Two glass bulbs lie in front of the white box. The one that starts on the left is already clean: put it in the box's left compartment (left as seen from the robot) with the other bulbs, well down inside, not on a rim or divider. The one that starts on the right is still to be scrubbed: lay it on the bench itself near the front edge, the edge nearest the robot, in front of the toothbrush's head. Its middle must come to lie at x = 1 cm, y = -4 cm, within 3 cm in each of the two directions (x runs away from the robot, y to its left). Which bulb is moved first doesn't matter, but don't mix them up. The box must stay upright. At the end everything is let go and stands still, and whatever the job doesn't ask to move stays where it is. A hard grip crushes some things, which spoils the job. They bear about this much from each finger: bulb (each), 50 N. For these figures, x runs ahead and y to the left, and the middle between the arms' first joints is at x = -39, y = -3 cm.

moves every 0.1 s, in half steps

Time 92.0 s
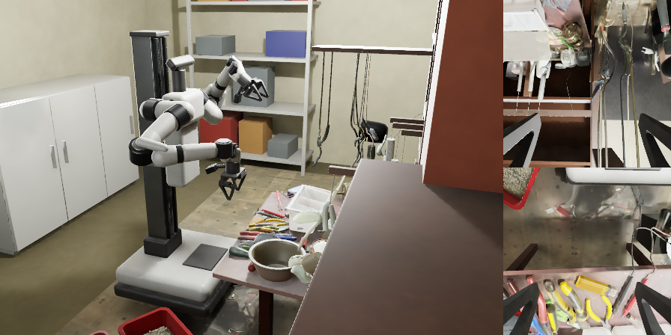C520 R481675650500600504535496594090e404618614 L516600749573561471536501593089e449619818

R512504503498502498500
R522508504496502496500
R527512507497504494500e516504502
R532510501497506492500e518492500
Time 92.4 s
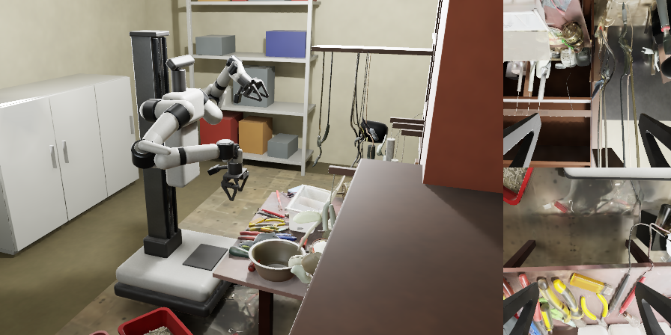C520 R483677652503600503535497594090e405620614 L516600749573561471536501593089e449619818

R532506499497504492492
R532506499495504493492
R531510507497504494500
R532510505497506494500e520494500
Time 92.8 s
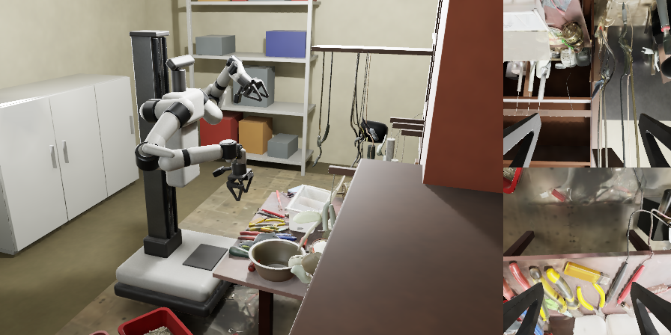C520 R490679653508600500536497593081e409623615 L516600749573561471536501593089e449619818

R530510503497506494500e520482496
R532504499495504491500
R533504493495506493500
R525512507498504496495e518498502
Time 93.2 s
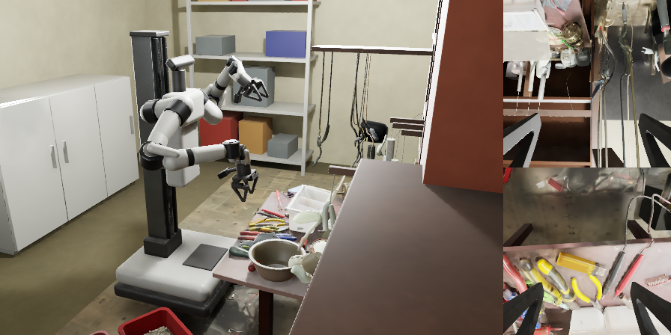C520 R495680654512599496538499592080e412623616 L516600749573561471536501593089e449619818

R528512503497504494495e520492500
R534506501497504492500
R534506501497506492500
R529512507499504494500
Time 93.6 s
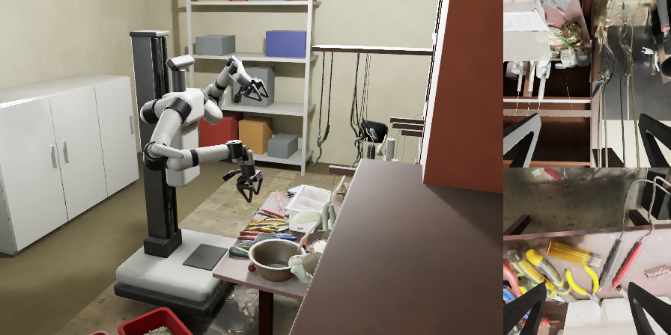C520 R501681655518598493540499592076e416623617 L516600749573561471536501593089e449619818

R528514505497504494500e520500504
R524514504496504496500e520492502
R530504503497504494494
R536502500497506492494
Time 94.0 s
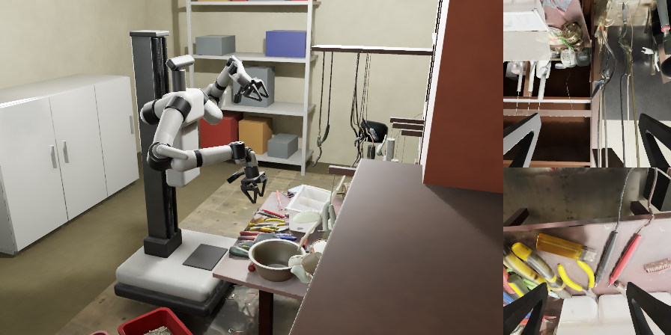C520 R506683656521597490542500591071e419624618 L516600749573561471536501593089e449619818

R530510505497504494500
R527514507497504494500
R528516505497506494500e519504508
R528514505497506494500e520500506
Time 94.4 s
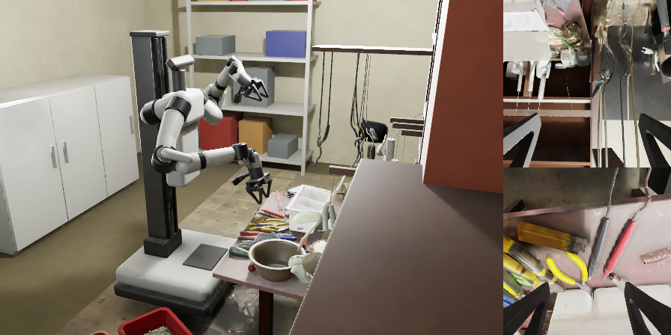C520 R511686657525596487544501590070e422627620 L516600749573561471536501593089e449619818

R526510503498502496500
R532502503499504494495
R530508503497504494495
R530512505497504492500
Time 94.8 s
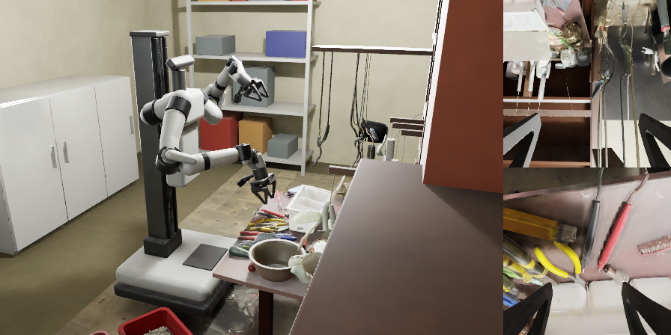C520 R517686657529594485545500589064e425629621 L516600749573561471536501593089e449619818

R527516507497504494500
R527514509499504494500
R523514510498504496500e517506510
R521514508498504496500e515502508
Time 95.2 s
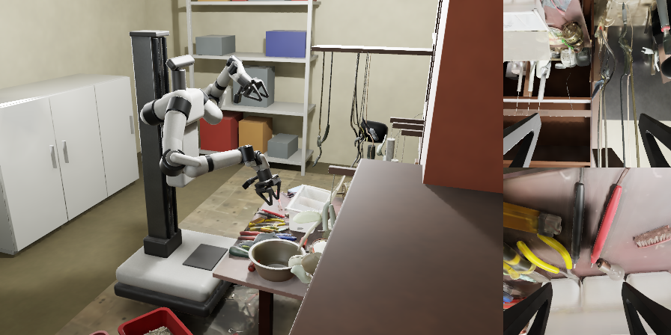C520 R522688659533593481547501588064e429632624 L516600749573561471536501593089e449619818

R514510503
R520502500499502494495
R520506500498502496495
R518508502498504496500
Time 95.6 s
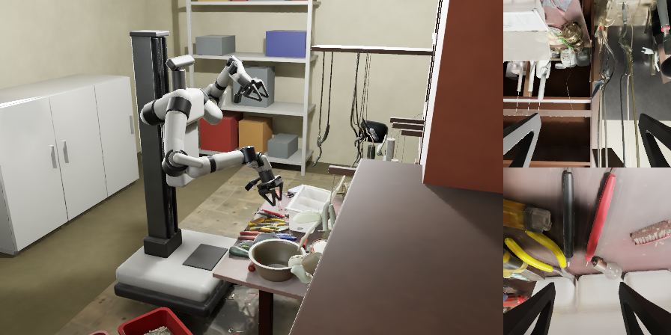C520 R525689659536591479548501588059e431633625 L516600749573561471536501593089e449619818

R516508504
R514510503500502496500
R512510503
R510510503500502498500
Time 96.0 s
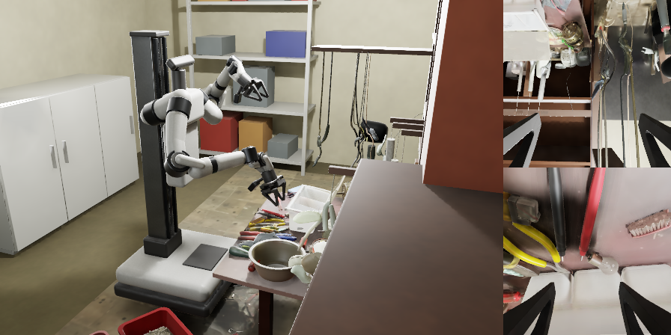C520 R529689660538590478549501587059e432634626 L516600749573561471536501593089e449619818

R510510503
R508510503500502498500
R508508503
R508508503498502498500
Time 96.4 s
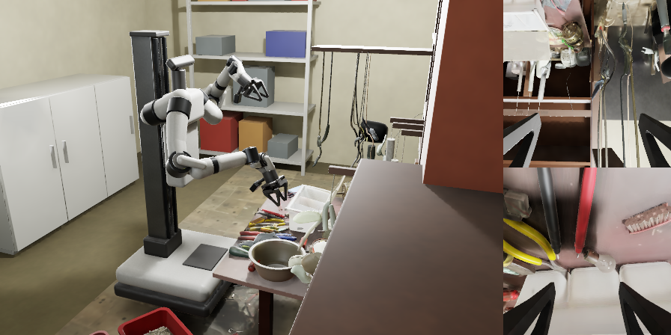C520 R530689660539589477549501587059e433635627 L516600749573561471536501593089e449619818

R510510503
R508510503e508496503
R508510501500502498500e508496503
R510506501
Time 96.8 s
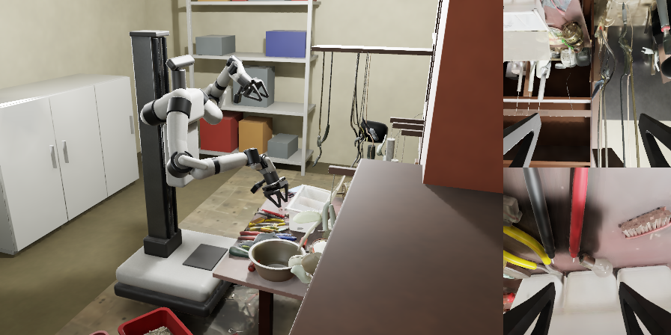C520 R531691661539589476550501587059e434635628 L516600749573561471536501593089e449619818

R512504499498502496500
R510506501
R506506503
R502506500
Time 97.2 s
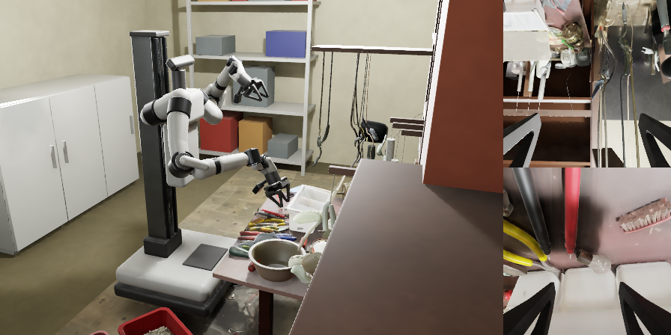C520 R533691661541588475550501586059e435635629 L516600749573561471536501593089e449619818

R502504500
R500506498
R500506498
R500504498
hold
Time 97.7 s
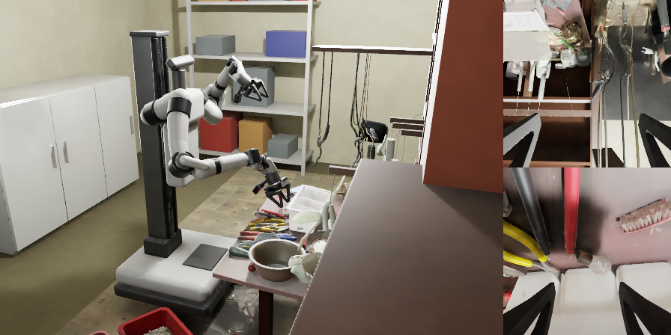C520 R533692661541588475550501586059e435635629 L516600749573561471536501593089e449619818

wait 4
R506506503496486498500
R512512503494468495500
R512516501492460497494
R514512497490462497494
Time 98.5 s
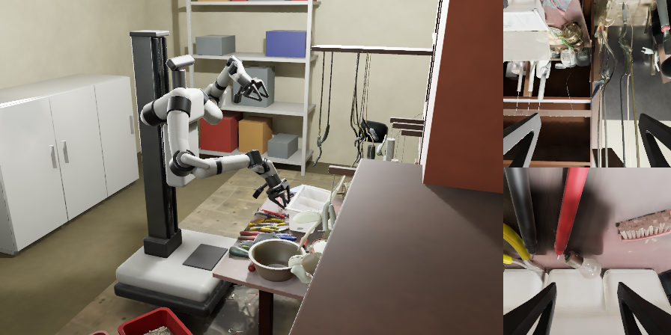C520 R536694662548586482532502595055e436633629 L516600749573561471536501593089e449619818

R514512499490462497492
R512512501492462497495
R508506501494476499500
R506506499498492500500
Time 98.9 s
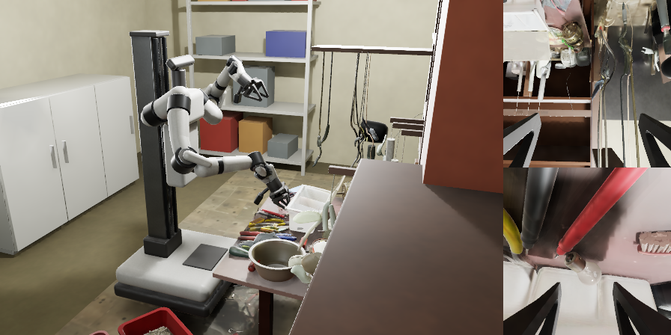C520 R538696662553584488513506599048e438631628 L516600749573561471536501593089e449619818

R506508503
R504512500
R504512500
R504510500
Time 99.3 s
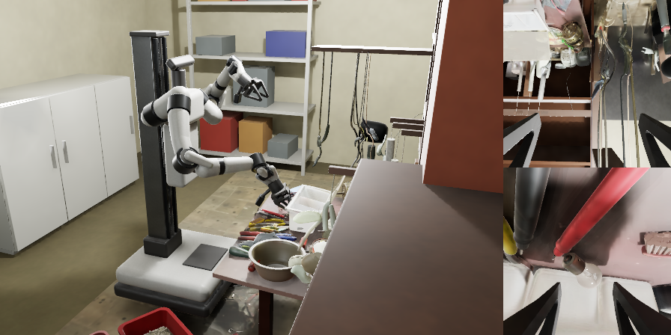C520 R540698661553584488512506599048e439632629 L516600749573561471536501593089e449619818

R504510500
R504510500
R504510500
R504508500
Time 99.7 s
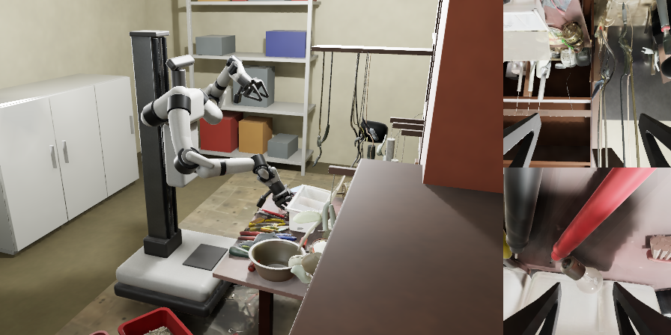C520 R541699661553584488512507599048e440632630 L516600749573561471536501593089e449619818

R504508500
R504508500
R504508498
R504508498
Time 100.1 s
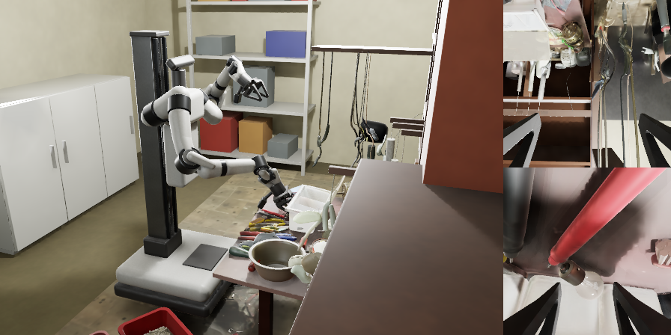C520 R542700661553584488512507599048e441633631 L516600749573561471536501593089e449619818

R504510498
R504508500
R504506502
R502504502500500500494
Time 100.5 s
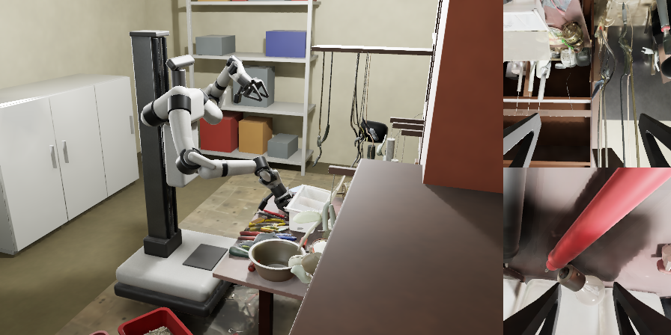C520 R543702661553584488512507599047e442633632 L516600749573561471536501593089e449619818

R500502500500500500494
R498502500500500500488
R498502500500500502488
R498502500502500502488
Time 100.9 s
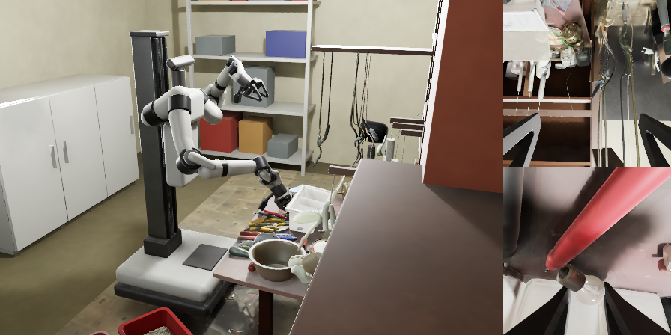C520 R543702661553584488512507599030e442633632 L516600749573561471536501593089e449619818

R498502500500500500488
R500500500500500500488
R498500502500500500488
R498500502500500500494
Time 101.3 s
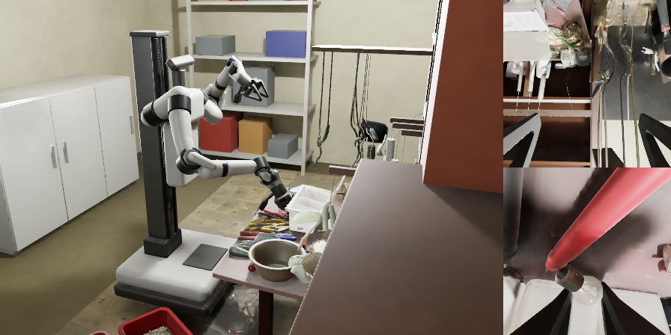C520 R543702661553584488512507599026e442633632 L516600749573561471536501593089e449619818

R498502500500500500494
R500502502500500500494
R498502502500500502504
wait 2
R496490504
R493480507
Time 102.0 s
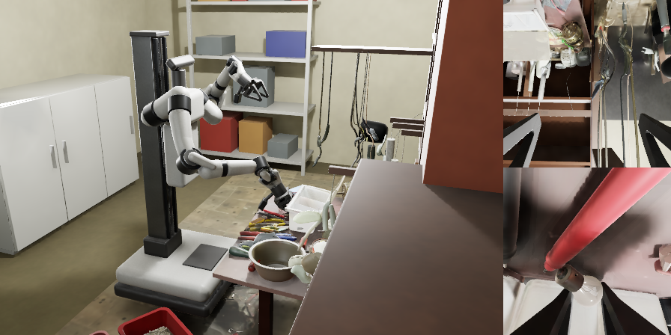C520 R542701662553584488512507599026e442633632 L516600749573561471536501593089e449619818

R493470513
R493468507
R493468505
R498474504
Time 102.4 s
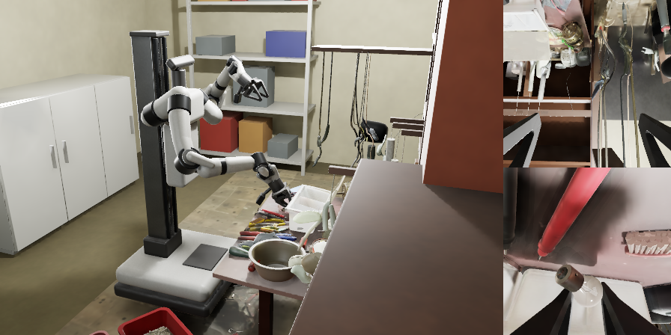C520 R540697664552585489512506599026e440632630 L516600749573561471536501593089e449619818

R493480507500496498500
R487480511498490498500
R482482516498488500500
R480484520500486500500
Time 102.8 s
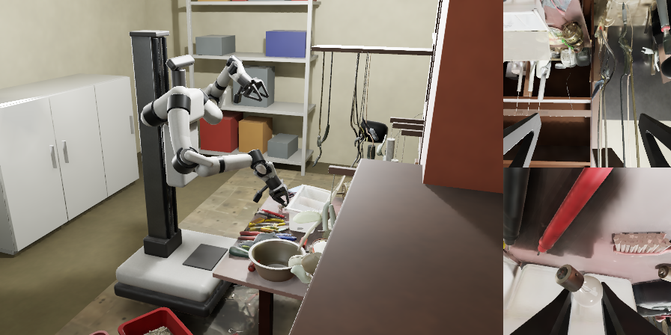C520 R537695667553584491507506600026e439631629 L516600749573561471536501593089e449619818

R484480521500486498500
R482482518500486500500
R489486513500490500500
R489488513498490498500
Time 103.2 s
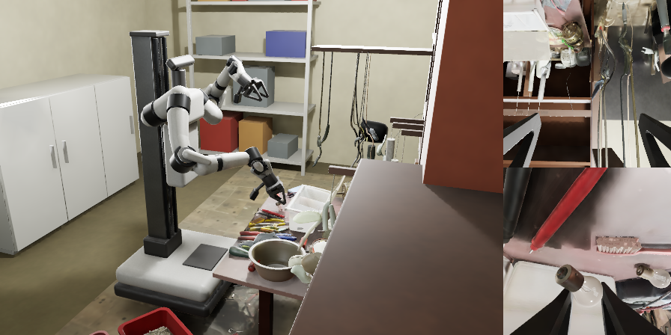C520 R533693670553584495500506600026e437630627 L516600749573561471536501593089e449619818

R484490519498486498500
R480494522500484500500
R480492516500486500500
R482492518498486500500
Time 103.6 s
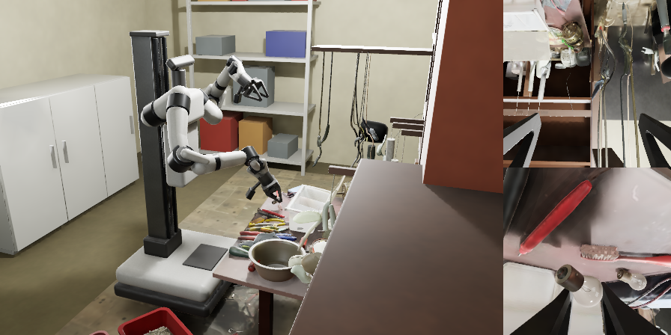C520 R529693675553585500491505599022e436629626 L516600749573561471536501593089e449619818

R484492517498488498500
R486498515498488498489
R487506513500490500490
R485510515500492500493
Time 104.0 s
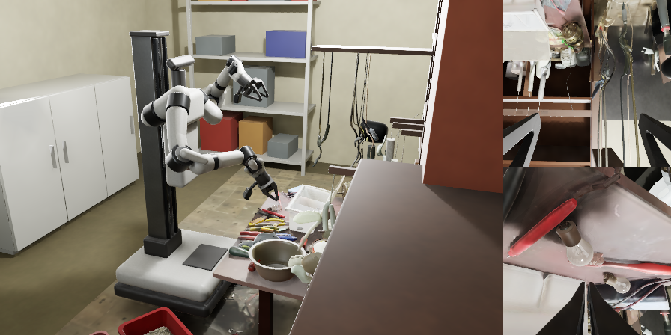C520 R526694677554584503484506599003e435628626 L516600749573561471536501593089e449619818

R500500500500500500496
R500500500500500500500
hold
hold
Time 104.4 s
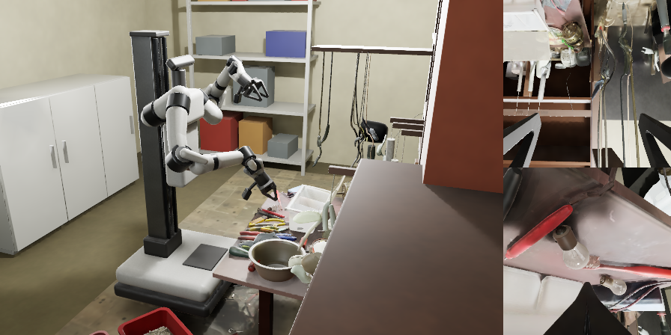C520 R526694678554584504483506598000e434628625 L516600749573561471536501593089e449619818

R504496498
R501498494500498502538
R497498492501496506538
R491502491501494508530
R493500487501496506509
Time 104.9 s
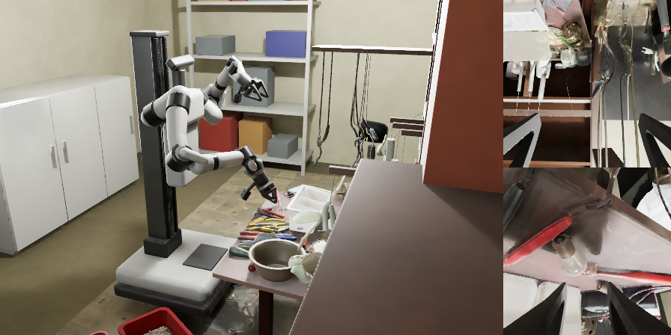C520 R524695678550586507480504598038e435628625 L516600749573561471536501593089e449619818

R495498487501496506500
R497500488499496506500
R499500488499496506500
R499500490
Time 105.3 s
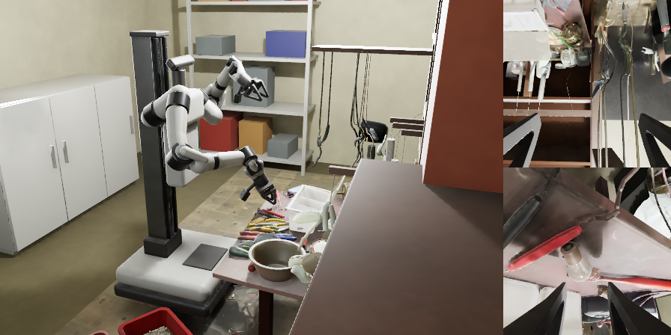C520 R523696677547588508478503597038e435627625 L516600749573561471536501593089e449619818

R499500490502498504500
R497502492501496506500
R497502488499496506500
R499500490502496504500
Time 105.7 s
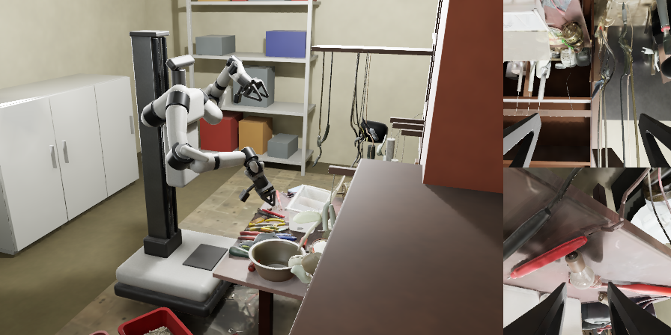C520 R521697675543590510475502597038e435626625 L516600749573561471536501593089e449619818

R499500492502496504500
R499500488
R503498490
R505496494
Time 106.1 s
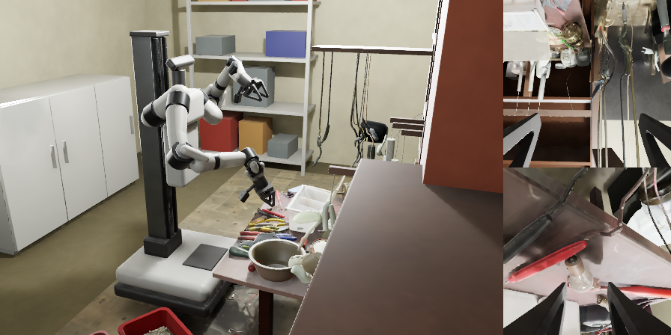C520 R521698675541590512474500596038e435625625 L516600749573561471536501593089e449619818

R505496494
R505496494
R505496494
R503498494
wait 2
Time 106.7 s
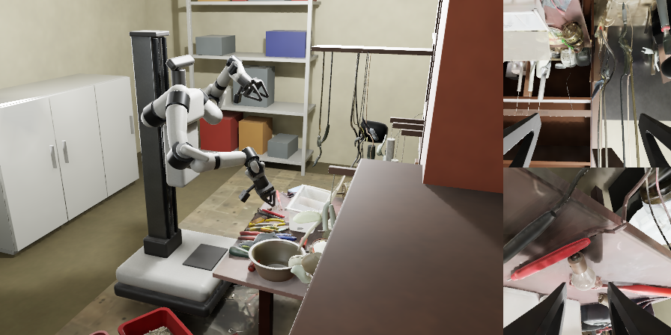C520 R521697675542590511473500596038e436625625 L516600749573561471536501593089e449619818

hold
R502504498
R504508498500500502500
R506510499
R508508505
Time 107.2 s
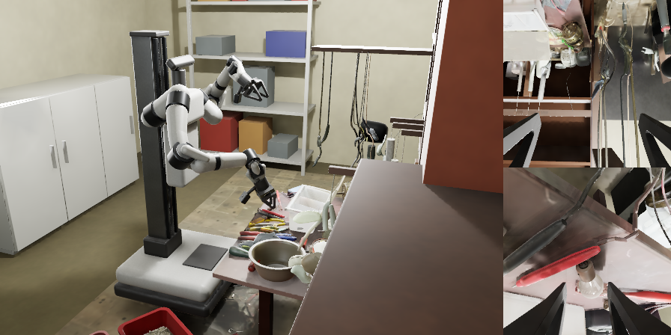C520 R521699673540591510474501597038e436626625 L516600749573561471536501593089e449619818

R508506505
R506508505
R504508504502500502500
R503508506
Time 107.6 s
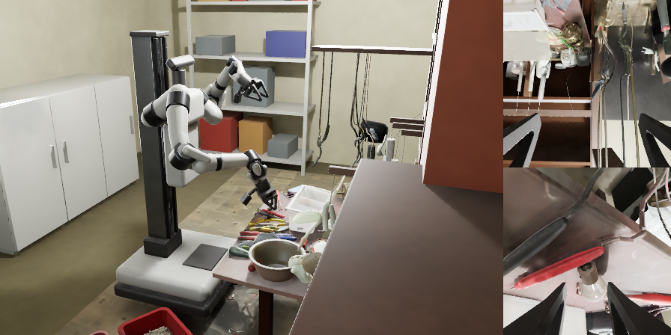C520 R523700673540591510474500597038e437626626 L516600749573561471536501593089e449619818

R503508506
R503508506
R503510506
R503510506
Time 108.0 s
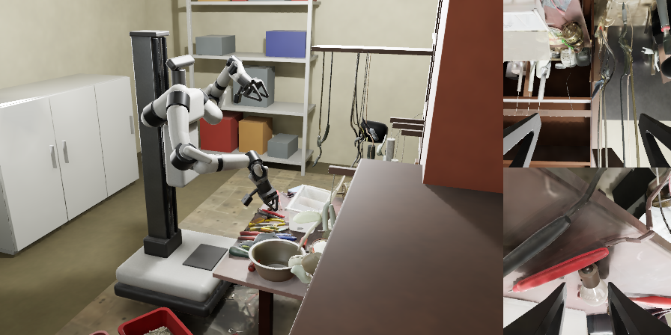C520 R524701673540591510474501596038e438627626 L516600749573561471536501593089e449619818

R503510508
R503508508
R501506508502500500494
R497504508502500500494
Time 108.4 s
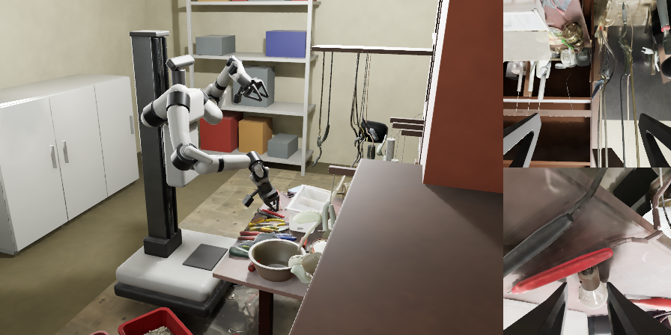C520 R524702672540591510474501596036e439627627 L516600749573561471536501593089e449619818

R497504508502500500488
R497502508502500500488
R497504508502500500488
R497502508502500500488
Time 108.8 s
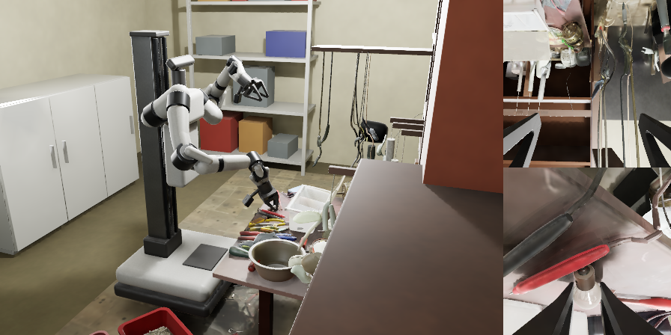C520 R525702673540591510474501596024e439627627 L516600749573561471536501593089e449619818

R497502508502500500494
R497502506502500500494
R500502502500500500494
R498502502500500500504
hold
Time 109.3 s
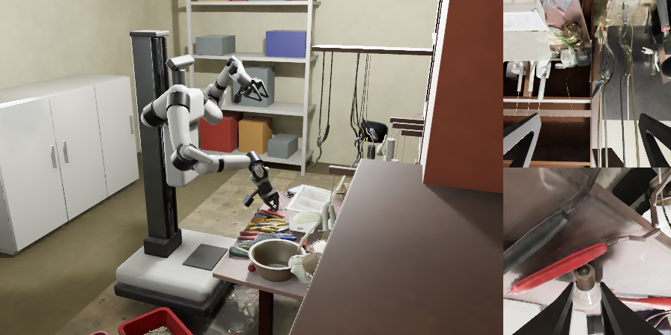C520 R525702673540591510474501597024e439628627 L516600749573561471536501593089e449619818

hold
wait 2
R498490504
R495478508
R499474508
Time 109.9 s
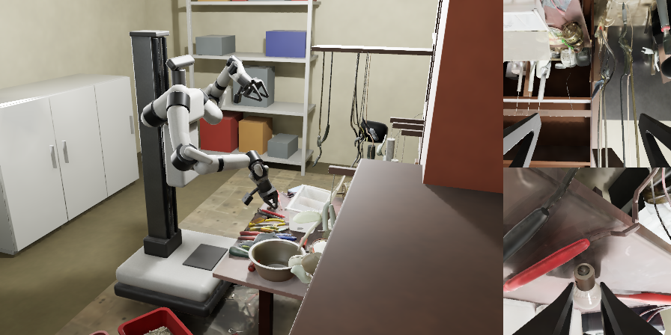C520 R524701675540591512474499597024e439628627 L516600749573561471536501593089e449619818

R502482504
R502490504
R501492510
R499492512
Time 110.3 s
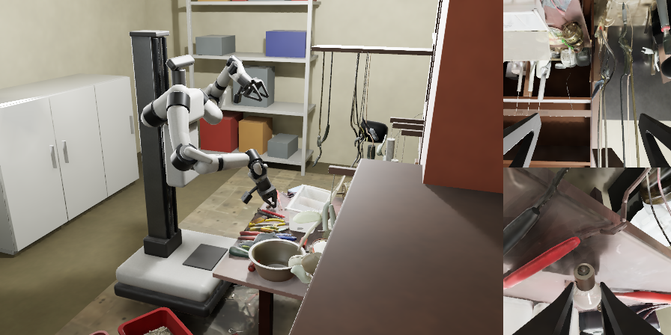C520 R523700677540591511475500597024e438628627 L516600749573561471536501593089e449619818

R499492508
R501492512
R501494510
R501492512
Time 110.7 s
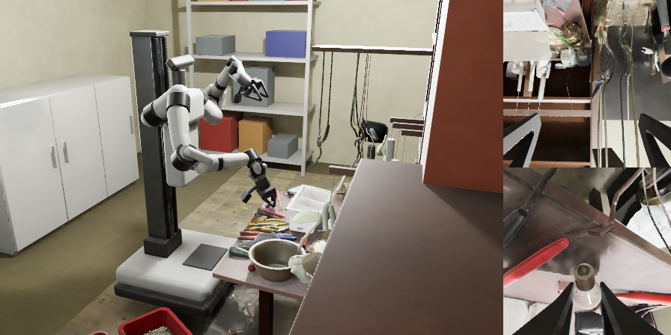C520 R522700678540591511474500597024e438628627 L516600749573561471536501593089e449619818

R503492510
R503496506
R504500504
R504502502
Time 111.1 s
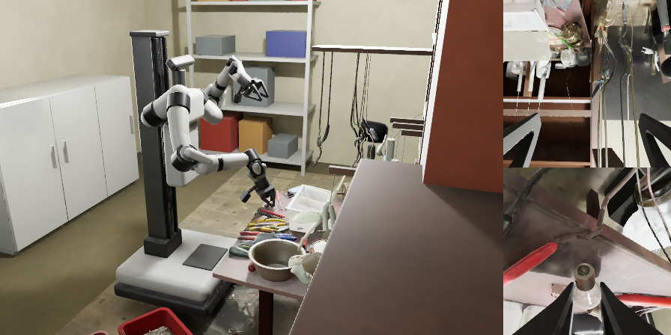C520 R521701680539591511474499597024e438629628 L516600749573561471536501593089e449619818

R506502501
R506502501
R506504499
R506506499
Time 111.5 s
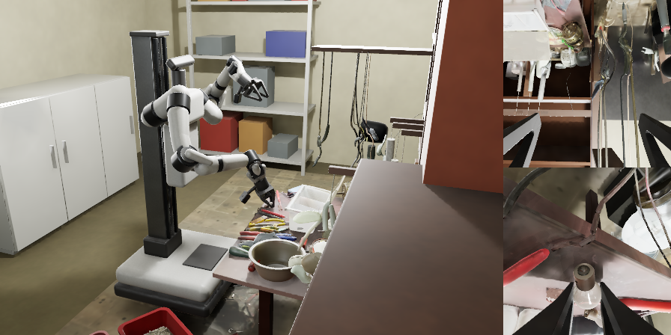C520 R521702681540591511474500596024e439630628 L516600749573561471536501593089e449619818

R508502497
R506500497500500498520
R503500494500500498520
R503500494498502500513
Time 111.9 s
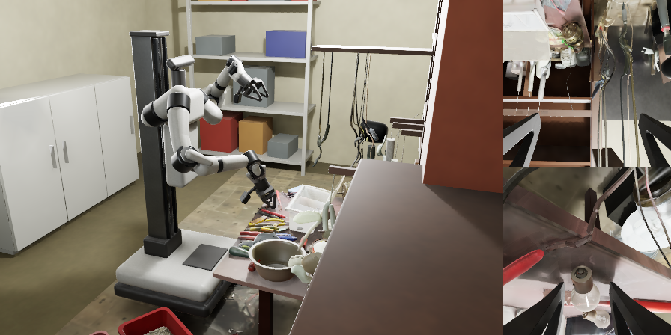C520 R522703682540591512473499596042e439630629 L516600749573561471536501593089e449619818

R506496497
R507496495
R505496494
R505498494
R502498496
hold
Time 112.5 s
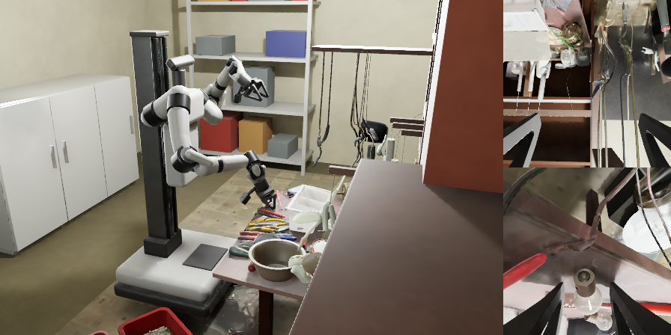C520 R522703681540591511474500597042e439630629 L516600749573561471536501593089e449619818

hold
hold
R502488500
R502476500
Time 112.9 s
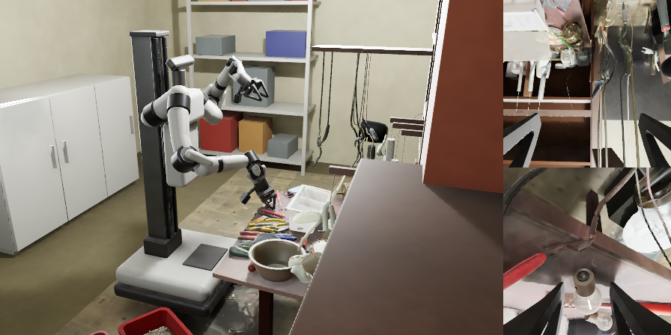C520 R521703681540591511475500597042e439630628 L516600749573561471536501593089e449619818

R502466498
R504460500
R502472496
R506476501500492498500
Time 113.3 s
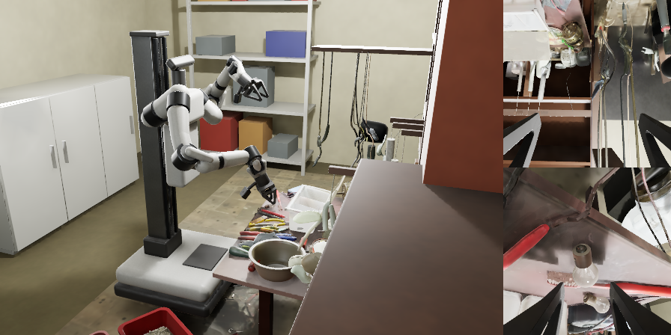C520 R522697682540591511474500597042e439627627 L516600749573561471536501593089e449619818

R512474505498486496500
R519468508499484494500
R519468510498484496500
R517472514500484496500
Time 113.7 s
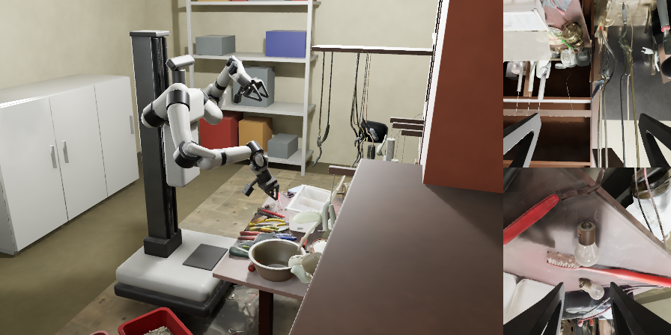C520 R525692683541590514465501594042e442625628 L516600749573561471536501593089e449619818

R523482512498484496500
R523496510498486498500
R523498514498486498500
R518500518500486498500
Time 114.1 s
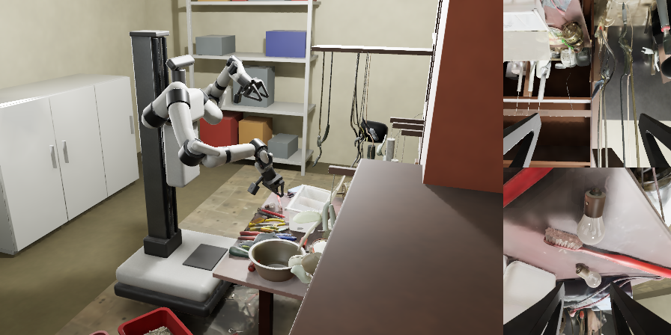C520 R530691684542589517457503590042e446624630 L516600749573561471536501593089e449619818

R519500514500488498500
R517498512498490498500
R513498511498492500500e522472506
R513496511500492500500e522464506
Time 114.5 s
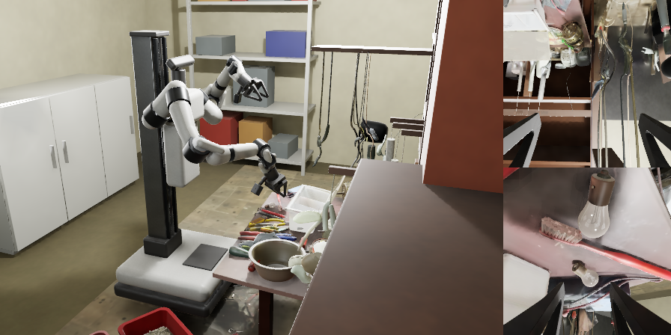C520 R532692686541589518451505587042e449622632 L516600749573561471536501593089e449619818

R517494508500492498500
R517492510500492496500
R511498511500492498500
R509500511502494498500e517470508
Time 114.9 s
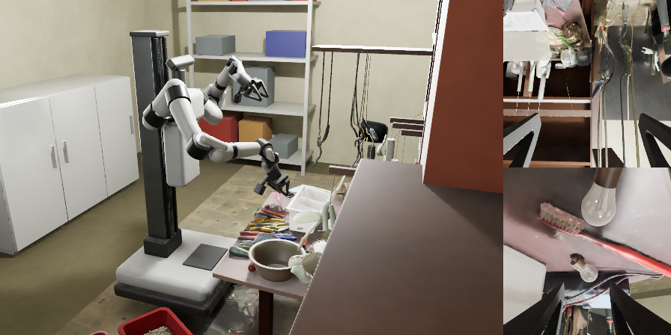C520 R535691687542589520448505585042e452618633 L516600749573561471536501593089e449619818

R511498507500494498500e518462506
R512492505500494498500
R515490508502494498500
R511496509
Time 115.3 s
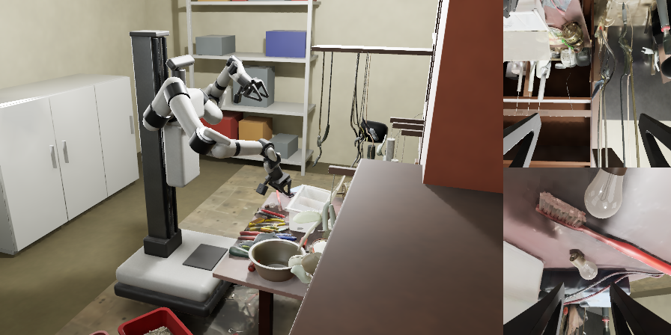C520 R536691688541589521445505584042e455614634 L516600749573561471536501593089e449619818

R509498507500496498500e515472510
R509496509500494498500e517466512
R511492507500494498500
R515490508500494496500
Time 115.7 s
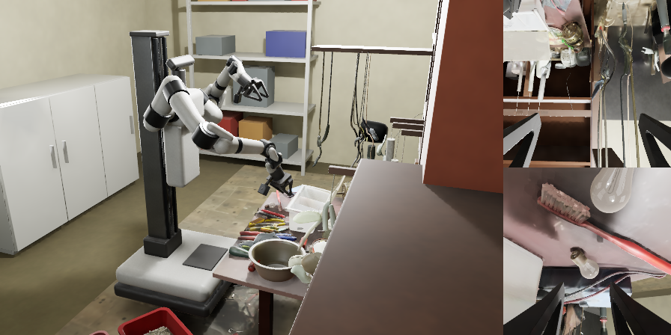C520 R538691689541589521443506582042e457610636 L516600749573561471536501593089e449619818

R511496511502494498500
R509498507500494498500e515476514
R506498505e513474511
R504492504
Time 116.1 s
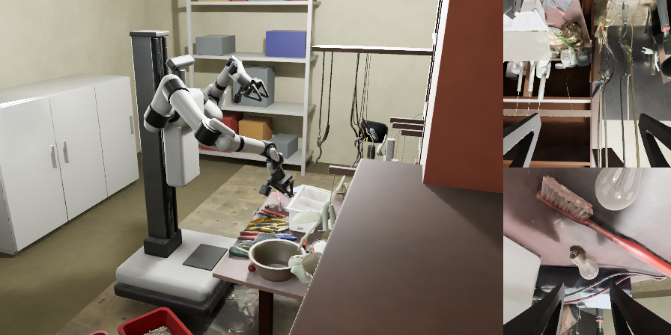C520 R539692689542588522441508580042e459607638 L516600749573561471536501593089e449619818

R506492505
R502496504
R502498504
R502498504
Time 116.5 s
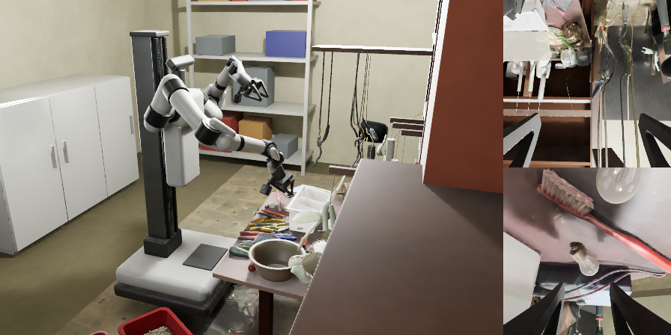C520 R539691690542588523441508580042e459607638 L516600749573561471536501593089e449619818

hold
hold
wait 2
R506508503500500500506
R511516507502500500506
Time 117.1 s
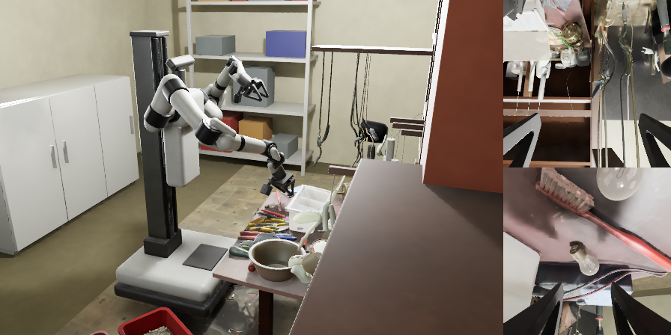C520 R540691690542588523441507580046e460607639 L516600749573561471536501593089e449619818

R511522511
R509522511e516496522
R505522511e516492522
R503518508
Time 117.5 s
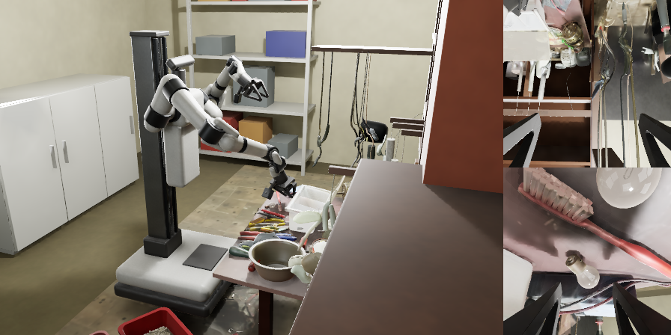C520 R542696691541588523441507580047e462608642 L516600749573561471536501593089e449619818

R511508509
R507512509
R504508504e509490515
R502510504e511488515
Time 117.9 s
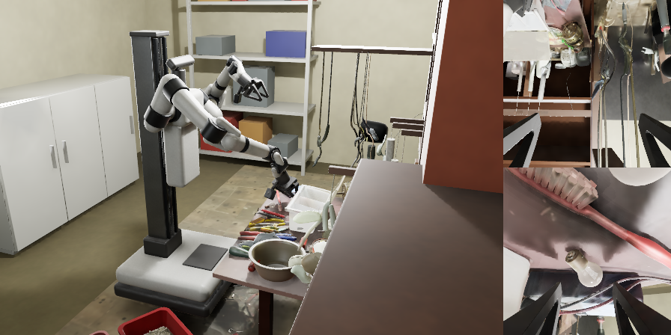C520 R544698693542588524441507580047e464608645 L516600749573561471536501593089e449619818

R500512504
R506508503
R504508504
R502512504
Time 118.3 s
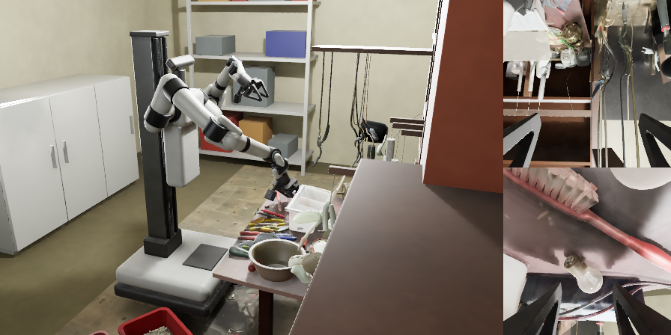C520 R545698693542588523441507580047e465607647 L516600749573561471536501593089e449619818

R502512504
R502512504e509494515
R500512504e509494515
R498512504
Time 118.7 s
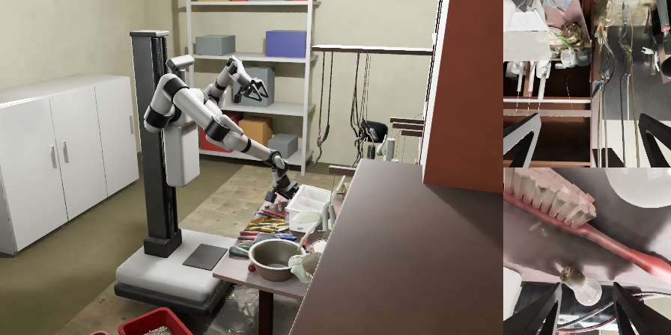C520 R545701693541588524440507580047e467607649 L516600749573561471536501593089e449619818

R506506505
R504510504
R502510504
R502508502
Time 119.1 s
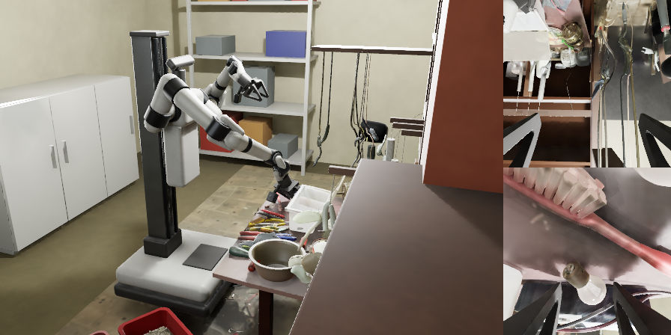C520 R547702694542588523441507580047e467607650 L516600749573561471536501593089e449619818

R500508502500500500494
R498504504500500500494e503496506
R498502504500500500488e503494506
R496506502500500502488
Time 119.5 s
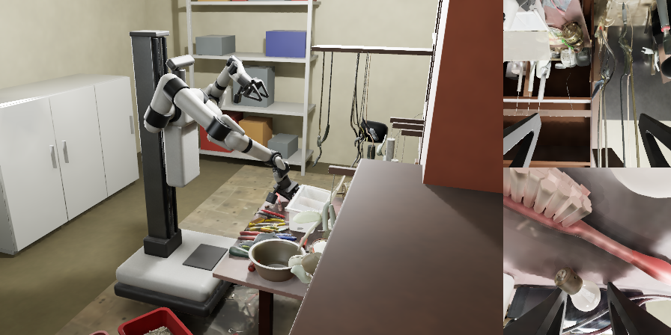C520 R546703695541588524440506580034e468608651 L516600749573561471536501593089e449619818

R502500496498500500488
R498502498500500500488
R498502500500500500488
R498502500500500500488
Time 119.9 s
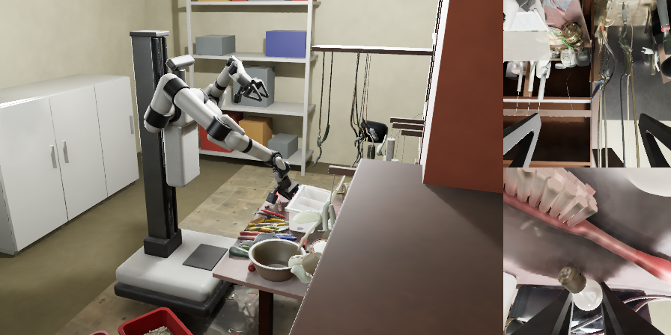C520 R546703694542588524441506580025e468608651 L516600749573561471536501593089e449619818

R500500502500500500494
R500500502500500500494
R500500500500500500494
R500500500500500500504
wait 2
R494490499
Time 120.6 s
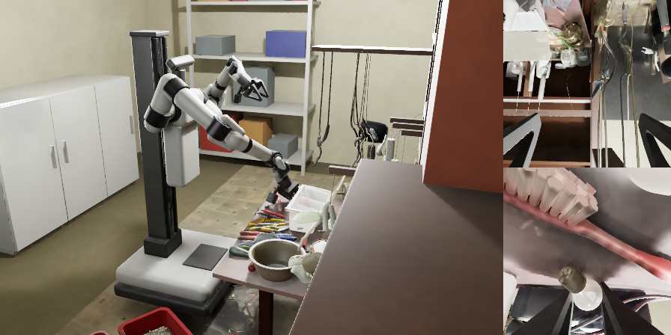C520 R546702695542588524441506580025e468607651 L516600749573561471536501593089e449619818

R488480497
R486472497
R485474488
R485474488
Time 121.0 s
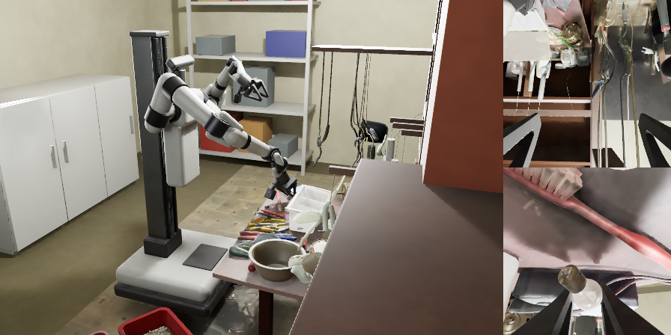C520 R544697695542587525440506580025e466603648 L516600749573561471536501593089e449619818

R487484491
R493484489498508502500
R493480487500516504500
R495472487500520504500
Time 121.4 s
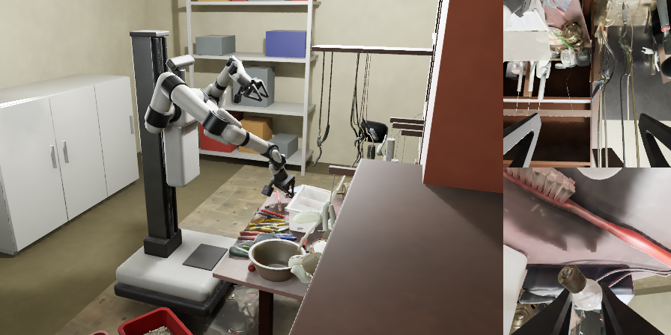C520 R542694694542588523444505583025e465601646 L516600749573561471536501593089e449619818

R499468486500522502500
R499468488500520502500
R497472488500520502500
R497470486500520502500
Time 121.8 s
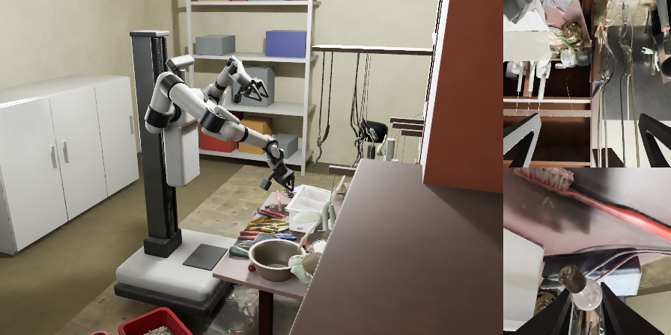C520 R542688692545588516459504591025e463597642 L516600749573561471536501593089e449619818

R497470486500520504500
R497470486500520504500
R499470486500520502500
R497470488502520502500
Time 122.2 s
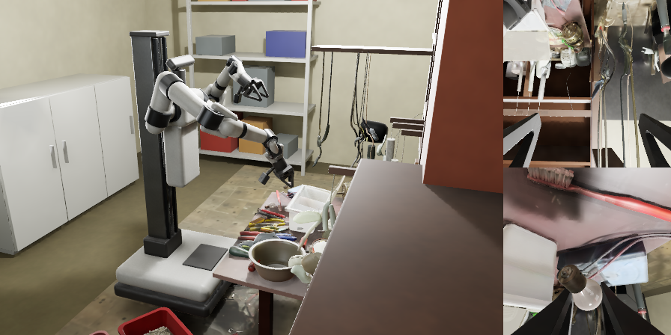C520 R542682689544589510472503596025e461594640 L516600749573561471536501593089e449619818

R501470486502520502500
R506472484500520502500
R510472485500522500500
R512472485502524500500
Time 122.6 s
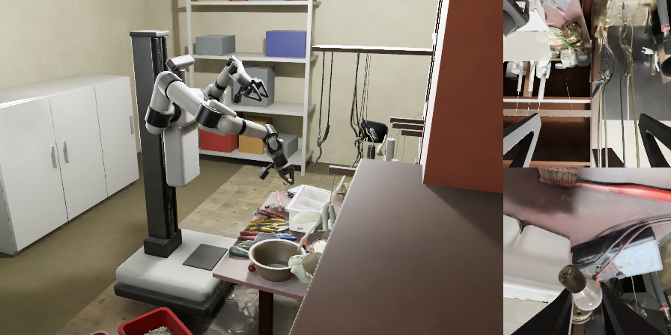C520 R542678687544590504485503599025e460592639 L516600749573561471536501593089e449619818

R509476489502518500500
R515482485502516500500e499506494
R520488482502518502500e500512496
R520490480502520502500
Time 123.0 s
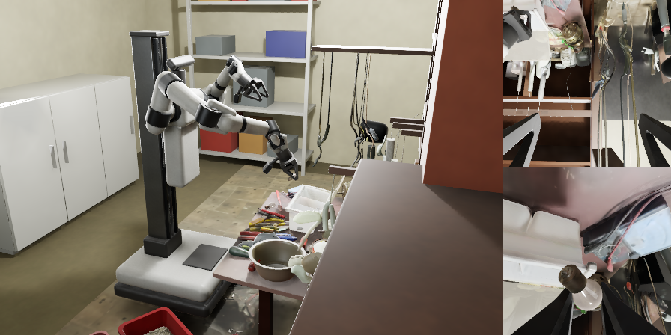C520 R547672684546589500498501600025e460592638 L516600749573561471536501593089e449619818

R512502475500520504500
R508502485500514504500
R517500488502512500500
R523502488502510500500
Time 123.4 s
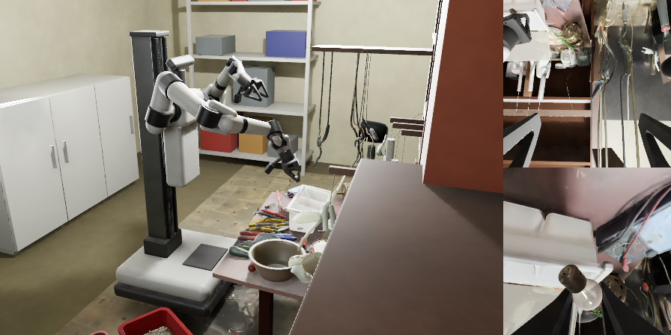C520 R549673680543590495509502600025e461593639 L516600749573561471536501593089e449619818

R526506482502514502500
R524506482502514502500
R521506486502512502500
R517508486502510504500
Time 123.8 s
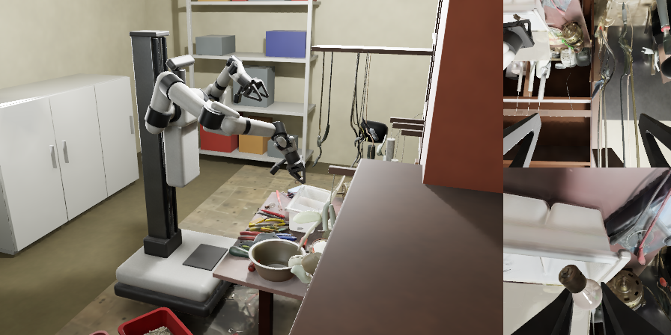C520 R554673676543590491518501598025e463594641 L516600749573561471536501593089e449619818

R517506488502510502500
R506506497502506502500
R506506497502506502500
R511506491502508502500
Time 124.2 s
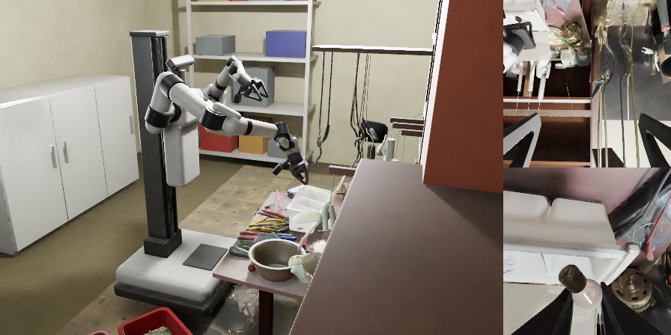C520 R556674674542590490521501598025e464595642 L516600749573561471536501593089e449619818

R513506489500508502500
R511508493502506502500
R511506495502506502500
R509504493502506502500
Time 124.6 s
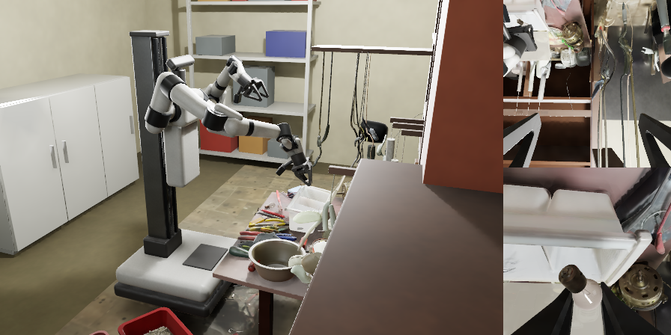C520 R560674672541590488527500596025e466596644 L516600749573561471536501593089e449619818

R507506495
R505506494500504504500
R502506496
R504506496502504502500
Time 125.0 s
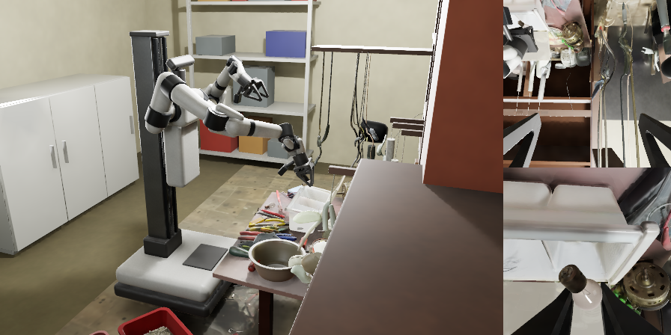C520 R561674671540591487530500595024e467597646 L516600749573561471536501593089e449619818

R504506496
R505506494502504502500
R505506494
R504506496500502502500
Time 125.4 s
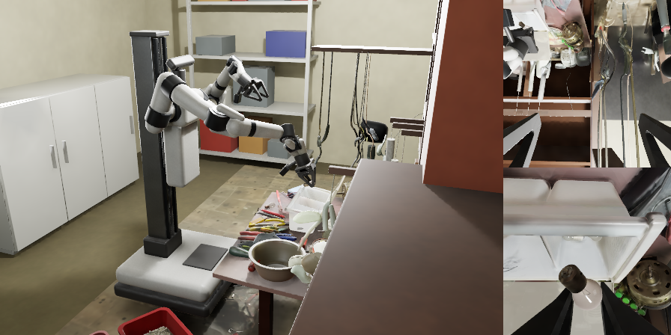C520 R563674670540591487532500595024e467597647 L516600749573561471536501593089e449619818

R504506496500504502500
R504506496
R505506494500504502500
R503506494
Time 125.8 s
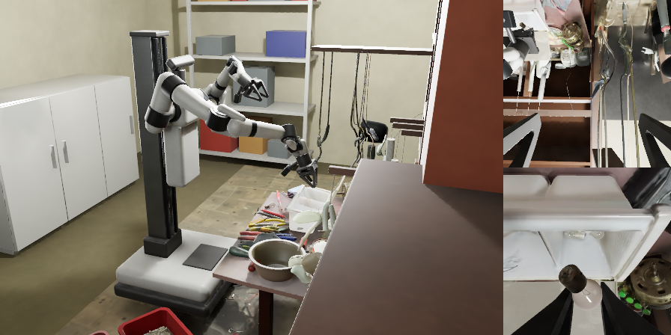C520 R564675669539591486535500594024e468598648 L516600749573561471536501593089e449619818

R500504498
R498504500
R496504498
R496504498
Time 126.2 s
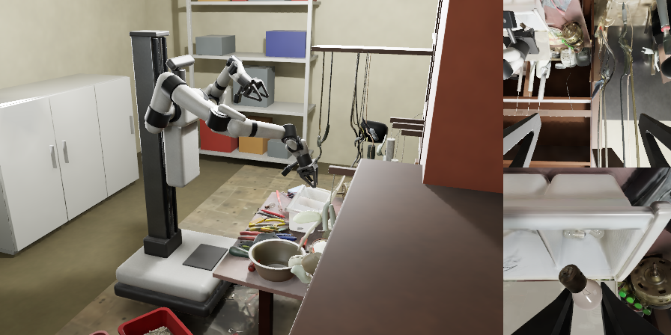C520 R564675669539591486535500594024e469598649 L516600749573561471536501593089e449619818

R496504498
R498504498
hold
hold
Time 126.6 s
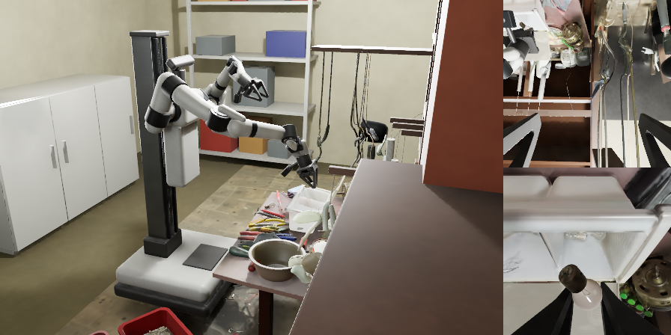C520 R564675669538591485535500594024e469598649 L516600749573561471536501593089e449619818

hold
hold
R502512500
R504524498500502500500
R502532498
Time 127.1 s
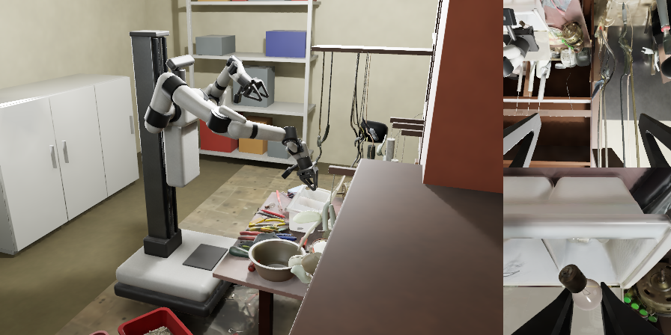C520 R564678667537591484536502593024e469600650 L516600749573561471536501593089e449619818

R506530501504502500500
R508528501
R506524503502502498500
R503524506
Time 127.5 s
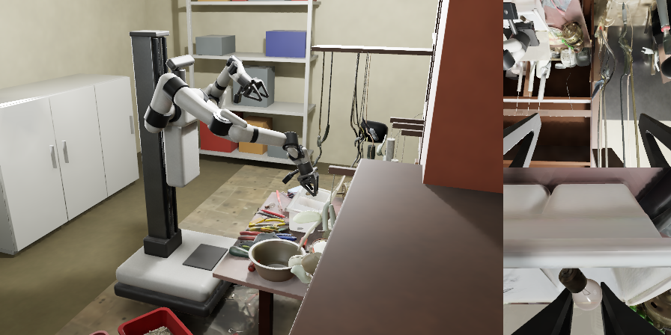C520 R565684667537592484537502593024e470603652 L516600749573561471536501593089e449619818

R508522503
R510520501
R508518503
R508516505
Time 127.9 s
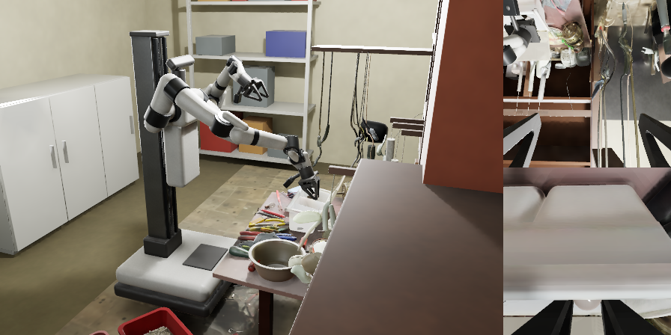C520 R566688666537591483538501593024e472605655 L516600749573561471536501593089e449619818

R506514505
R504514504
R503512506
R504512504
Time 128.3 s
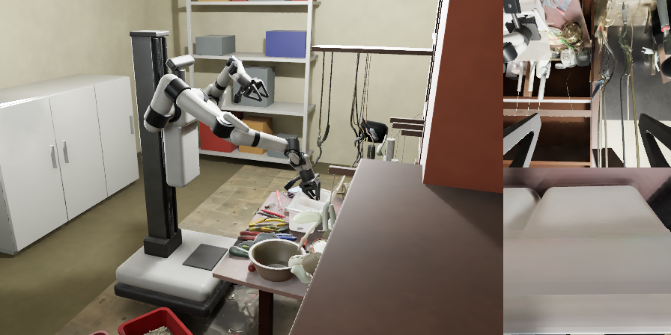C520 R567690666538591483538501593024e473606657 L516600749573561471536501593089e449619818

R504508504
R504508504
R504508504
R504508504
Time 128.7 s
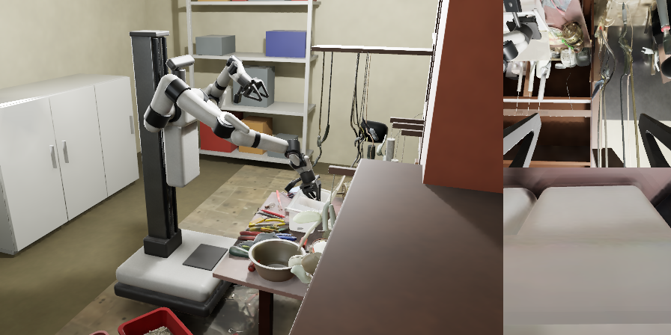C520 R568692666538591483538501593024e473607659 L516600749573561471536501593089e449619818

R501508506
R504508504
R504510504
R502510504
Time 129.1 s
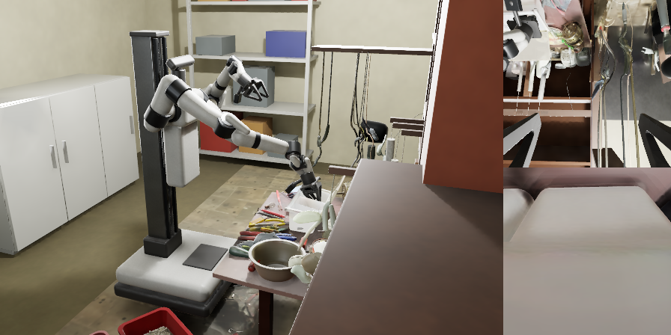C520 R568693666538591483538501593024e474607661 L516600749573561471536501593089e449619818

R503510506
R504510504
R502510504
R501506508
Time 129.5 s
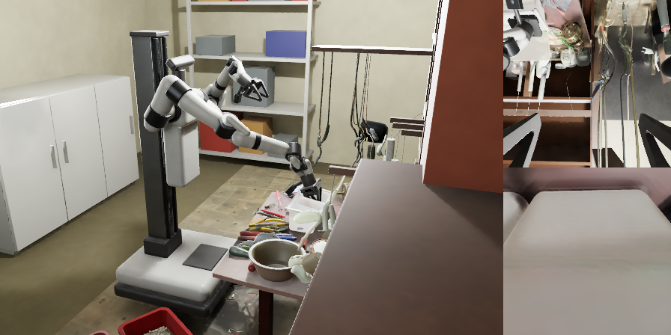C520 R569695665538591483538501593024e475608663 L516600749573561471536501593089e449619818

R502502504
R502500504
R502500504
hold
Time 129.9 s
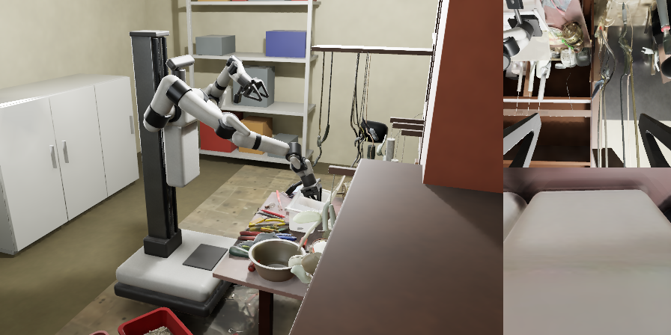C520 R569695666538591484538501593024e475608663 L516600749573561471536501593089e449619818

R500500504
hold
hold
R504496502
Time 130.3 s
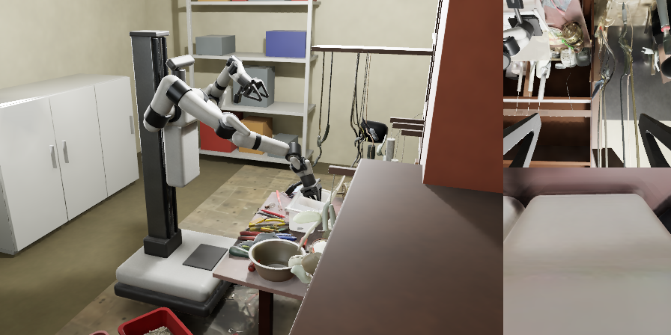C520 R569696666538591484537501593024e475608663 L516600749573561471536501593089e449619818

R502498500
R502498500
R502498500500500500514
R502498500500500500506
R500488498
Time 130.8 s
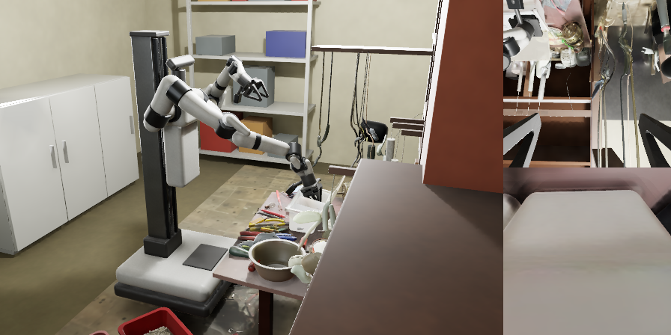C520 R569695667538591485537500593031e475608663 L516600749573561471536501593089e449619818

R496478500
R498478500
R505470492
R503468494
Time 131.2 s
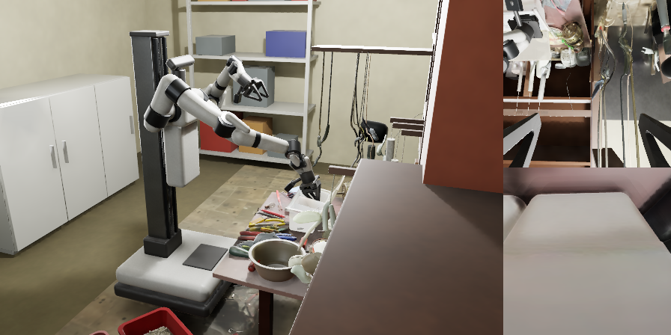C520 R567692668537592487536499593030e474606660 L516600749573561471536501593089e449619818

R501466494
R503464492
R501464492
R501474494
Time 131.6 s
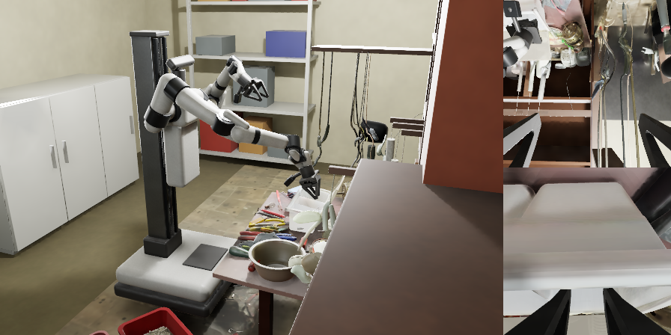C520 R567686668537592486536499593030e473603656 L516600749573561471536501593089e449619818

R503474492
R501472494
R498466496
R498464496
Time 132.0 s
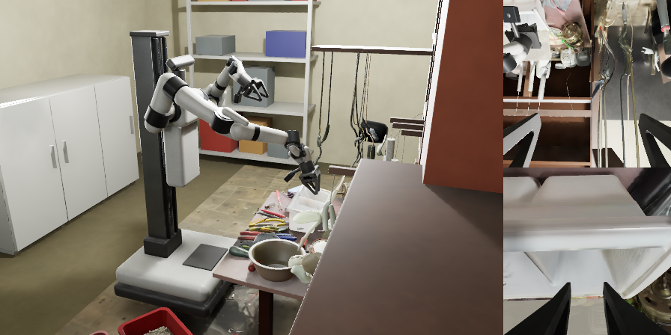C520 R567681668537592486537499593030e471601654 L516600749573561471536501593089e449619818

R501466494
R501466494
R498468496e492492481
R498476498e493496485
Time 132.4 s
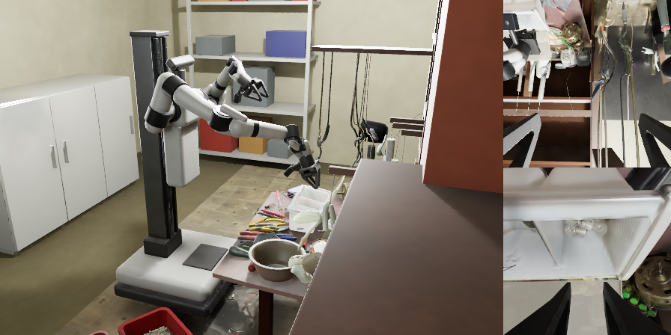C520 R567675668538591485537499593030e470598651 L516600749573561471536501593089e449619818

R498476498500500500533
R496474496498500500533
R496470498498500500520
R498466498
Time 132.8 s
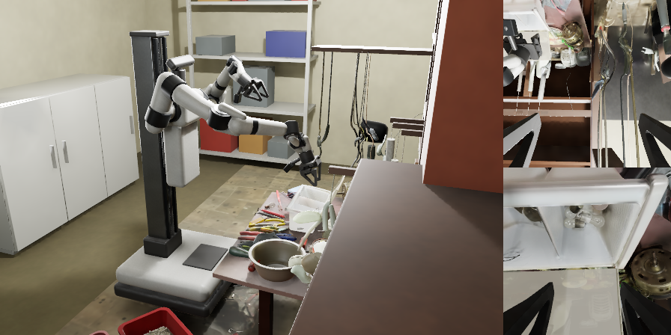C520 R566670668538591486537498593062e469596649 L516600749573561471536501593089e449619818

R496466498
R496466496
R498478496
R498492496
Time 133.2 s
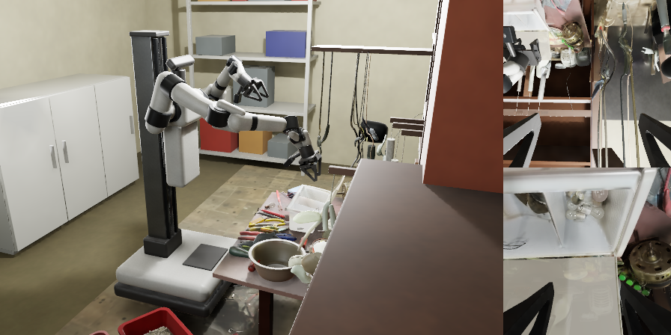C520 R566665668538591486537499593062e468594648 L516600749573561471536501593089e449619818

hold
hold
hold
hold
hold
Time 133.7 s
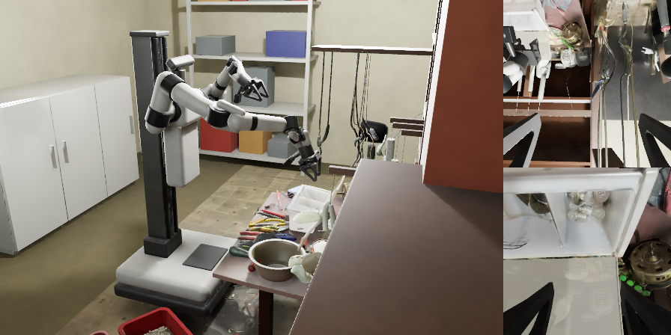C520 R566665668538591485537499593062e468594648 L516600749573561471536501593089e449619818

hold
hold
hold
hold
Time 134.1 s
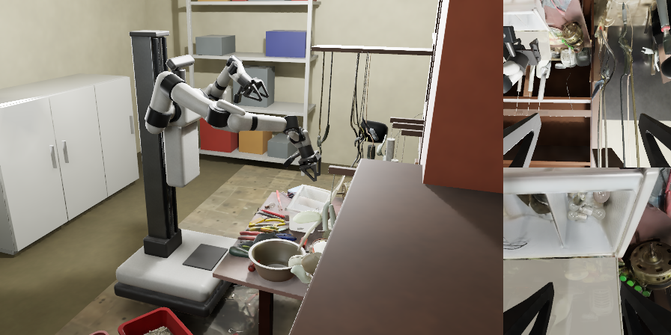C520 R566665668538591485537499593062e468594648 L516600749573561471536501593089e449619818

hold
hold
hold
hold
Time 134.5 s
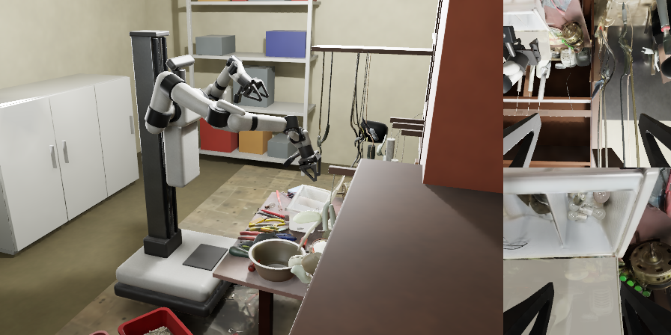C520 R566665668538591485537500593062e468594648 L516600749573561471536501593089e449619818

hold
hold
hold
hold
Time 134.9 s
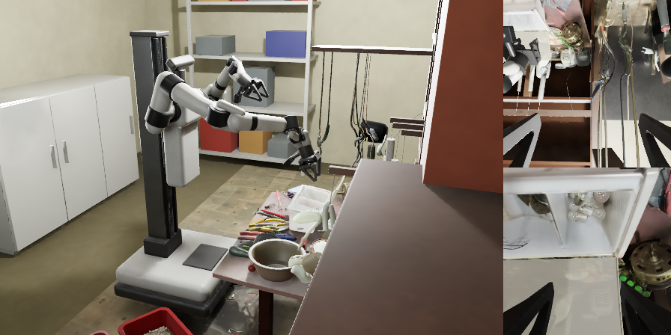C520 R566665668538591485537500593062e468594648 L516600749573561471536501593089e449619818

done
